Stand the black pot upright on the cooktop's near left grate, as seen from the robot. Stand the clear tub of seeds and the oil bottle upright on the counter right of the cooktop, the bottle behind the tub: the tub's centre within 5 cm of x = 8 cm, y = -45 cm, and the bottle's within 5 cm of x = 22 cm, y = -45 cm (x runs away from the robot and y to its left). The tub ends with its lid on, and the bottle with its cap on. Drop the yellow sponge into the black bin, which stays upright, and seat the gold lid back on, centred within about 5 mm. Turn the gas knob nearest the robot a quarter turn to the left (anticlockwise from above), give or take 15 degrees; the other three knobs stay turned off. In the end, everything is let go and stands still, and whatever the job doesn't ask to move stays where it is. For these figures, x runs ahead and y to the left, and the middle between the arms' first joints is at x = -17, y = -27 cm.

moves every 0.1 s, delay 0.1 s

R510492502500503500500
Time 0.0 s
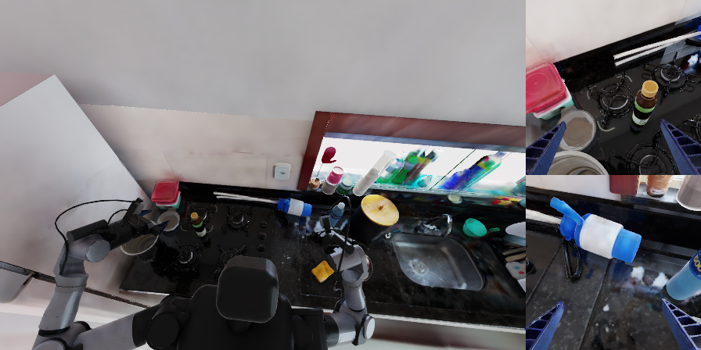C549 R575735365484561578598499521104e597734269 L392701359536555575589504455104e367685248

R519483504501506500500
R540477509503512500486
R555476512503516500486e516478496
R565478513503519501479e517476494
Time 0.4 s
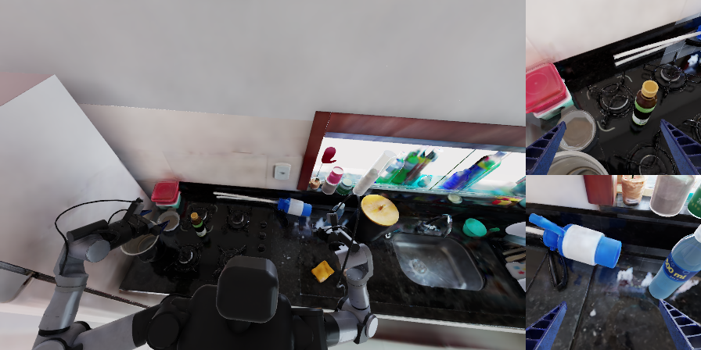C549 R589727368496558581600499505091e599729270 L392701359536555575589504455104e367685248

R567480512503520500486
R567483512503521500480
R566481514504520500487
R567483514504522499480
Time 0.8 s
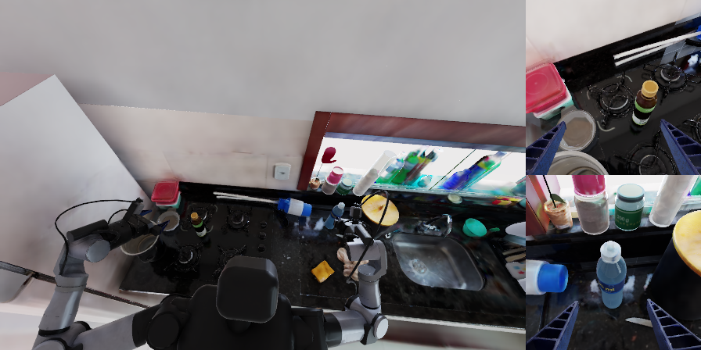C549 R617719373520554582597499476067e604722271 L392701359536555575589504455104e367685248

R567484514504525499486
R565488515503524500485
R566492517501523500492
R561503520500519500500
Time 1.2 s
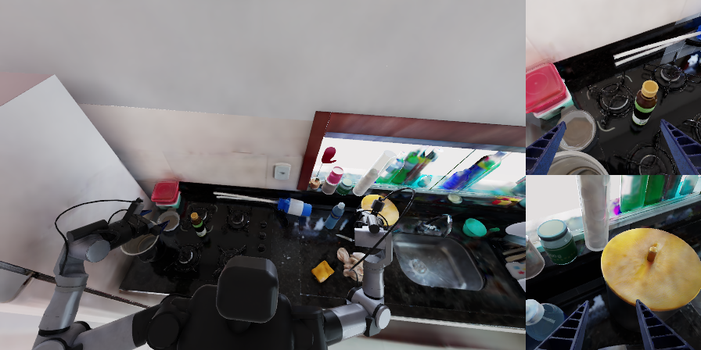C549 R642714377546550573585500447049e605716277 L392701359536555575589504455104e367685248

R556511522500516500500
R538517517500510500500
R520518514500504501500
R508512507
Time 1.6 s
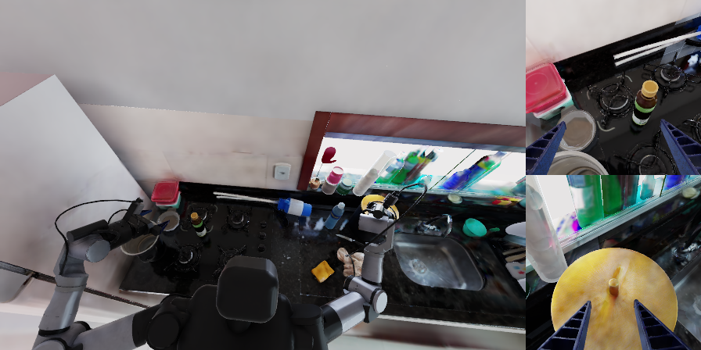C549 R662719385559550564573500432047e603710287 L392701359536555575589504455104e367685248

R503504502
hold
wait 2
R505509506
R510518512
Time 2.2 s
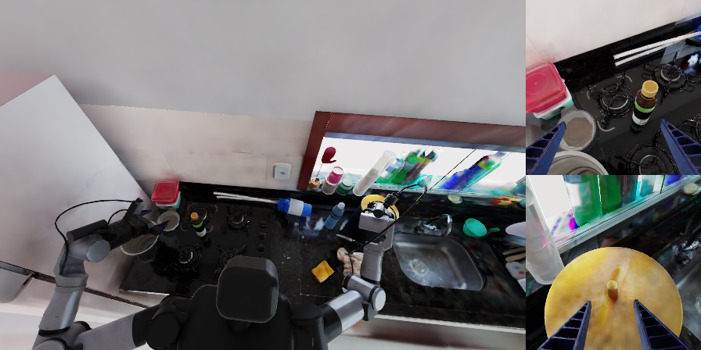C549 R663720386559549564573500432047e601710289 L392701359536555575589504455104e367685248

R511521514
R511516513
R510512511
R508510508
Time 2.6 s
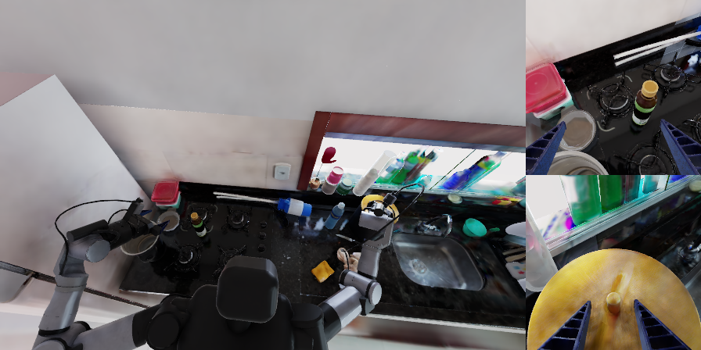C549 R668727392559550564573500432047e600710293 L392701359536555575589504455104e367685248

R504506504500500500460
R501502501500500500460
R500501500500500500467
R500501500499500500486
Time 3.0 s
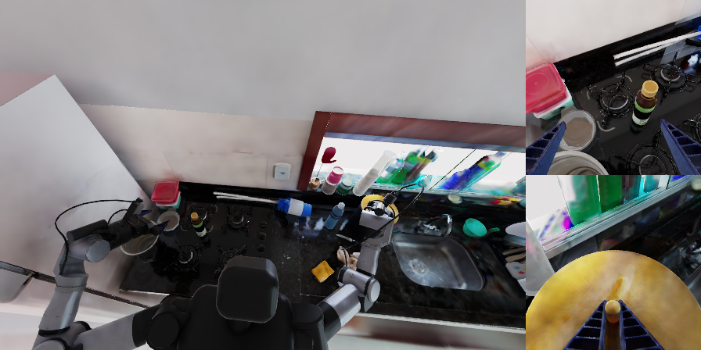C549 R669728393559550564573500432014e599709294 L392701359536555575589504455104e367685248

R500501500499500500487
R500501500500500500487
R500501500500500500487
hold
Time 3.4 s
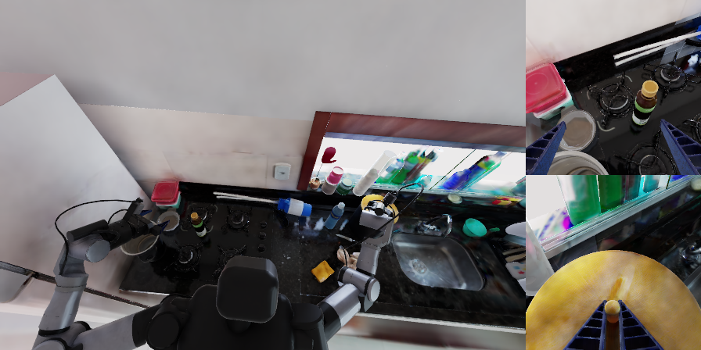C549 R669728393559550564573500432014e599709295 L392701359536555575589504455104e367685248

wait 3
R499493500
R499484500
R494472498500498500490
R490463497501497499490
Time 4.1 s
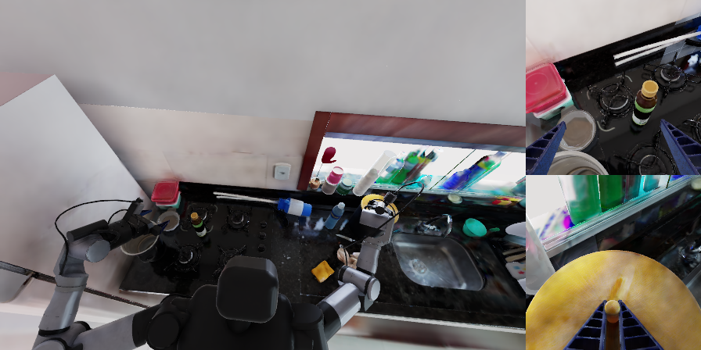C549 R668726392558551563574500432014e599708294 L392701359536555575589504455104e367685248

R472462492502492499490
R455465487502488500490
R446472482501486499490
R441477482501485498490
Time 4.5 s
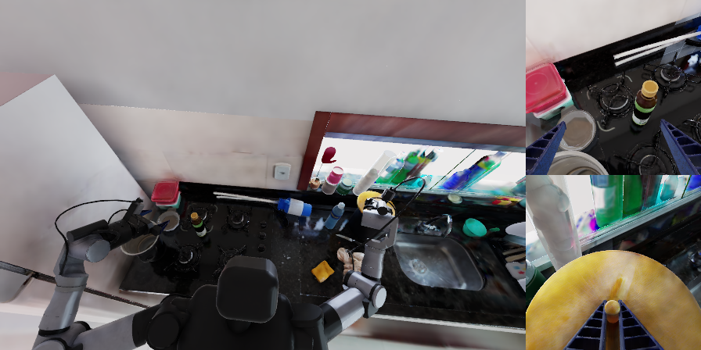C549 R651713388547551572583501444014e602709288 L392701359536555575589504455104e367685248

R439485481501485498490
R438489480502485499490
R437495480501484499490
R437498480501484499490
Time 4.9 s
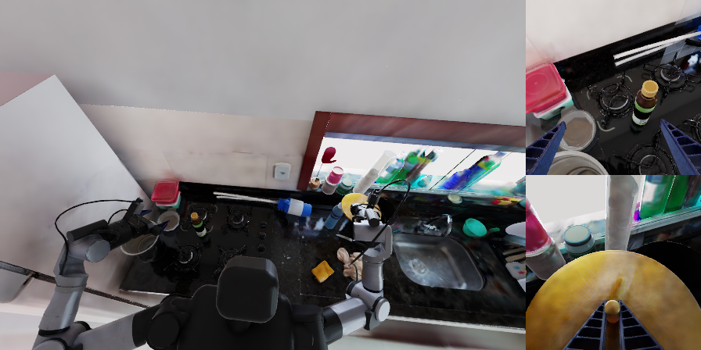C549 R625710381530551580593500464014e604715280 L392701359536555575589504455104e367685248

R438503481501484499490
R438507481501484499490
R440514481501484500490
R441518481501484500490e497518480
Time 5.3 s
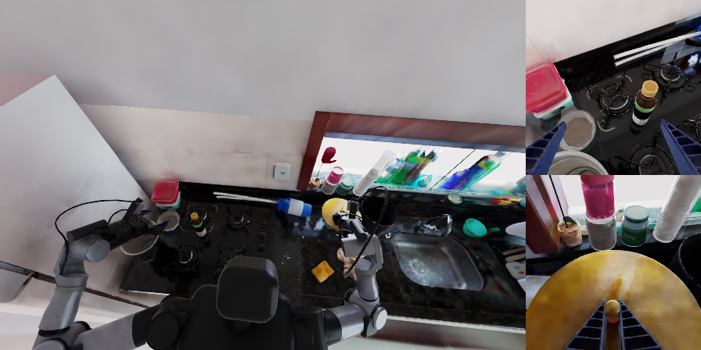C549 R599715374511551585599500487014e602723274 L392701359536555575589504455104e367685248

R445527482501485499490e495520476
R447532483501486499490
R450540483500487500490
R452541484501487500490
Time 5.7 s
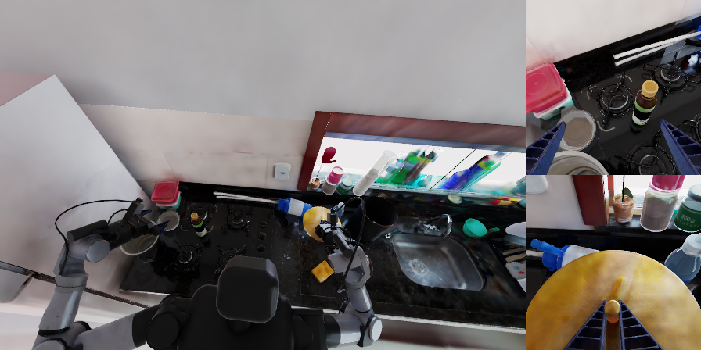C549 R577728368493550586600500508014e598732265 L392701359536555575589504455104e367685248

R454545484500488500490
R456546485500490500490
R458548485500491500490
R458551485500490500490
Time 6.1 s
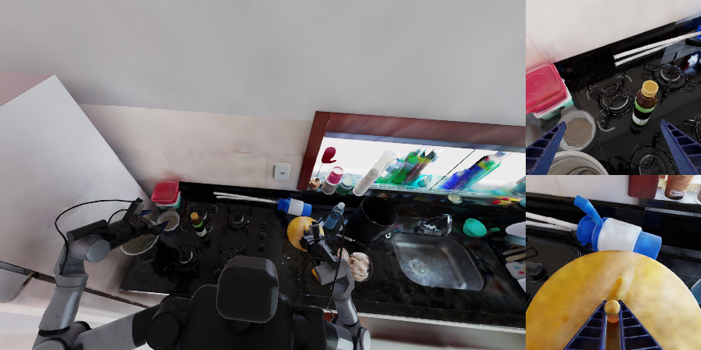C549 R559747363481550584597500523014e589743253 L392701359536555575589504455104e367685248

R464552486500492501490
R469553488499494501490
R481543492499496500490
R490532496
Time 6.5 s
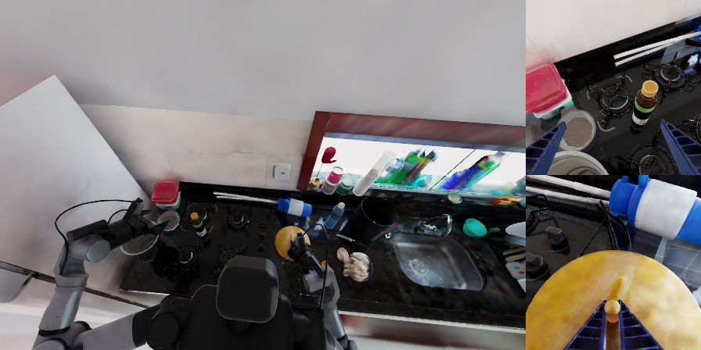C549 R547765359473550582595500532014e580749243 L392701359536555575589504455104e367685248

R497521499
R498515499
R500506500500500500529
R501503499500500500529
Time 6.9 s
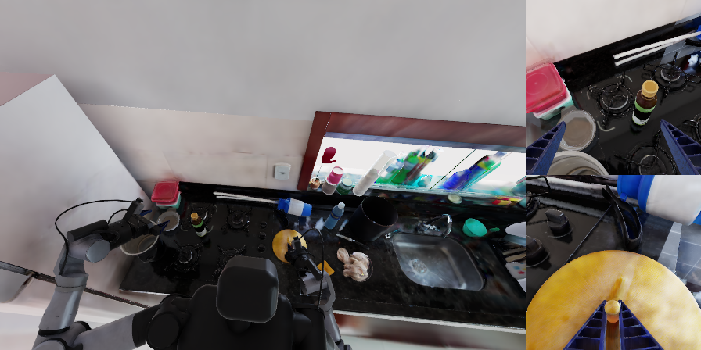C549 R545773358472550582595500533018e576750239 L392701359536555575589504455104e367685248

R501502499500500500523
R501500500500500500506
hold
hold
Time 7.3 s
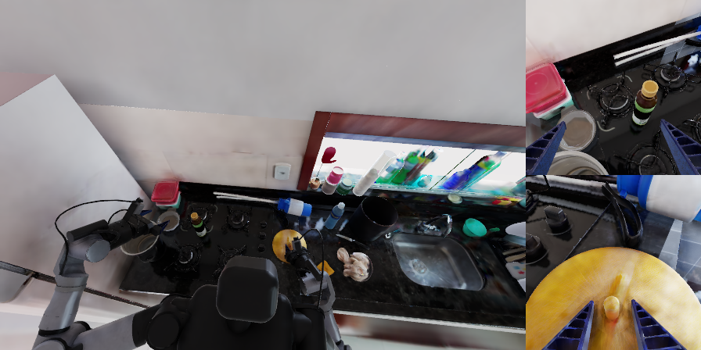C549 R545774358472550582595500532042e578748239 L392701359536555575589504455104e367685248

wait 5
R503489494499499500500
R507478488498498499500
R518467481494494496500
R525462476489491494500
R534457476486492491500
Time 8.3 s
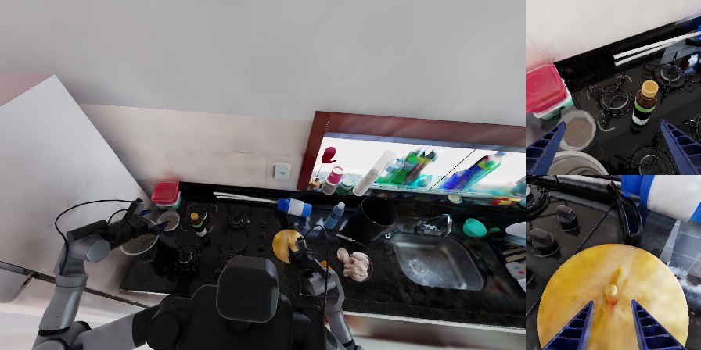C549 R551763350467560573592502540042e590739242 L392701359536555575589504455104e367685248

R536459475485493490500
R543460472482497488509
R548463468480502487509
R545473471482514489513
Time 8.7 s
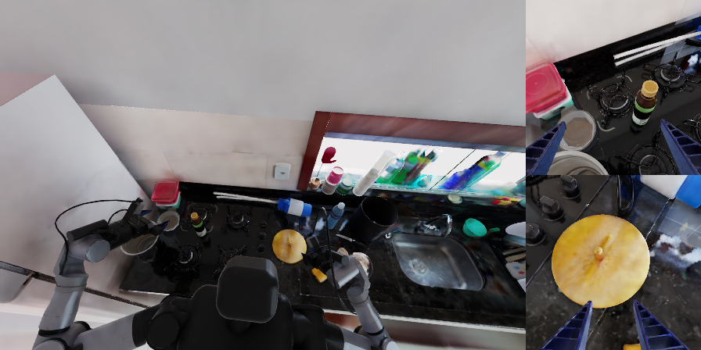C549 R566748336474582550589501545050e606718250 L392701359536555575589504455104e367685248

R539486474484524492508
R526502478488529496512e508462496
R519511484492533498508e506467493
R513519486494533499512
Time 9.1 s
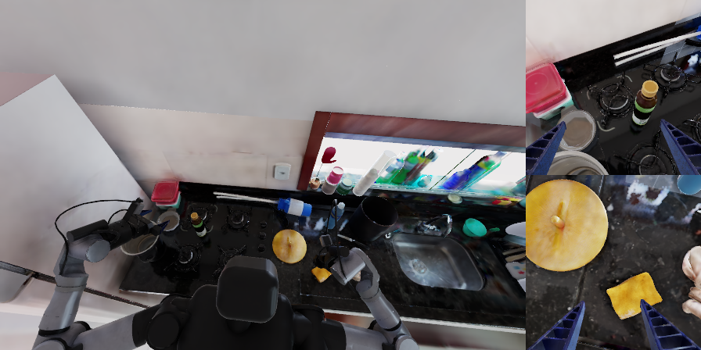C549 R578746327495591541600501509062e611703252 L392701359536555575589504455104e367685248

R509521489497532499508
R506524490498530500512
R504525491498530500508e501475509
R503526493499530500512e501467515
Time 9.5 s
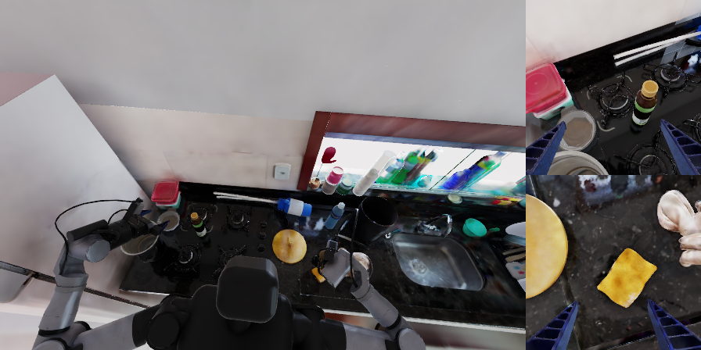C549 R582755323516593534589501455078e612694254 L392701359536555575589504455104e367685248

R504527493500529499508
R504531494500529499511
R504533495499529499507
R504531498500523499500e498540522
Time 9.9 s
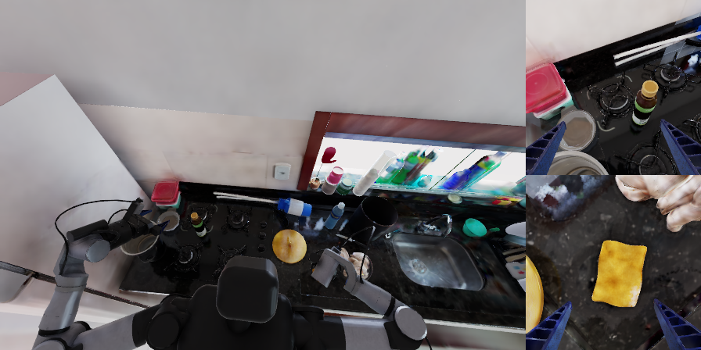C549 R585767321531592524561500421091e612688262 L392701359536555575589504455104e367685248

R500527501500513500500
R501514500500506500500
R499506499
hold
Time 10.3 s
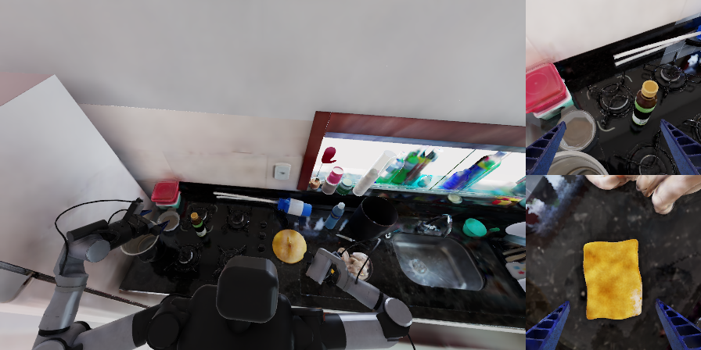C549 R585773321534592520551500414092e611698266 L392701359536555575589504455104e367685248

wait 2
R504510504
R509518507
R509522505
R506521503
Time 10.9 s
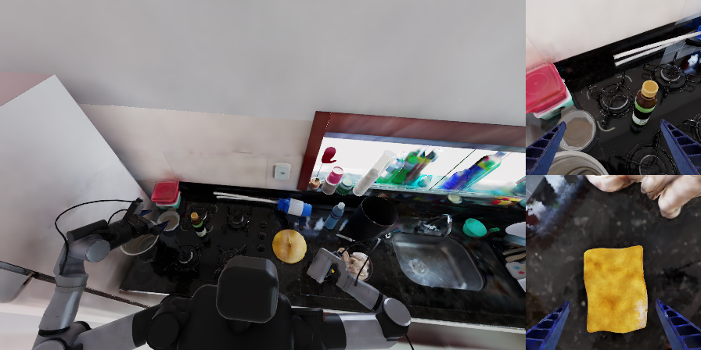C549 R587779323534592521552501414092e611700266 L392701359536555575589504455104e367685248

R504517501
R503514500
R501508500499500500460
R500504499499500500460e500498503
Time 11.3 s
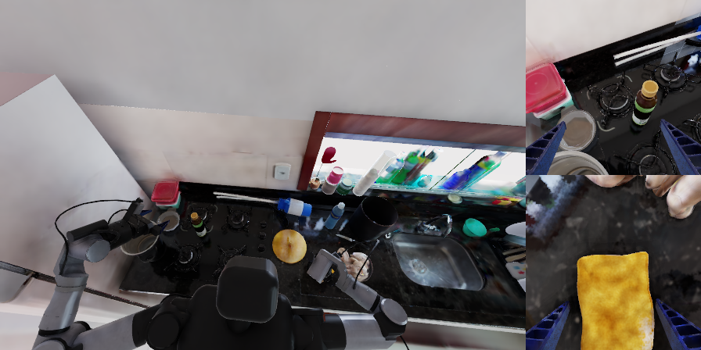C549 R589784324534592521552500414086e611703266 L392701359536555575589504455104e367685248

R500500501500500500460e500495502
R501500500500500500460
R501500500500500500460
R501500500500500500460
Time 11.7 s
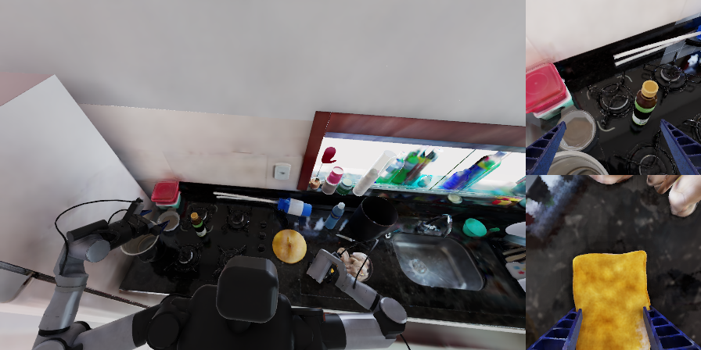C549 R588784324533592520552500414061e611702266 L392701359536555575589504455104e367685248

R500500500500500500460
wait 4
R501488500
R502475501
R512457511502498498490
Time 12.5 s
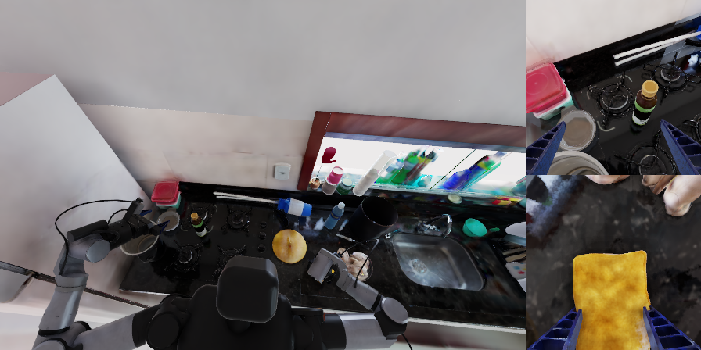C549 R589780323533592519551499414061e611697266 L392701359536555575589504455104e367685248

R520447516503497496490
R529443524505496495490
R533446526505496495490
R538450528505497494490
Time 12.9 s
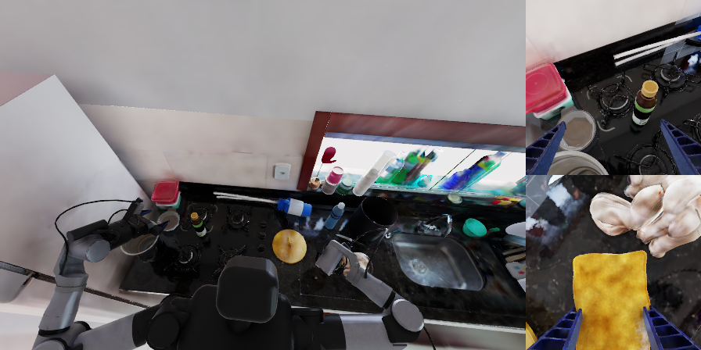C549 R599758331537589525556500417061e610679264 L392701359536555575589504455104e367685248

R540452530505497493490e484447495
R542455532506498492490
R542457533507499492490
R539463533507500493490e495490506
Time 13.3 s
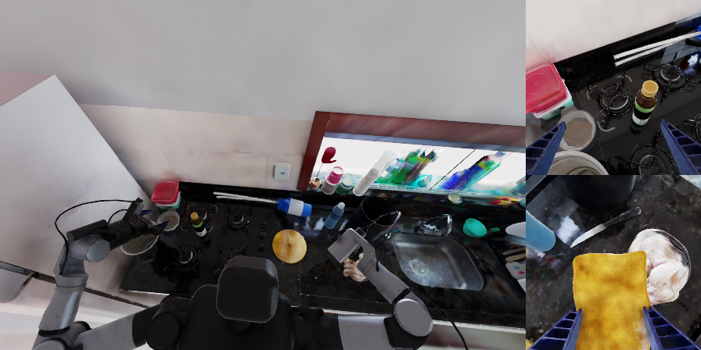C549 R614742341544584532560499420061e606662263 L392701359536555575589504455104e367685248

R537466535507501492490e490483511
R540471538507501491490
R543473542508501490490
R546477544508500489490
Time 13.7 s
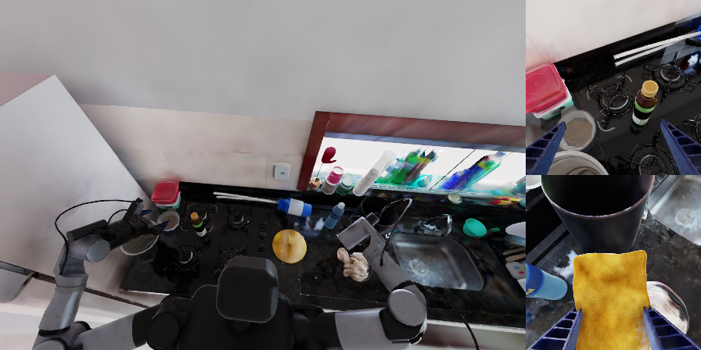C549 R630729356554574540560501420061e601656268 L392701359536555575589504455104e367685248

R546480545508499488490
R547486545508499489490
R547490546508498490490
R546499543507497491490
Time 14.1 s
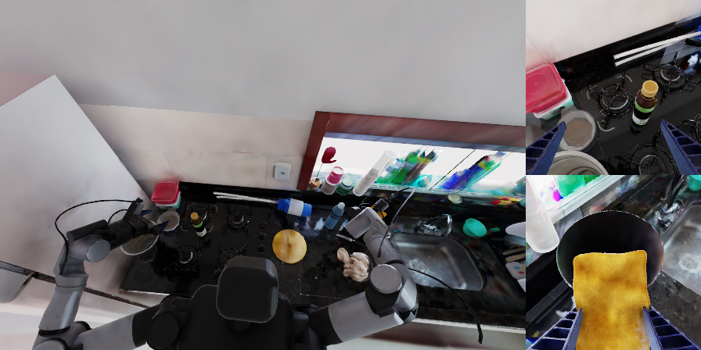C549 R649721375563560550561501421061e595653281 L392701359536555575589504455104e367685248

R544505540505497492490
R533510526503499495490
R521511516
R509507507500500500530
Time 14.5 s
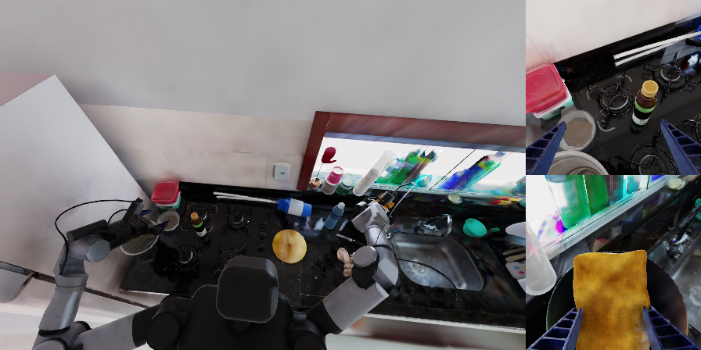C549 R665724389567550555564500423061e592660294 L392701359536555575589504455104e367685248

R503502502500500499530
R501499500501500500525
R500501500500499500507
hold
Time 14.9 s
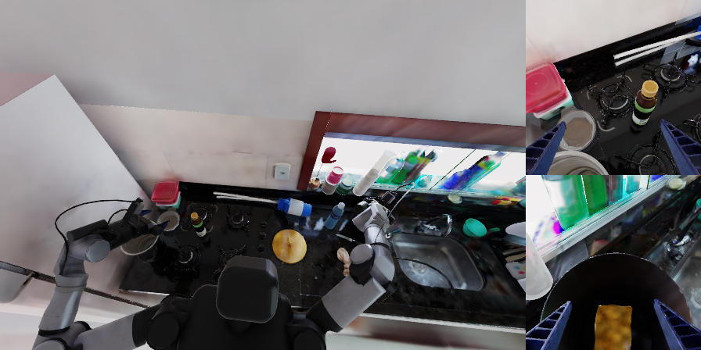C549 R666724390566550556564500423089e592662296 L392701359536555575589504455104e367685248

hold
hold
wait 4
R491496495499498501500
R482491489498497502500
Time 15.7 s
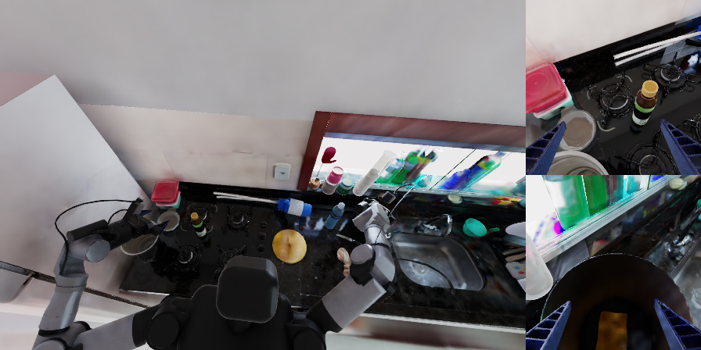C549 R665724389566550556565500424089e594661292 L392701359536555575589504455104e367685248

R463495480496489504495
R447502474493481506495
R438511470491476508490
R434513473491474508492
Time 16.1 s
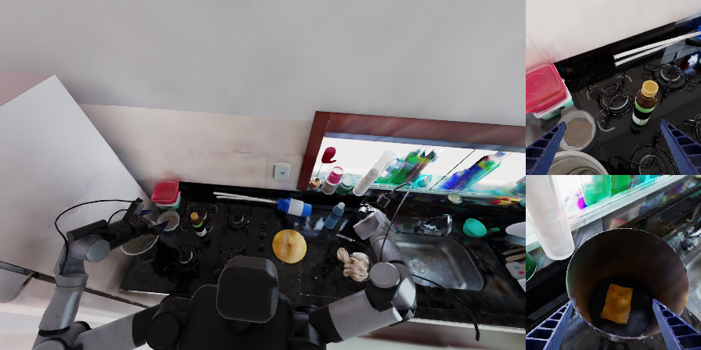C549 R650723381551558563578498438084e599659278 L392701359536555575589504455104e367685248

R435517474492474506489
R435517476494474505492
R434518477497474503489
R434516477500474502492e509556473
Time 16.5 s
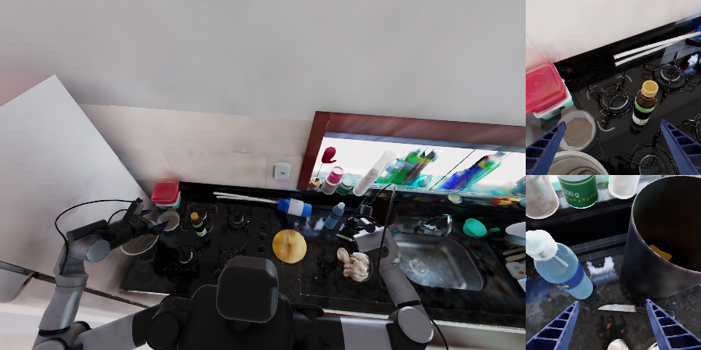C549 R624731370521569569596499472071e610677259 L392701359536555575589504455104e367685248

R437518474502475501489
R439521472504476500492
R439522472508477501489
R439522473510478502492
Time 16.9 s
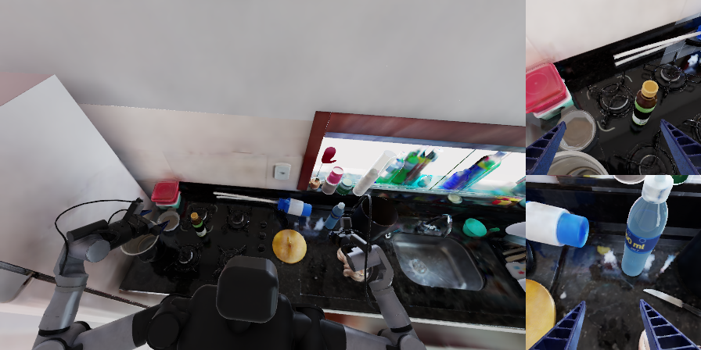C549 R594740360491564576599499512056e610701244 L392701359536555575589504455104e367685248

R439524472510481503491
R438524473510483504494e477542466
R438527474506486504500e477536474
R439529476504488503500
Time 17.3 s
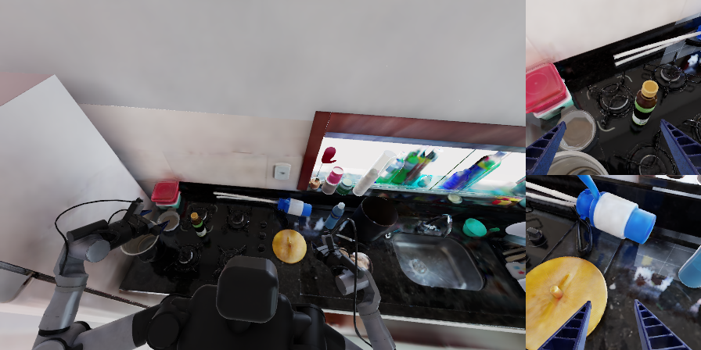C549 R569750350470552580593499536047e602717232 L392701359536555575589504455104e367685248

R445533485502490502500
R453538493500493502500
R469531502500496501500
R481524506
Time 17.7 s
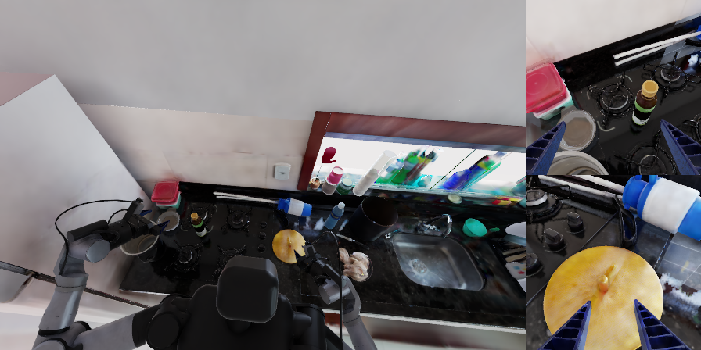C549 R551763347461550577589499546047e597726230 L392701359536555575589504455104e367685248

R493513505
R497505501
hold
hold
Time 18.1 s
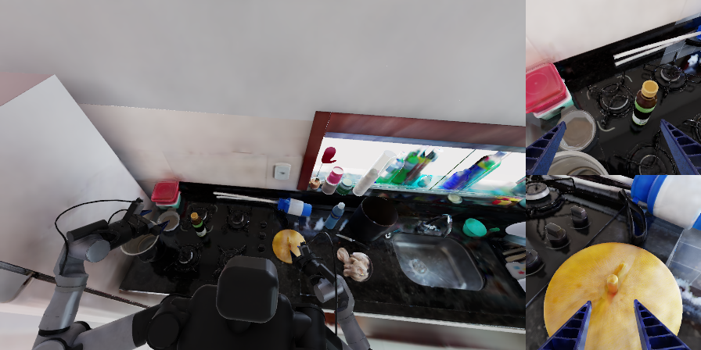C549 R550766348461550577589500546047e595732233 L392701359536555575589504455104e367685248

R495507509
R490513518
R488515519
R489514517
R492511514
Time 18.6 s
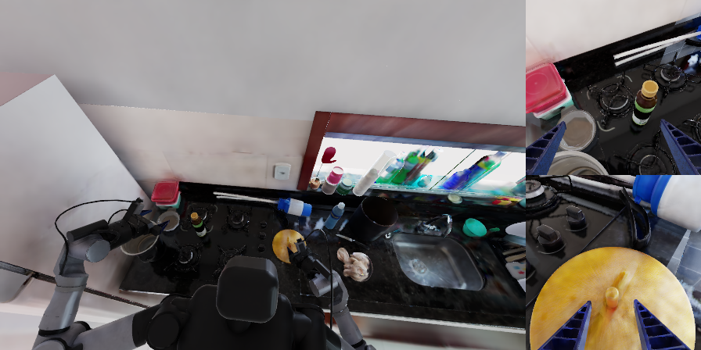C549 R546771356461550577589499546047e593737239 L392701359536555575589504455104e367685248

R494509511
R497506505499500500460
R499503501499500500460
R500501500500500500467
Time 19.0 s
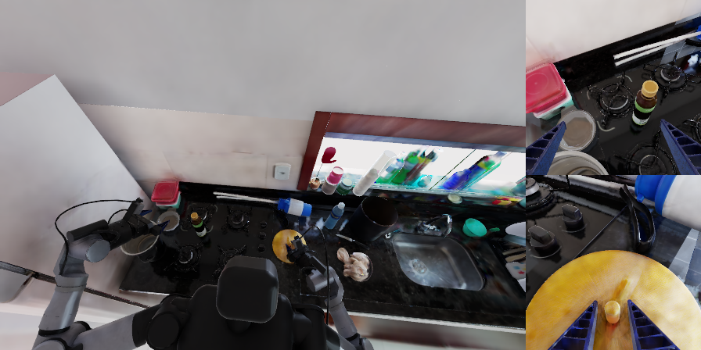C549 R544773359460550577589500546014e591739243 L392701359536555575589504455104e367685248

R500501499500500500486
R500501499500500500488
R500501499500500500487
R500501499499500500487
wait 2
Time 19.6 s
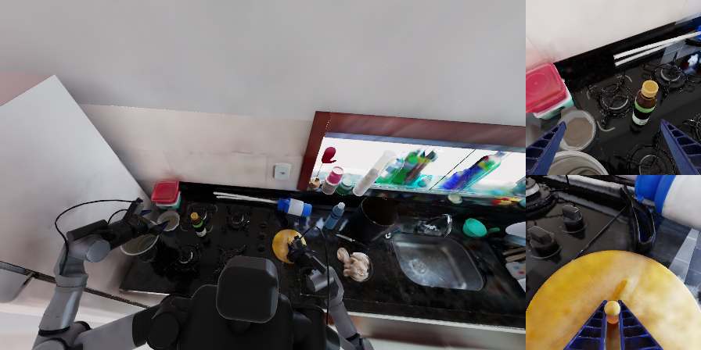C549 R544773359460550577589500546014e591739243 L392701359536555575589504455104e367685248

hold
hold
R502488501500501500490
R504474502
R514453508502505500490
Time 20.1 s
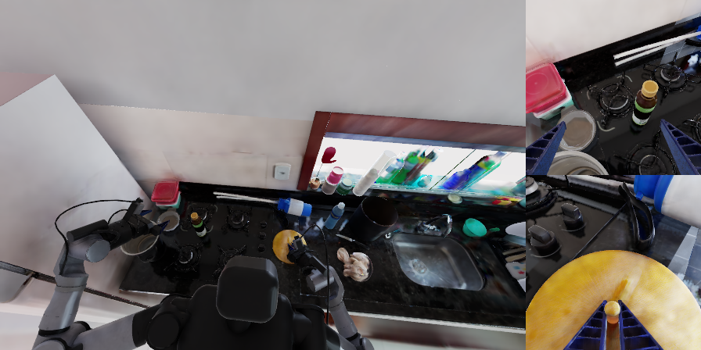C549 R545770358461552576589501545014e593738244 L392701359536555575589504455104e367685248

R523441514502509500490
R531437518503512499490
R536438520503513499490
R539440520503514500490
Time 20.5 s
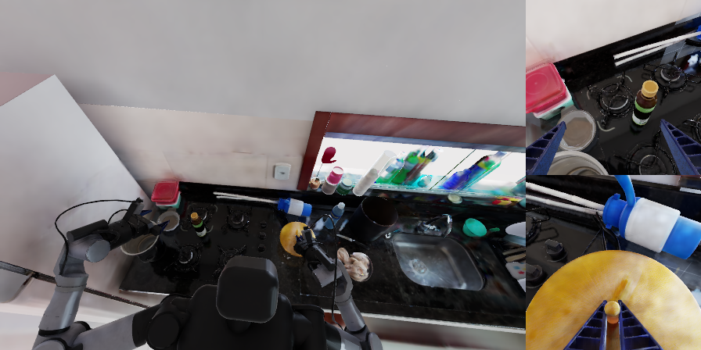C549 R558748363475552582596501529014e598732252 L392701359536555575589504455104e367685248

R541441521503514499490
R544445522502514499490
R546446523502514500490
R550452522502514500490
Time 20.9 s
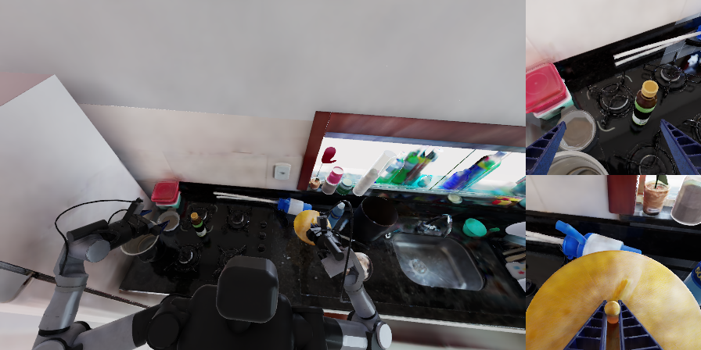C549 R576727371492551585600500509014e605722263 L392701359536555575589504455104e367685248

R554456522502514500490
R559466520501515500490e504480517
R562471520501515500490e502483516
R564479519501516500490
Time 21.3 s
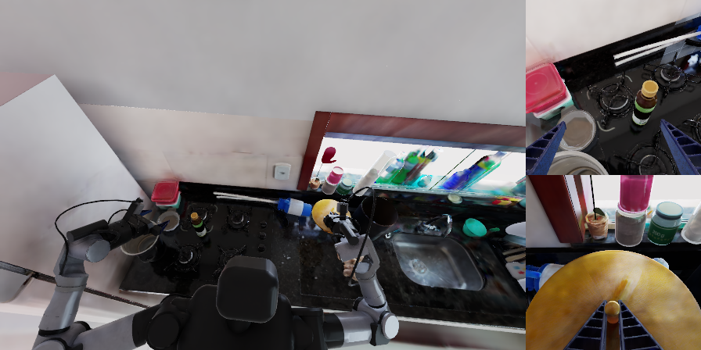C549 R600714378510551585599500488014e608713270 L392701359536555575589504455104e367685248

R566483518502517500490
R566490517501516501490
R567492517501516501490
R568496517501517500490
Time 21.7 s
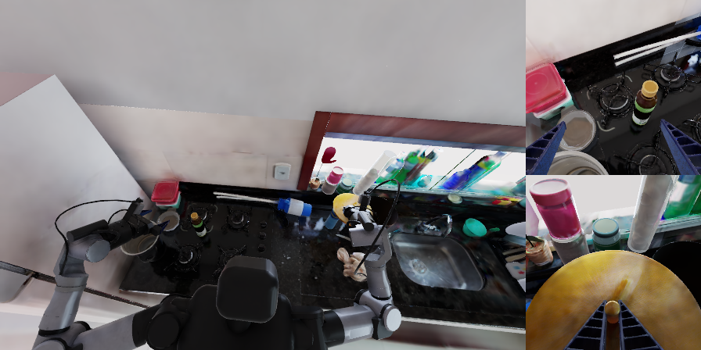C549 R624710383528551581595500468014e608707275 L392701359536555575589504455104e367685248

R567499516501518500490
R565505516501518500490
R564509517501517500490
R556521516501515501490
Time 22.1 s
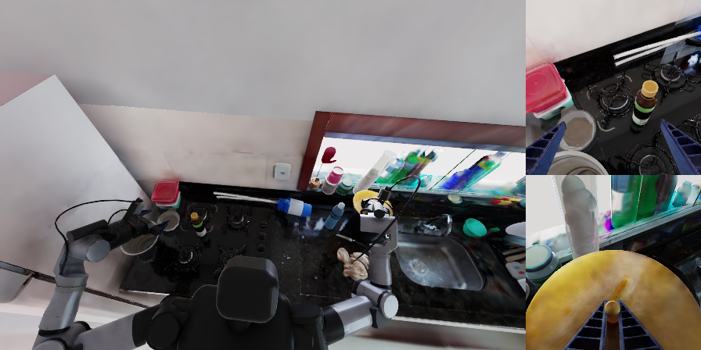C549 R655713389550550570582499442014e605703285 L392701359536555575589504455104e367685248

R550528514501514501490
R529528509500508501490
R512522505500503500490
R503514504
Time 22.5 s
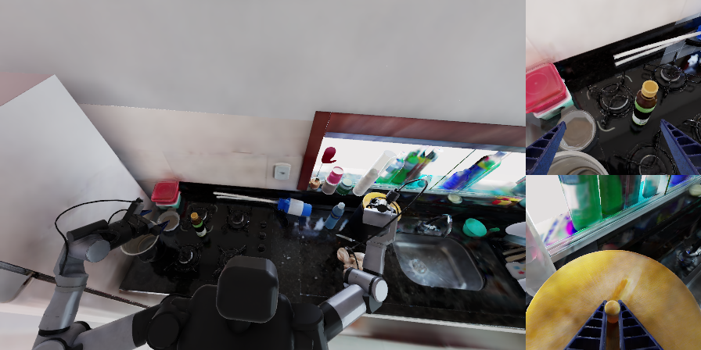C549 R669723392559551563574499432014e601703293 L392701359536555575589504455104e367685248

R500513502
R500511501
R499509502
R499503503
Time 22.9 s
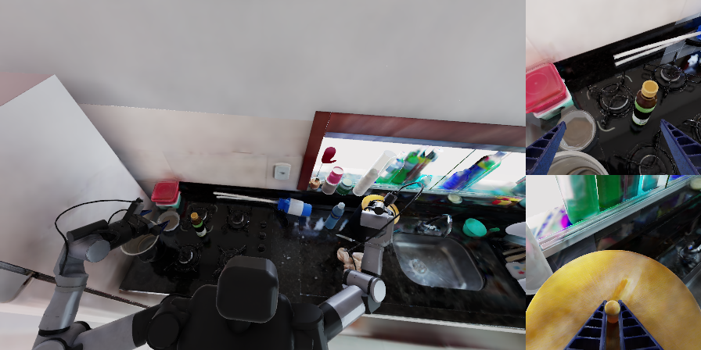C549 R669728392559550563573499432014e601705292 L392701359536555575589504455104e367685248

R499502502
R499502502
R499502502
R499502501
R498502501
R498502501
R499502501
R499502501
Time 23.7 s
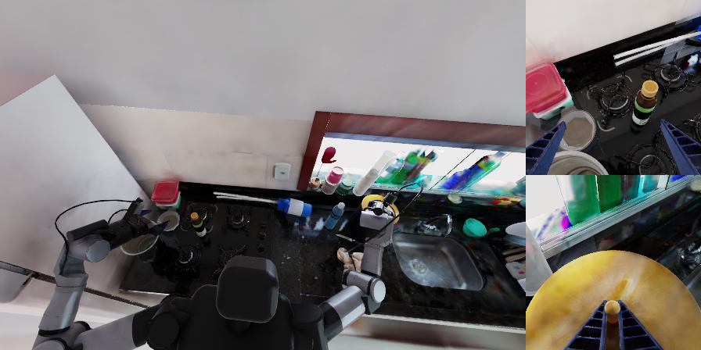C549 R670728393559550563573499432014e601706292 L392701359536555575589504455104e367685248

R499501501
R499502501
R499502501
R499502501
R499502501500500501529
R499502501500500501529
R499500500500500500523
R500496500501500500506
R500497500
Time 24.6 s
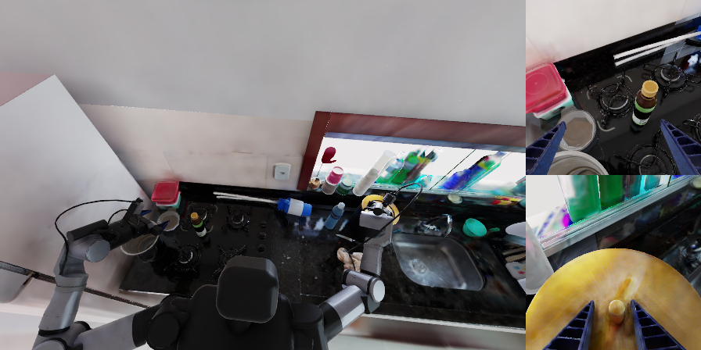C549 R669729393559550564574500432041e601706293 L392701359536555575589504455104e367685248

R501498499
hold
R496491494
R490483489
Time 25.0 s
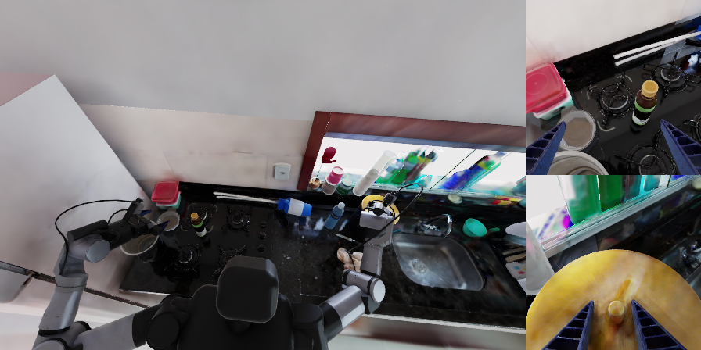C549 R668728392559551563573500432042e602705291 L392701359536555575589504455104e367685248

R474476480496496502500
R460475473492493506500
R450481472491495507500
R443491474490497508500
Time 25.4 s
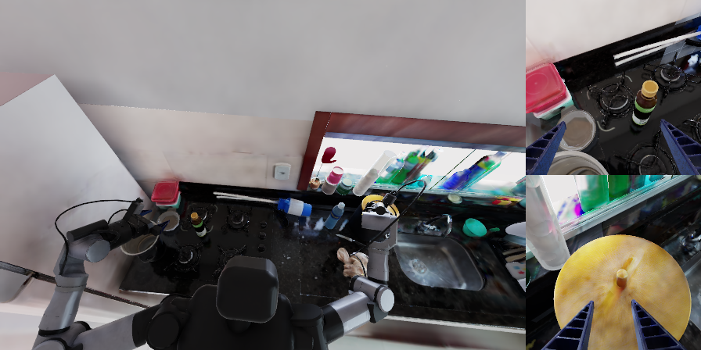C549 R654720382551561561576500435042e605703286 L392701359536555575589504455104e367685248

R438502477489499508500
R439501479490502507500
R437505481491503507500
R436507481492504507500
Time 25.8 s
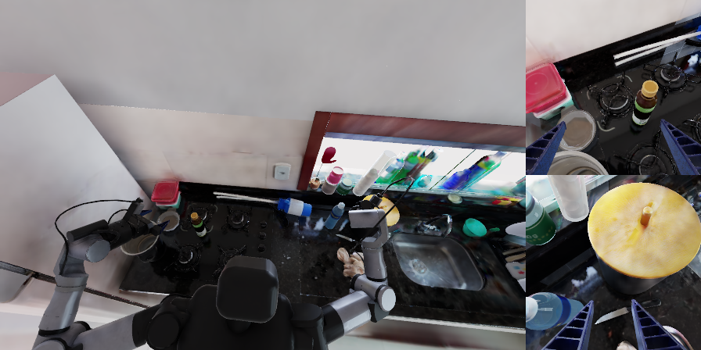C549 R629722372544575549574500433042e605699287 L392701359536555575589504455104e367685248

R438508482492506506500e499476506
R440507483493506506500e502459501
R446507480492507505500
R443509480492507506500
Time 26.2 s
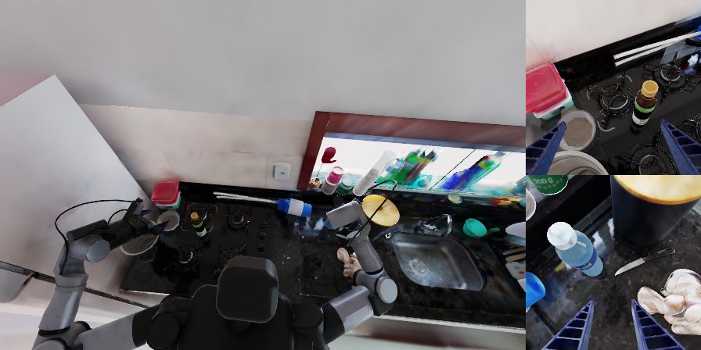C549 R603726365539585536566501425042e603690291 L392701359536555575589504455104e367685248

R442510480493508506500
R441510480493509506500
R440511481493509507500
R439511481494509508500
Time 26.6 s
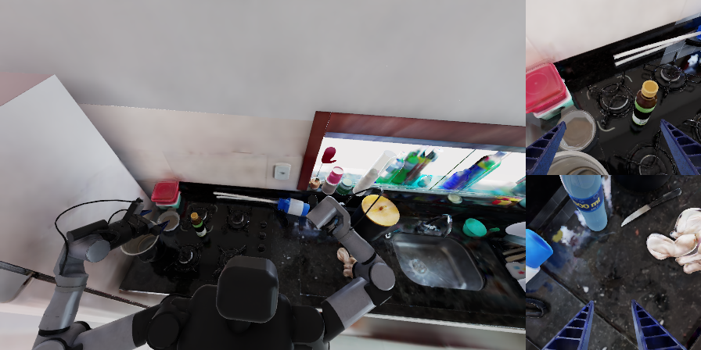C549 R578730357533592522554500416042e598680298 L392701359536555575589504455104e367685248

R439513481494510509500
R439514481494510510500
R439516480494511512500
R440517480494512513500e485500514
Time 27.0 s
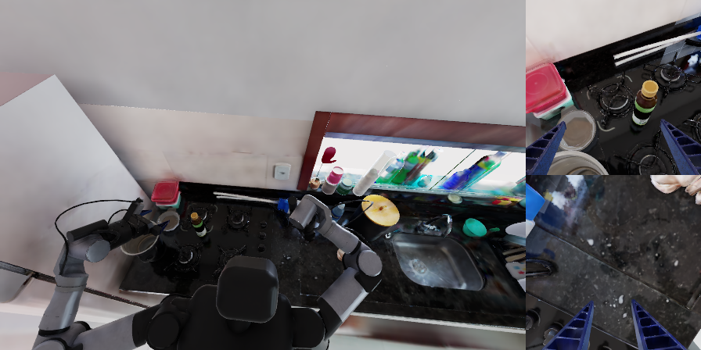C549 R553736349521597509539500408042e591679306 L392701359536555575589504455104e367685248

R439520480494513515500e489500509
R442522481495515515500
R443527480495516516500
R444530479496517517500
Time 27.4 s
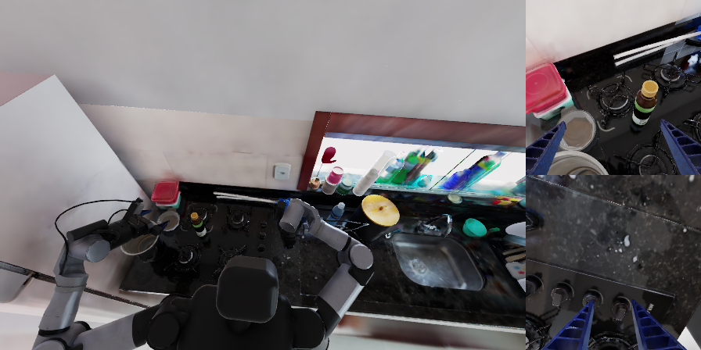C549 R528745343499600500516501401042e586683310 L392701359536555575589504455104e367685248

R447533479498517509500
R450536480499516501500
R462541483499509494500
R476544489500504490500
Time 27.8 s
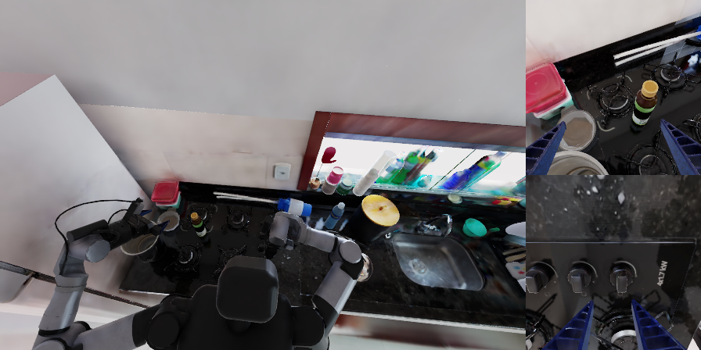C549 R508760336494600500493500400042e580690315 L392701359536555575589504455104e367685248

R489536494500502493500
R497526497
R500519499
R499517498
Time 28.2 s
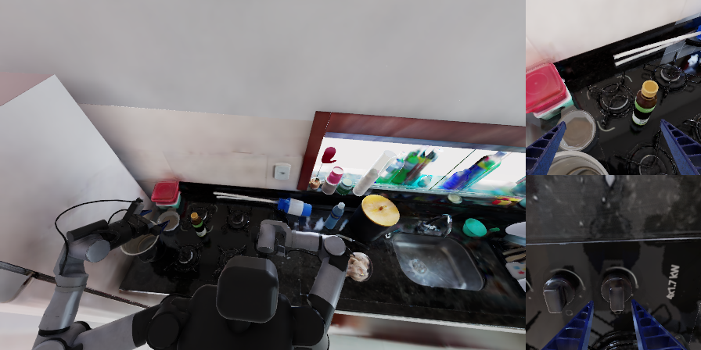C549 R506772335500600501491501400042e573695319 L392701359536555575589504455104e367685248

R499510499
R499504499
hold
hold
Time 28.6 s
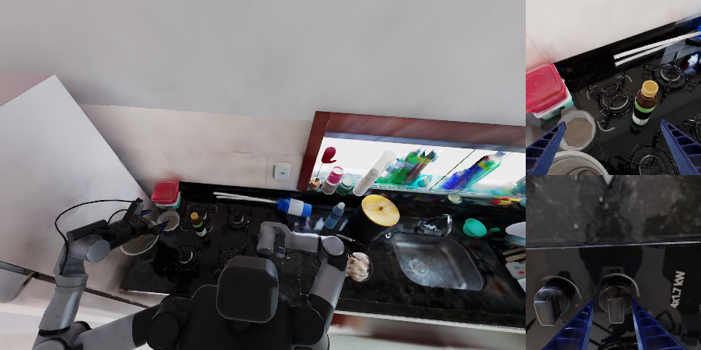C549 R506774335500600500491500400042e573697319 L392701359536555575589504455104e367685248

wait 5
R496500498500500500482
R493500497500500500482
R495500498500499500465
R498499500500500500474
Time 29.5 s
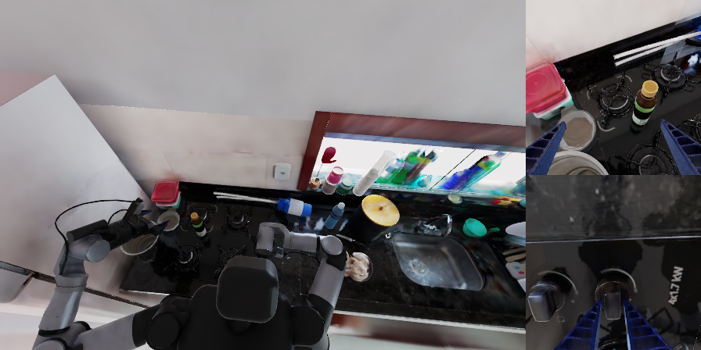C549 R504774334500600500492500400015e572697320 L392701359536555575589504455104e367685248

R499499500500500500486
R499499500500500500486
R499499500500500500486
R499499500500489500490
R499499500500478500490
R499499500500466500490
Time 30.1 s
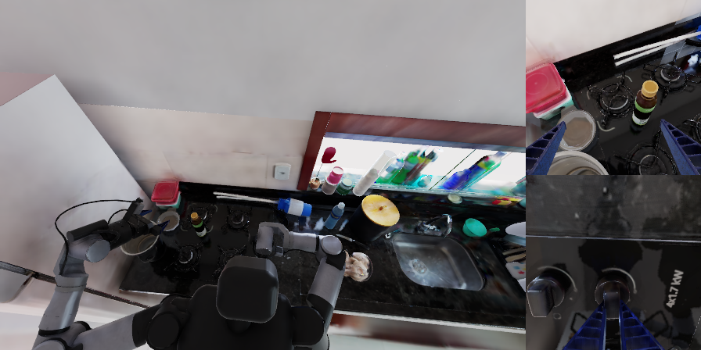C549 R504774334500600500508500400015e571697320 L392701359536555575589504455104e367685248

R499499501500457500490
R499499501500453500490
R499499502500451500490e493507502
R499499502500452501490e493507502
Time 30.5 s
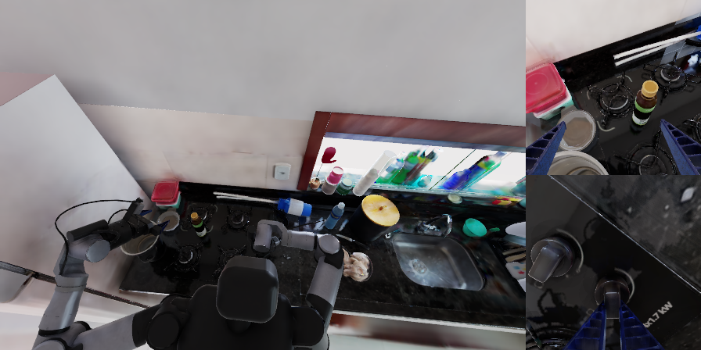C549 R505774333501600499571498430015e569697321 L392701359536555575589504455104e367685248

R498499503500455501490
R497500503501462501490
R497499504501467501490
R496499504501478501490
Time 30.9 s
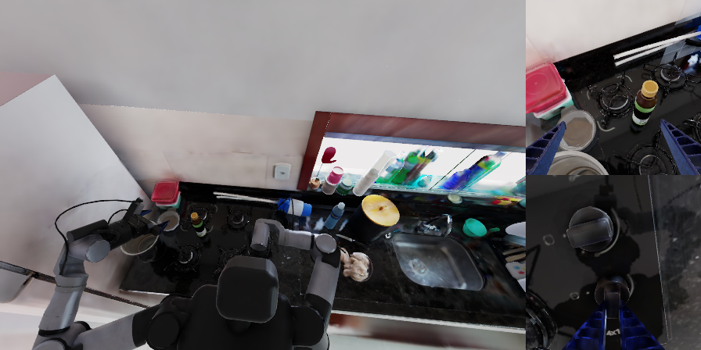C549 R505774333502600498598498483015e566698322 L392701359536555575589504455104e367685248

R496500504501488501490
R495500504501494502490
R495499504
R495499504
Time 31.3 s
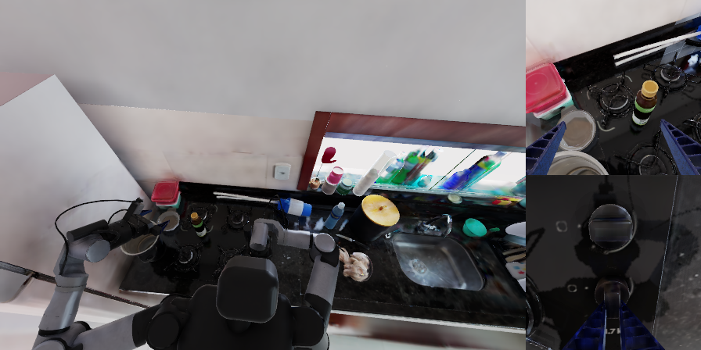C549 R505774333502600498600498494015e565698322 L392701359536555575589504455104e367685248

R495499504
R495500504
R495500504
R495499504
R495499504
R495499504
R495499504
R495500504
R495500504
R495499504
R495499504502500502522
R495499504502500502522
R496499503501501501518
hold
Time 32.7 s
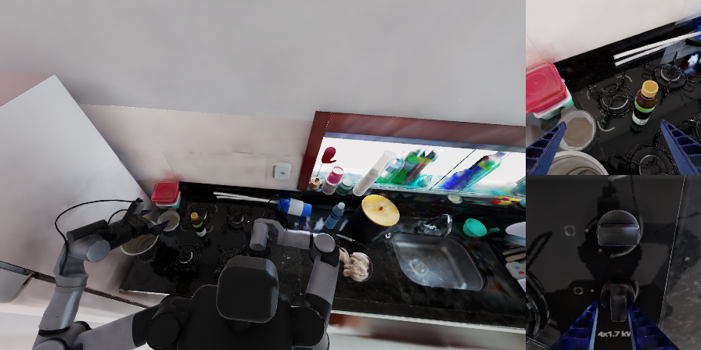C549 R504774334500600500600500493035e565698322 L392701359536555575589504455104e367685248

hold
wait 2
R500490500
R500479500
R492465507504494501500
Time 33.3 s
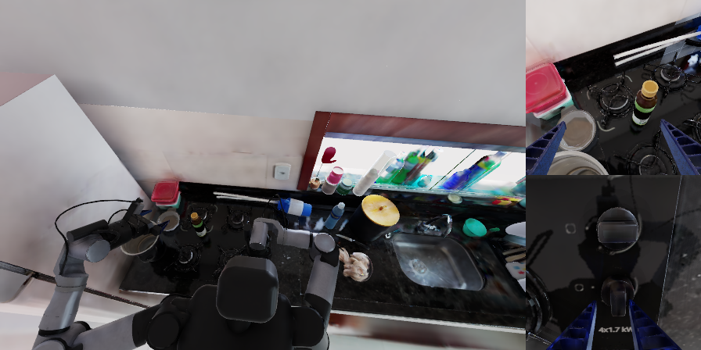C549 R504770334500600499600500493036e564695323 L392701359536555575589504455104e367685248

R484457511507489500500
R469457518512480501508
R458461523516473503508e471469504
R452467525517472505516e474473502
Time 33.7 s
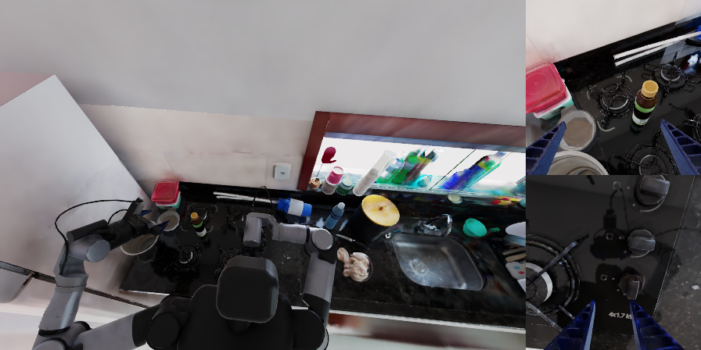C549 R493753341497599515598500521043e557686324 L392701359536555575589504455104e367685248

R450471526517472506512
R447475525516473508517
R444475525516474510512
R444478522516476513517
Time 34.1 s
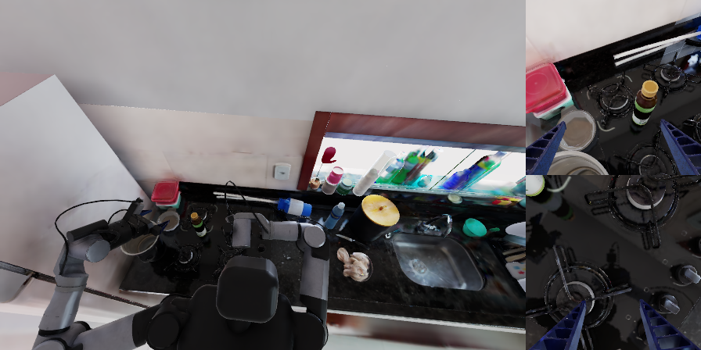C549 R471742352476591533581500558064e550682325 L392701359536555575589504455104e367685248

R443480520517478516512
R445485517517480519517e503526503
R446488514516481521512e506535502
R448495513513483521509
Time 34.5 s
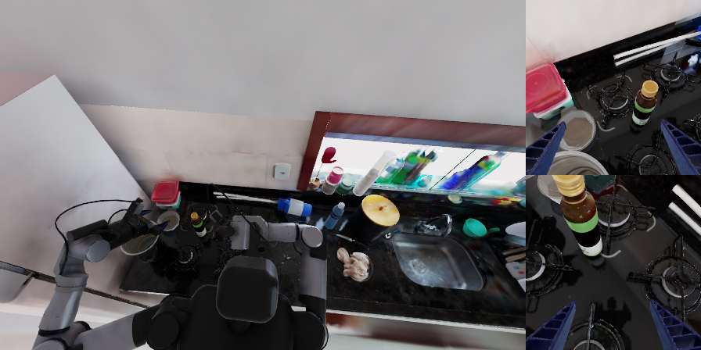C549 R448734361443570543560499580084e549688326 L392701359536555575589504455104e367685248

R450499513511485520500
R464507512506492512500
R478512510502497505500
R489506505
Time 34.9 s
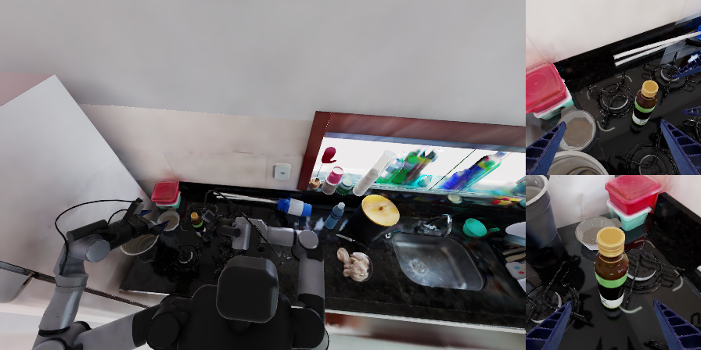C549 R431734366425552541547500588087e548699326 L392701359536555575589504455104e367685248

R498504503
Re499506499
Re499506499
hold
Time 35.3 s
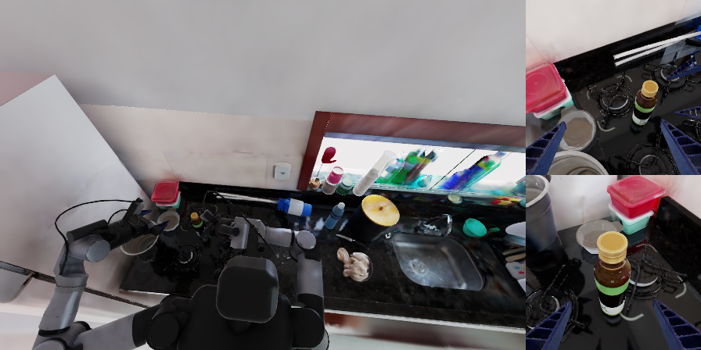C549 R431735367425552540547500588087e546700326 L392701359536555575589504455104e367685248

hold
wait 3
R490501505
R481503510
R478514511
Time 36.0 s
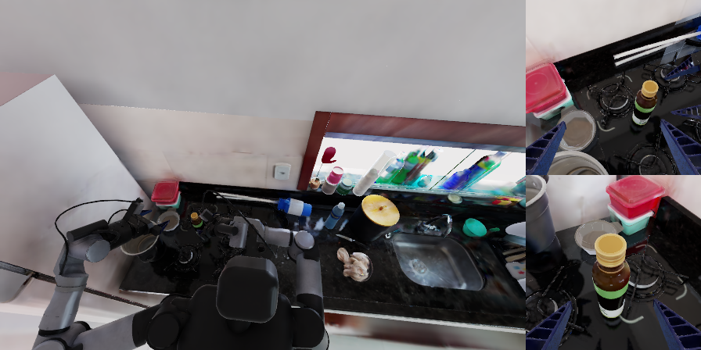C549 R427736369425552540547500588087e543702325 L392701359536555575589504455104e367685248

R481526511
R483527510
R483520510
R486513508
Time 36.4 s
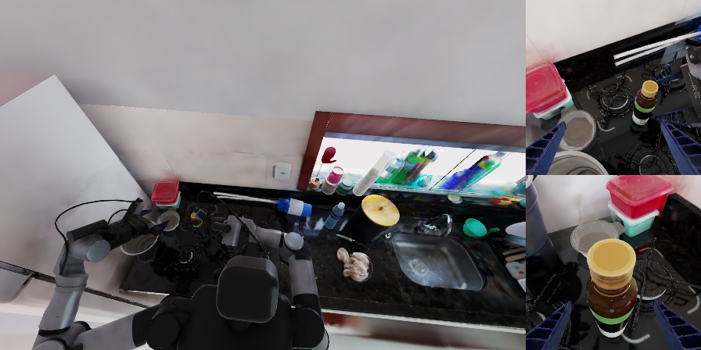C549 R420745373425552540547500588087e534704324 L392701359536555575589504455104e367685248

R489509506
R494504503500501500460
R497501501500500500460e497495500
R499500499500500500460e500494501
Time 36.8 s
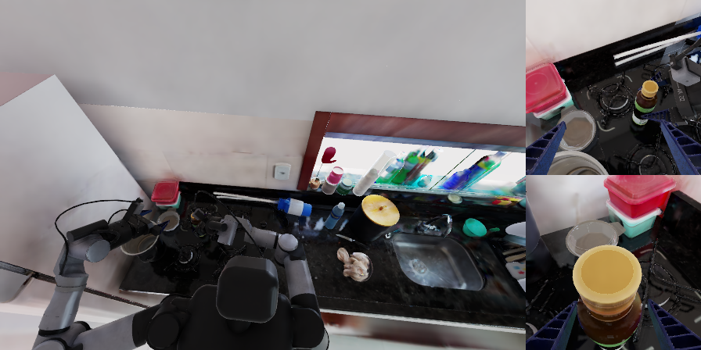C549 R416747374425552540547500588056e530705324 L392701359536555575589504455104e367685248

R501500501500500500460
R502500501500500500460
R501500501500500500460
R501500501500500500460
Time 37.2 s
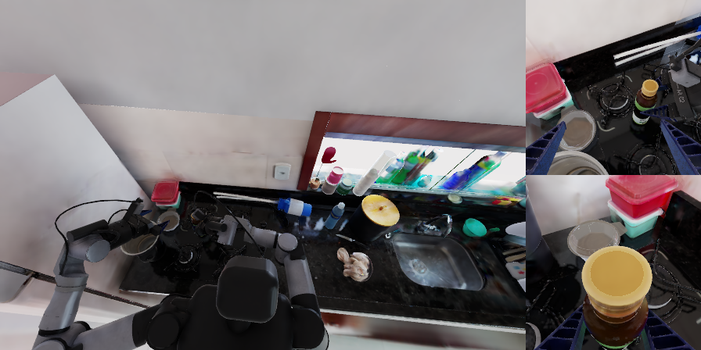C549 R416747375425552541547500588051e530703324 L392701359536555575589504455104e367685248

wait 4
R500488500
R500475500
R506456499
R514446498
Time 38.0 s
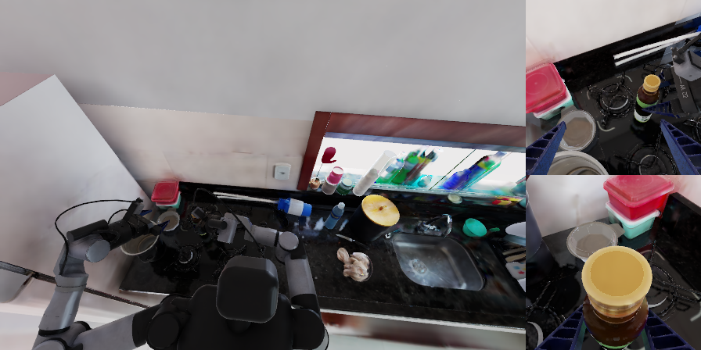C549 R418740374425553540548501588051e534699325 L392701359536555575589504455104e367685248

R534451497
R549461495
R560475494
R562483492
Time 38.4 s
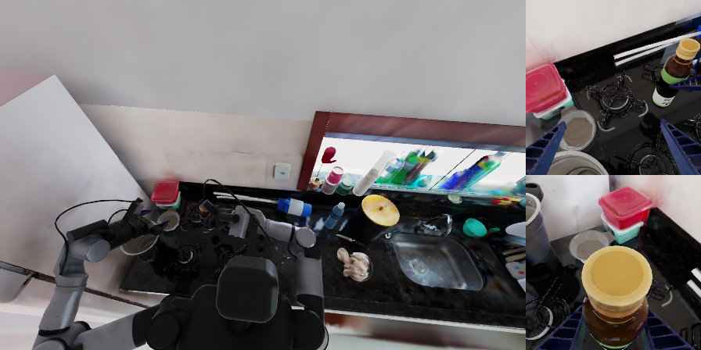C549 R434725374425553541548500588051e548693326 L392701359536555575589504455104e367685248

R564490491
R565493491
R565497492501498501490e558511476
R564498493e554513471
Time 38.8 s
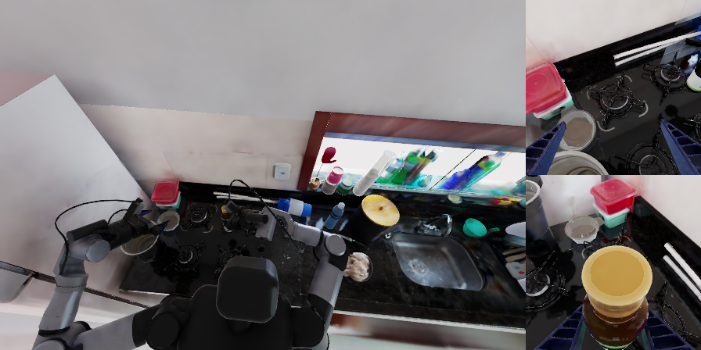C549 R465722370425552540547499589051e576692317 L392701359536555575589504455104e367685248

R565501494
R565502494500501501490
R565505494500502501490
R564506493501503500490
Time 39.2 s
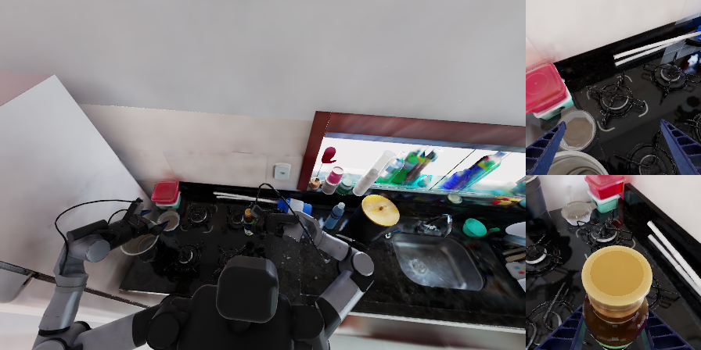C549 R493725366425552540547500588051e596694300 L392701359536555575589504455104e367685248

R564508494501504500490e534500450
R564510493500505501490e529498448
R564516493500507501490
R564520493500509500490
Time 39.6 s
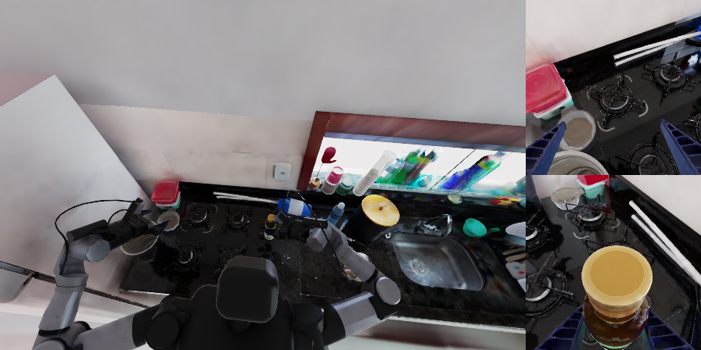C549 R519730363428552545553500585051e608691280 L392701359536555575589504455104e367685248

R555529492500509500490
R548536494500509500490
R528535495499506501490
R513529498499503500490
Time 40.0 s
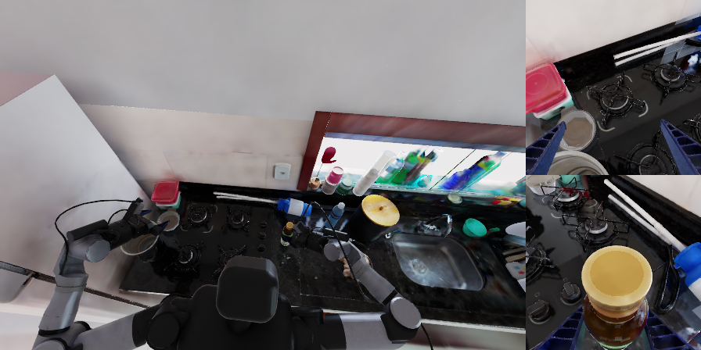C549 R538743359433553553562500579051e612687265 L392701359536555575589504455104e367685248

R502518500
R500514501e501517499
R499506501501501501534e500513499
R499501500500500501534
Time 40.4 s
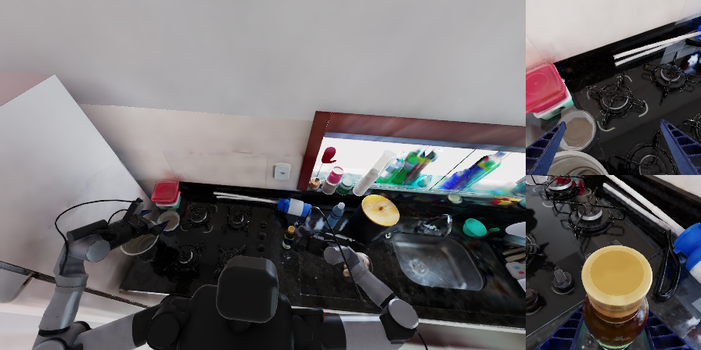C549 R539749360434552554563499578055e612691264 L392701359536555575589504455104e367685248

R499501499499500500529
R499499500500500500510
hold
hold
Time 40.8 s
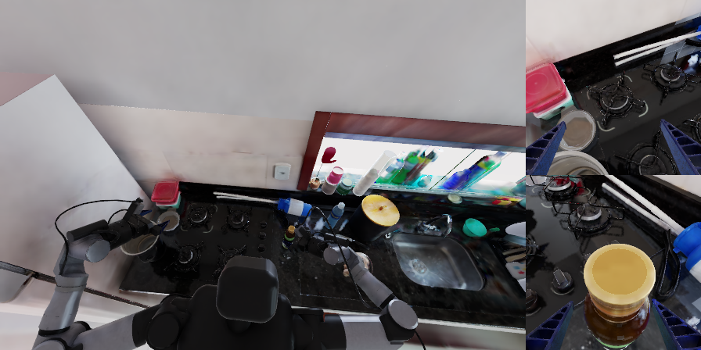C549 R539749359434552553563500578084e612692264 L392701359536555575589504455104e367685247

hold
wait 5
R507495495 L497506492498498502490
R513490490 L495511484495497504490
R518489488 L493517477489493510474
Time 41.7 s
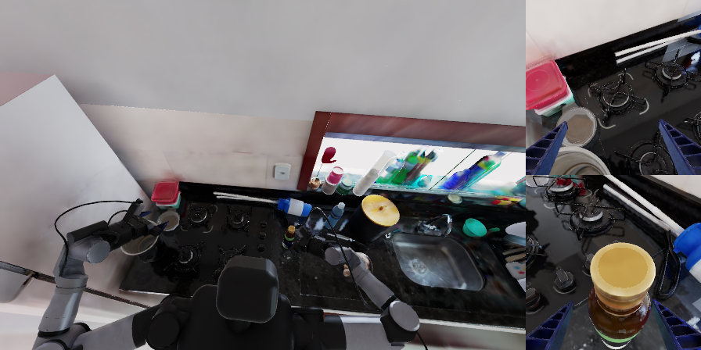C549 R541746357433552553562500578084e612690261 L391703356533559574590505457095e368683246

R519489487e501499477 L491520475484489514479
R524488486e501512473 L491524471480488516469
R527485487 L490527468478487515479
R536485488500503500500 L489531471480487513479
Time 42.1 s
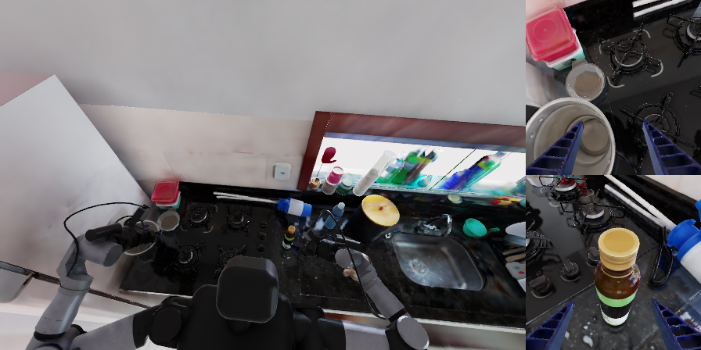C549 R550741351433552553562500579084e612691251 L386713345505581558595514472056e369676246

R541486488500505500500 L489533475483489511489
R545487490500507500500e494529472 L493529487489493507494
R546488492500509500500e493529475 L496522497495497503500e496503510
R536488495501507501500 L499512500e496507506
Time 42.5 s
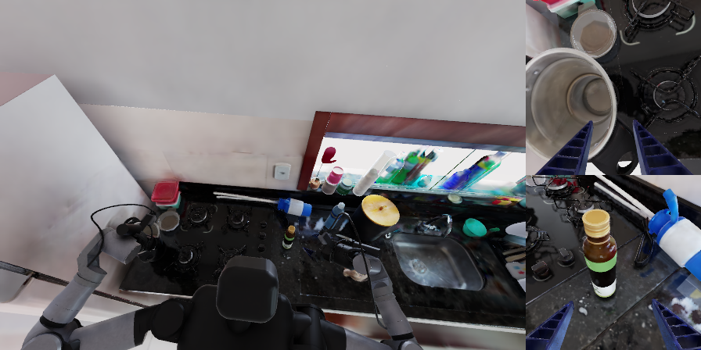C549 R567736346438553558569500573084e610698241 L382724339490589544596521480045e369672250

R527491495501503500500 L501504500
R514496497
R506499500e499507499
Re499507500
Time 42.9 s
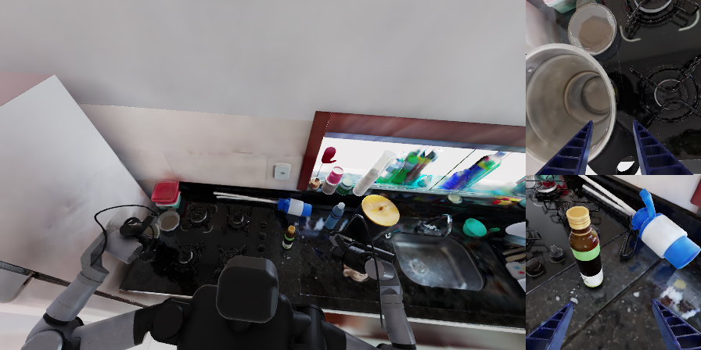C549 R573734345440552560570500571084e609702238 L382725339490589544596521480045e369673251

hold
hold
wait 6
L499510507500497500500
L497521513500494500500
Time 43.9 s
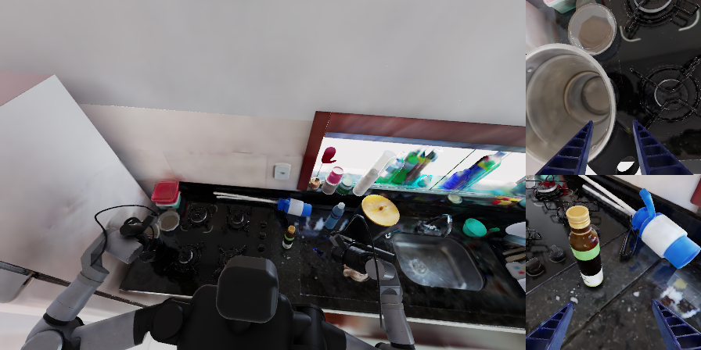C549 R573734345440552560570500571084e609703239 L381726340489589545596521483045e368673252

L497530514498496500500
L496533514498497500500
L496525510
L497517505
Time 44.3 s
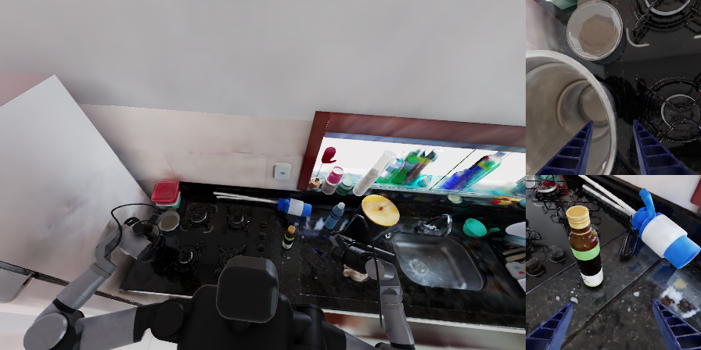C549 R573734345440552560570500571084e609703239 L381738346487589543597521487045e368672257

L498508503500500500460
L499503500500500500460
L499500500500500500470
L499500500500500500490
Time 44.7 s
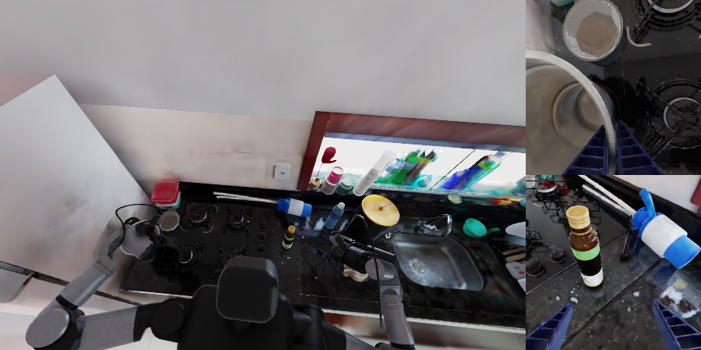C549 R573734345440552560570500571084e609703239 L380739347487589543597521487007e368671259

hold
hold
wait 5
L500491499
L500481500
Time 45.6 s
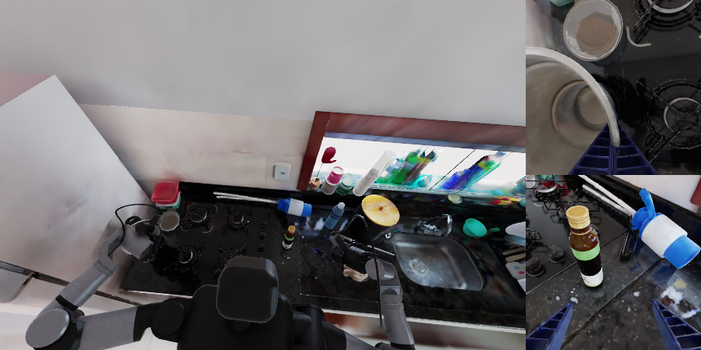C549 R573734345440552560570500571084e609703239 L380739346487590542597521486003e368671258

L503462502501502500498
L506450501502504500498
L521451495503514500498
L534458488502522500498
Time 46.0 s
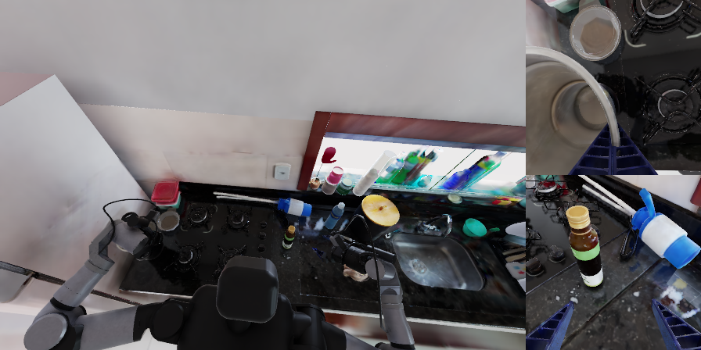C549 R573734345440552560570500571084e609703239 L384723344491590542595520477003e368672258

L544469481502527500498
L547477478502530500498
L550488476502530500498e496515498
L550494476502529500498e496516502
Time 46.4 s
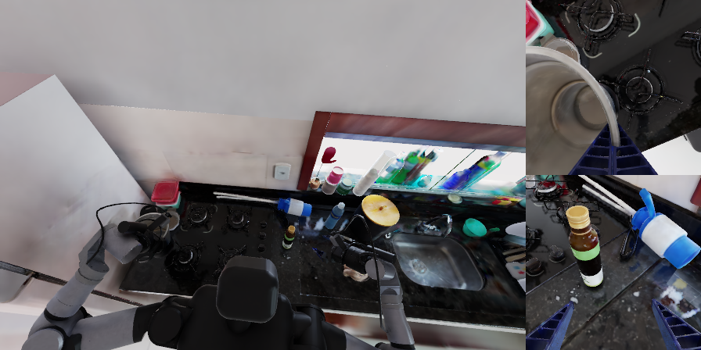C549 R573734345440552560570500571084e609703239 L402715334510590543578520441003e367675255

L546508476502528500498
L540520478501525500498
L525523486500515500498
L511520495501506500498
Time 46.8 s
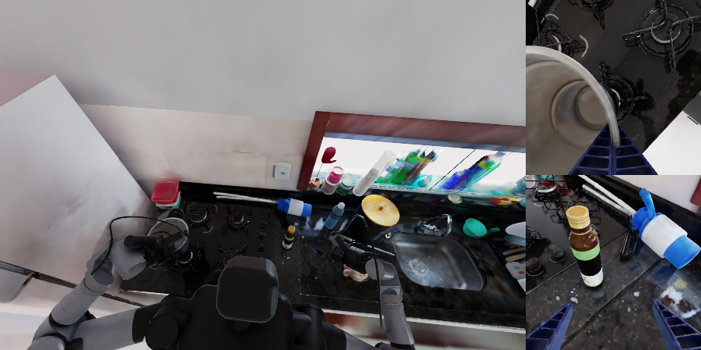C549 R573734345440552560570500571084e609703239 L418721325524590537554519418003e366680253

L502515500
L502513499
L501506500
hold
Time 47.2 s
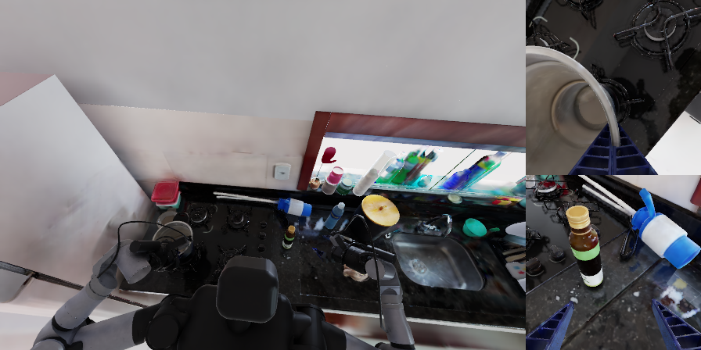C549 R573734345440552560570500571084e609703239 L419726325524589538554521418003e367682251

hold
hold
L500501500500501500532
L500501500500501500532
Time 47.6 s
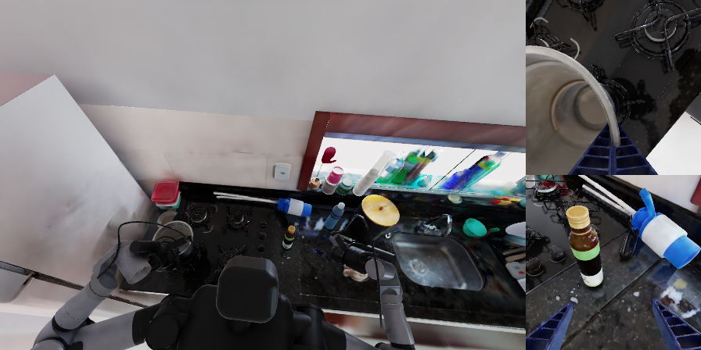C549 R573734345440552560570500571084e609703239 L418726325524589538553521418011e367682251

L501500500500500500523
L501500500500500500505
hold
hold
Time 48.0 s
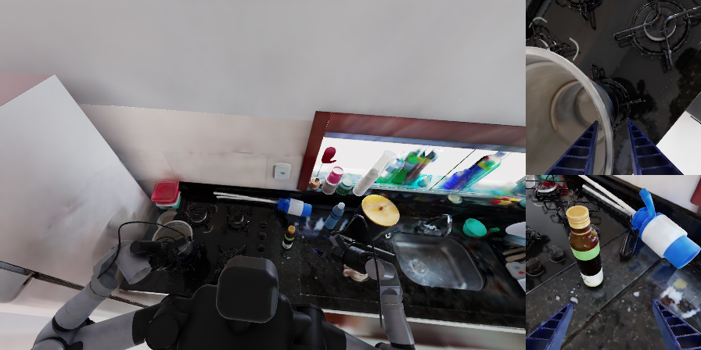C549 R573734345440552560570500571084e609703239 L419726325524589538553521418034e366682252

hold
L501489499
L502479498
L502468498
L503463497
L494465507502497498500
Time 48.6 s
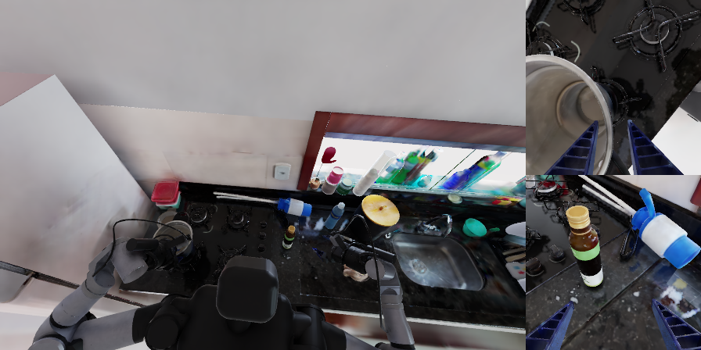C549 R573734345440552560570500571084e609703239 L420715323524590537553520417034e366680255

L485469516503495496500e498499513
L467474525504491491505e498509501
L455477531506488487505
L444484533507485486514
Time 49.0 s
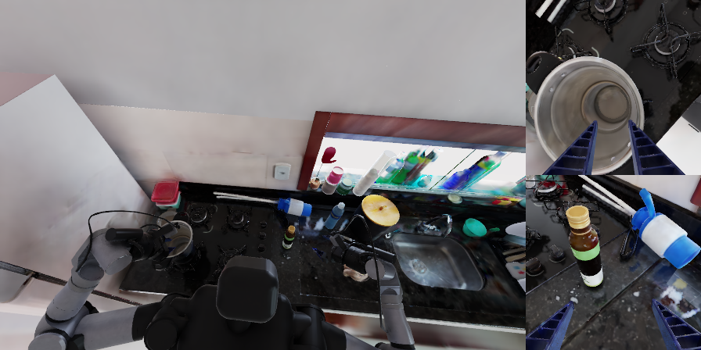C549 R573734345440552560570500571084e609703239 L411705331528585544561519423037e366680257

L442490533507485486512
L440500532507485487519
L439506531507486488513
L442518530507487489518
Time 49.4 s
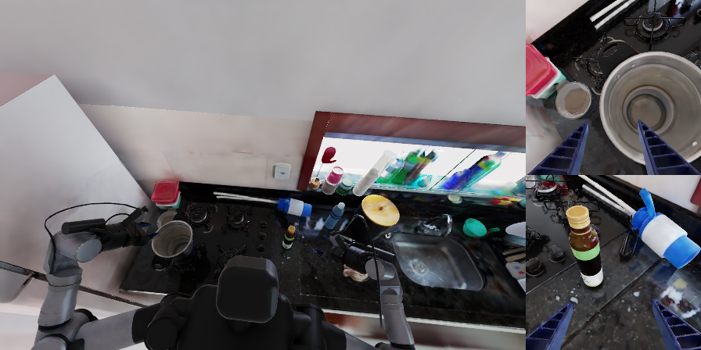C549 R573734345440552560570500571084e609703239 L385702347533573560579513440061e366686253

L445526530507487490512
L457541527506487491519
L466551527507487491513
L481560523507488492518
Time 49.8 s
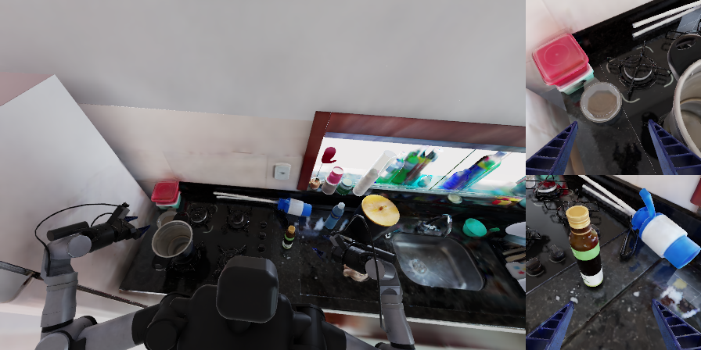C549 R573734345440552560570500571084e609703239 L367717360530561573590507457084e366693251

L490564520506489493512
L501566517506491493514
L505566516506491494508
L508564513504492495500e505526499
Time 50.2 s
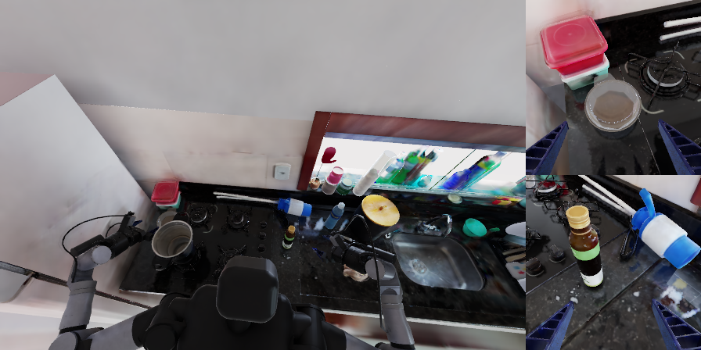C549 R573734345440552560570500571084e609703239 L364743368523550583596503472102e368705248

L509561511503494496500e505526503
L506545507502497498500
L504532504
L500513503
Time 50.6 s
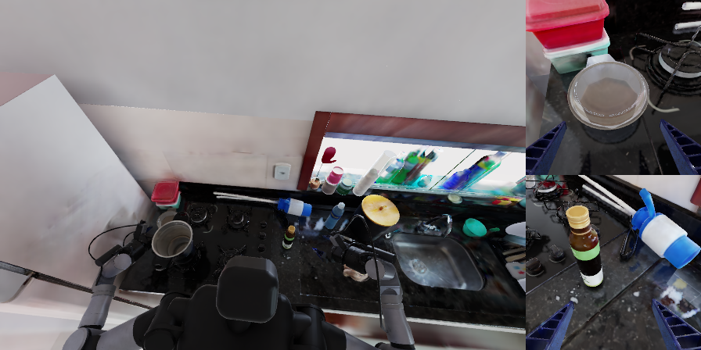C549 R573734345440552560570500571084e609703239 L367762371520547586597500477102e370713249

L500505501
hold
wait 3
L498512501
L497523502
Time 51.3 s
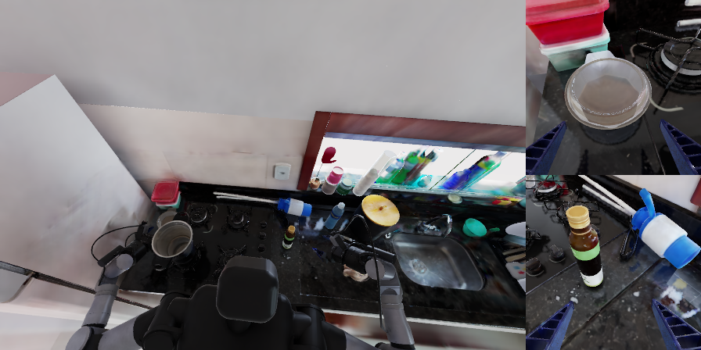C549 R573734345440552560570500571084e609703239 L367764372520547586597501477102e371717250

L498531506
L498533511
L501522518
L504511524e504516522
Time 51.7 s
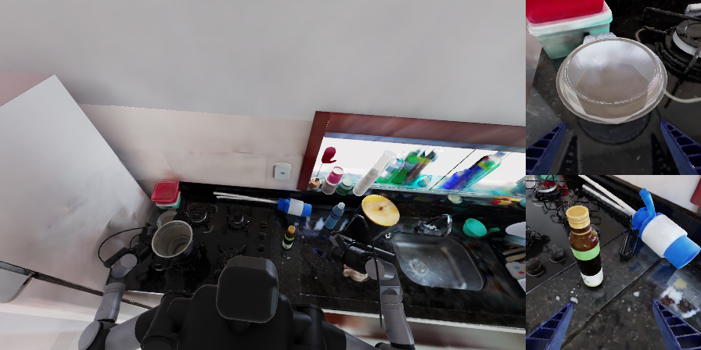C549 R573734345440552560570500571084e609703239 L366776376520547586597500478102e373724255

L504502522e503512519
L504501516
L502501512
L502500513
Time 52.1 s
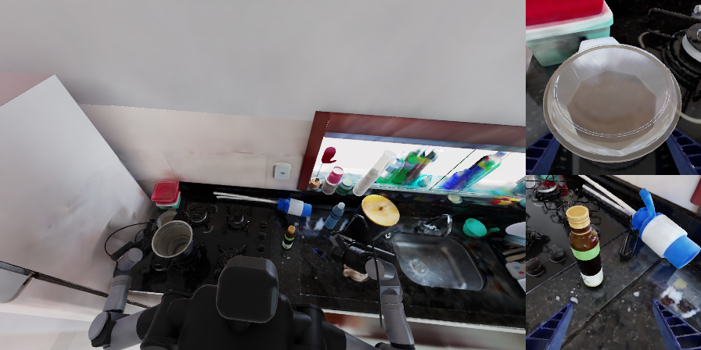C549 R573734345440552560570500571084e609703239 L368777383520547586597500477102e374727262

L501500508500500500460
L500500502500500500460
L499500500500499500460
L499500500500499500460
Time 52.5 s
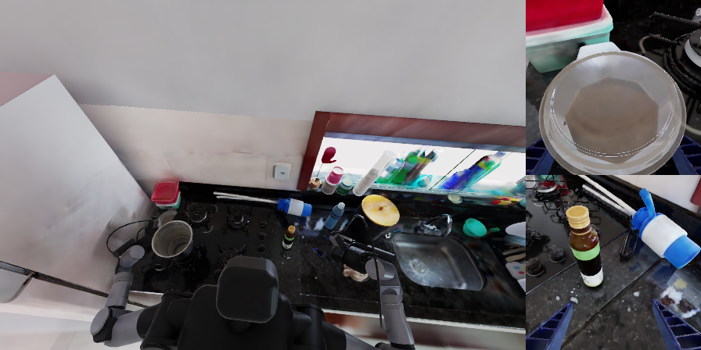C549 R573734345440552560570500571084e609703239 L368777386519547586598500478102e373727264

L501500499500500500460
hold
hold
hold
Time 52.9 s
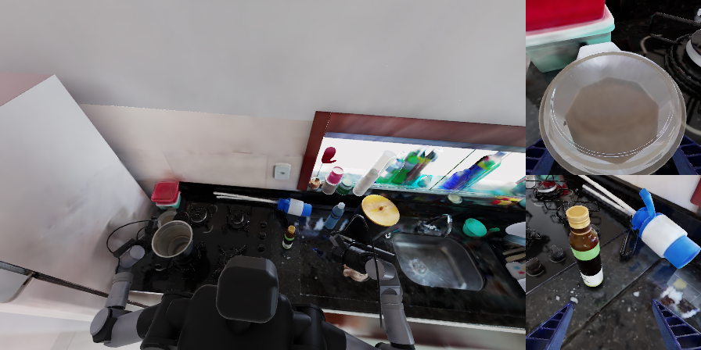C549 R573734345440552560570500571084e609703239 L368777385519547586598500478101e373726263

hold
L499490496
L499480492
L497460491
L497447491500501501490
L497438497500502501490
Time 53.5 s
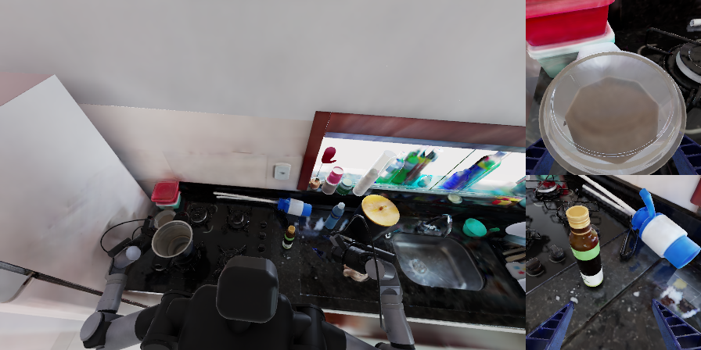C549 R573734345440552560570500571084e609703239 L367763382520547586598499478101e369718260

L497437501499503501490
L500435506499503501490
L503435510499502501490
L513438510499503501490
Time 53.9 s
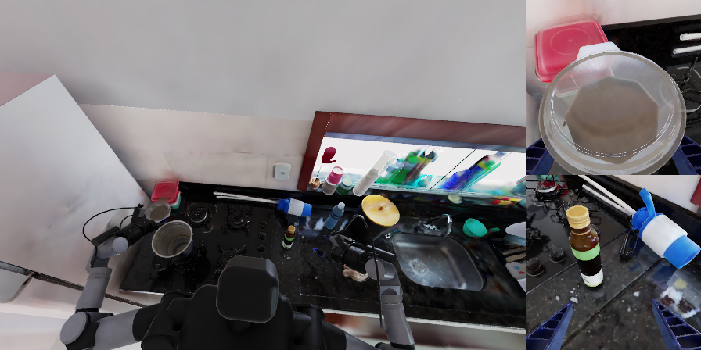C549 R573734345440552560570500571084e609703239 L367737383522550584597499474101e365703261

L521440509499503501490
L533447507499503501490
L542452505499503501490
L552463501499504501490
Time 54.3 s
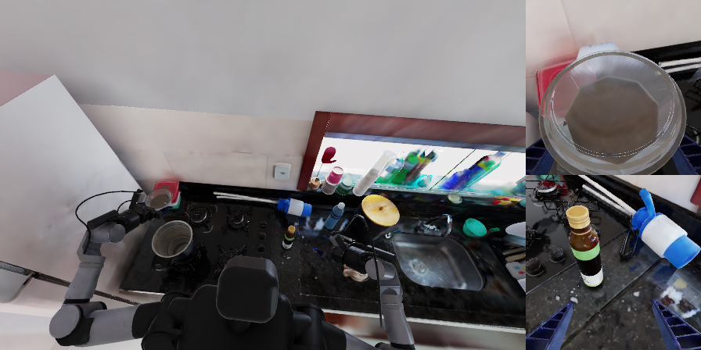C549 R573734345440552560570500571084e609703239 L380715386525552582596499471101e364691266

L557469499499505502490
L561480495499506502490
L563485493499506501490
L564495490499506501490
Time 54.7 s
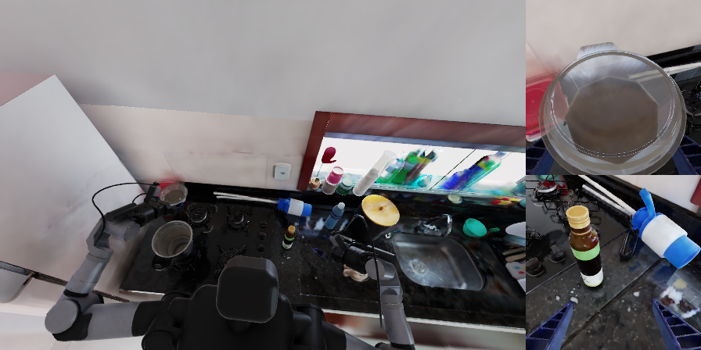C549 R573734345440552560570500571084e609703239 L404706384530554579594499465101e365684270

L564499489499507502490
L564504486499509501490
L563505485500509501490
L562508484499509501490
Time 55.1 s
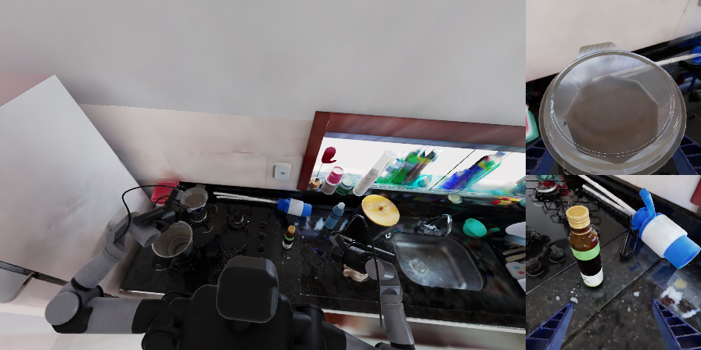C549 R573734345440552560570500571084e609703239 L429708378537556575590499456101e367677275

L563509482499511501490
L561511481499512501490
L560513479499513501490
L558516477500514501490
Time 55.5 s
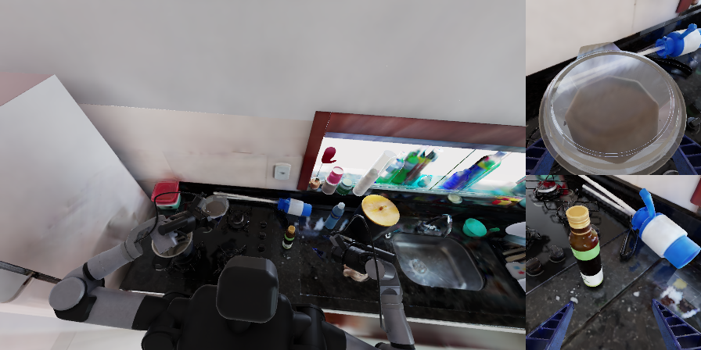C549 R573734345440552560570500571084e609703239 L454712370548557567582499442101e371668283

L557520476500515501490
L554526474499516502490
L552528473498517502490
L550531472498517501490
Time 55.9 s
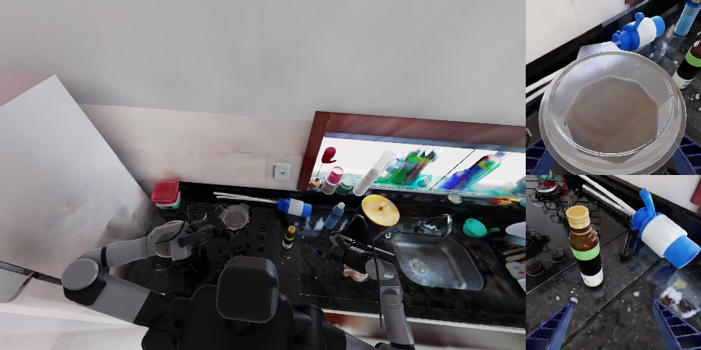C549 R573734345440552560570500571084e609703239 L477721359561558554566500425101e379660293

L548533471499517501490e524497538
L547536469499518501490e523508542
L547536470498518500490
L545537470498518501490
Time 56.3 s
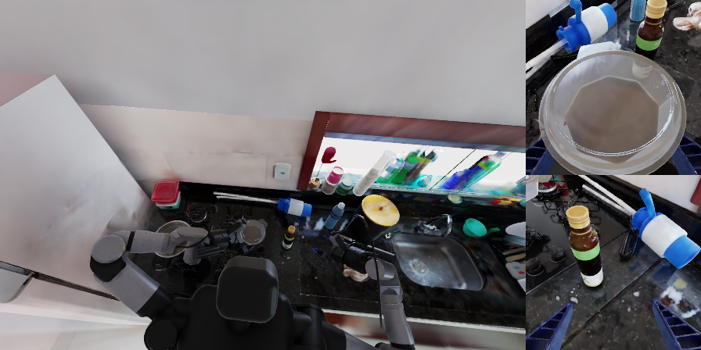C549 R573734345440552560570500571084e609703239 L496735346572560537545500411101e391660309

L543537472499517501490
L542538472499517500490
L541539473499516500490
L540541474499516500490
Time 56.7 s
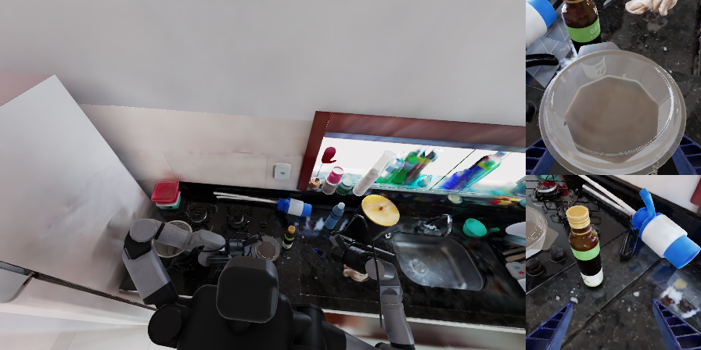C549 R573734345440552560570500571084e609703239 L514751334578561517521500402101e405671324

L540542475500516501490
L534543479500514501490
L529542482500512500490e529541514
L517533491500507500490e516534507
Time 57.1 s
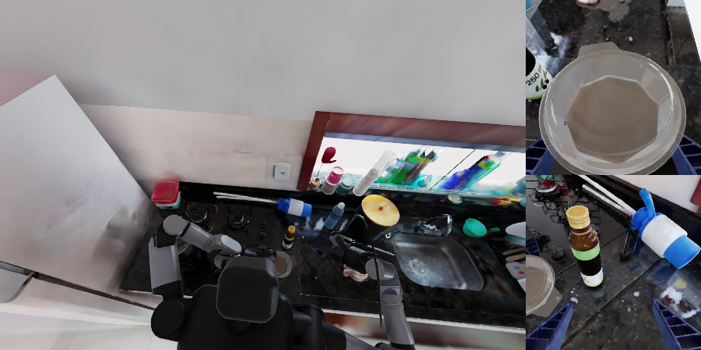C549 R573734345440552560570500571084e609703239 L528768323579562500499501400101e418684333

L510522495499503500490
L504515500
L501513500
L500508502
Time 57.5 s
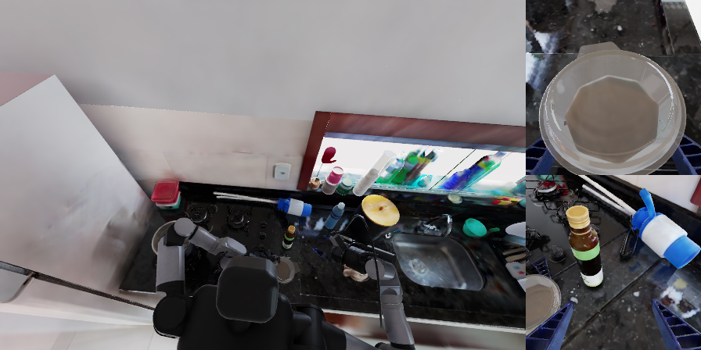C549 R573734345440552560570500571084e609703239 L530775322579561497496500400101e422693335

L500504501
hold
hold
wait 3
L499501501500500500514
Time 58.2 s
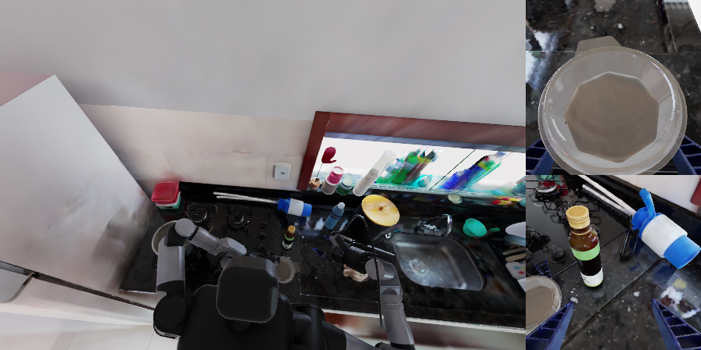C549 R573734345440552560570500571084e609703239 L530776322579561497497500400101e422694335

hold
hold
hold
hold
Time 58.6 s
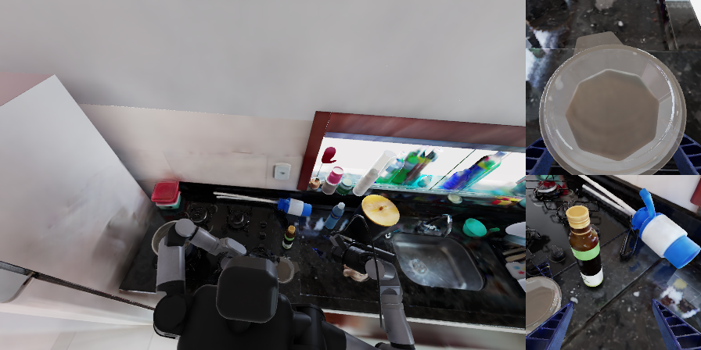C549 R573734345440552560570500571084e609703239 L530777322579562497497500400103e423693335

hold
L500499500500500504500
L498500500500500509500
L495499500501500510500
L491500501501500509500
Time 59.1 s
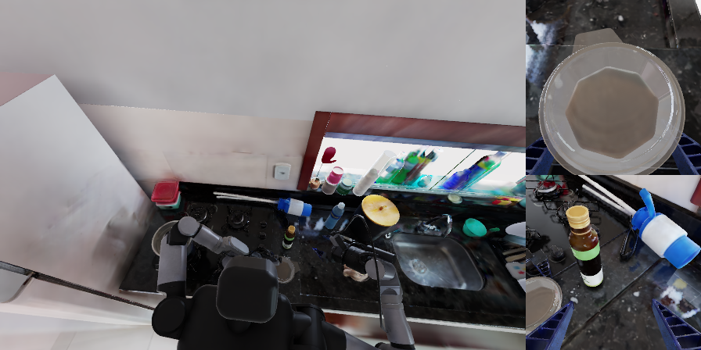C549 R573734345440552560570500571084e609703239 L529776323573569498497500400103e426687335

L484501499500501505500
L480500499
L476492499500500499500
L477484498500500497500
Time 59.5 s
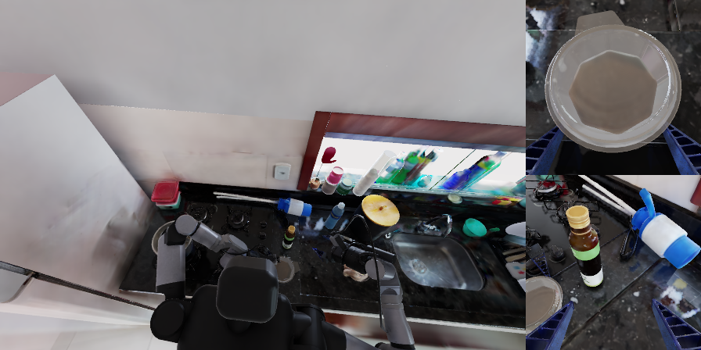C549 R573734345440552560570500571084e609703239 L522775323570571498497500400103e422681333

L482470498499500495500e464488488
L486459497499500493500e466480485
L492454498500500493500
L493456498500500495500
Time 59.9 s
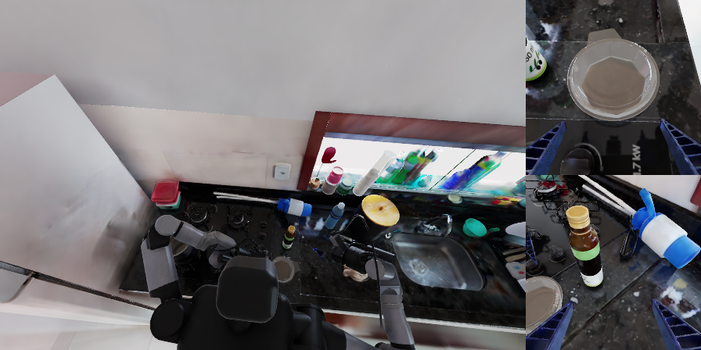C549 R573734345440552560570500571084e609703239 L516760323576565498497500400103e411674329

L496468498500500497500
L498480499500500498500
L498492498
L499498499
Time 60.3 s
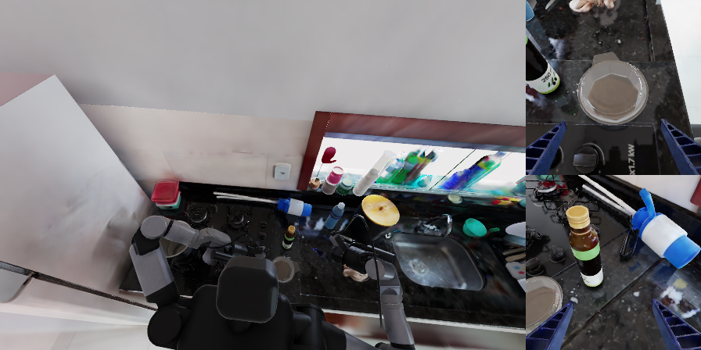C549 R573734345440552560570500571084e609703239 L515750323579562498497500400103e407666325

hold
hold
hold
hold
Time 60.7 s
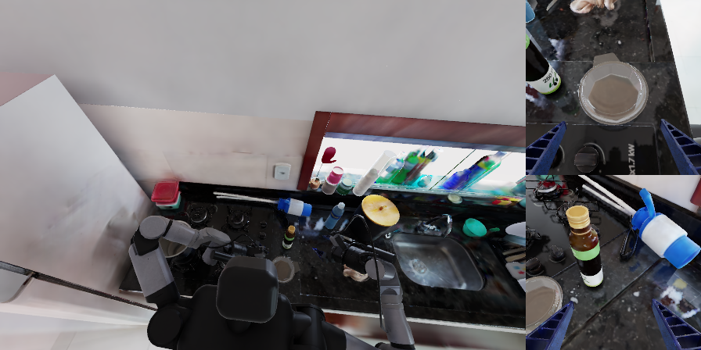C549 R573734345440552560570500571084e609703239 L515750323579562498497500400103e407666324

hold
hold
hold
hold
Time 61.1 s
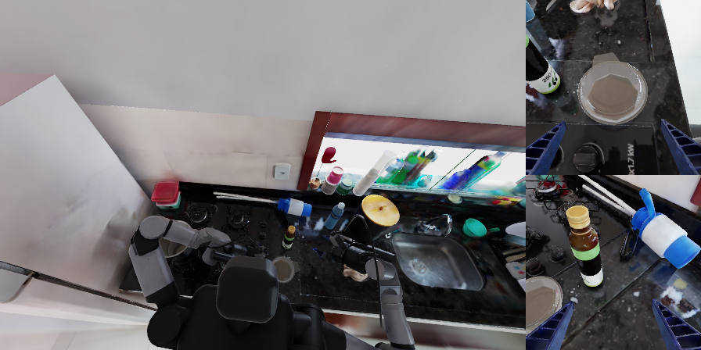C549 R573734345440552560570500571084e609703239 L515750323579562498497500400103e407666324

hold
hold
hold
hold
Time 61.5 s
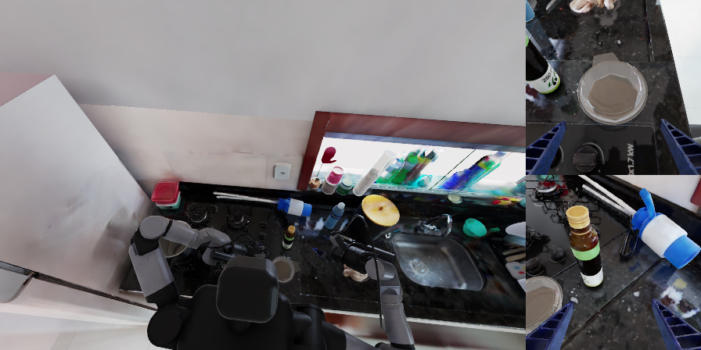C549 R573734345440552560570500571084e609703239 L515750323579562498497500400103e407666324

done
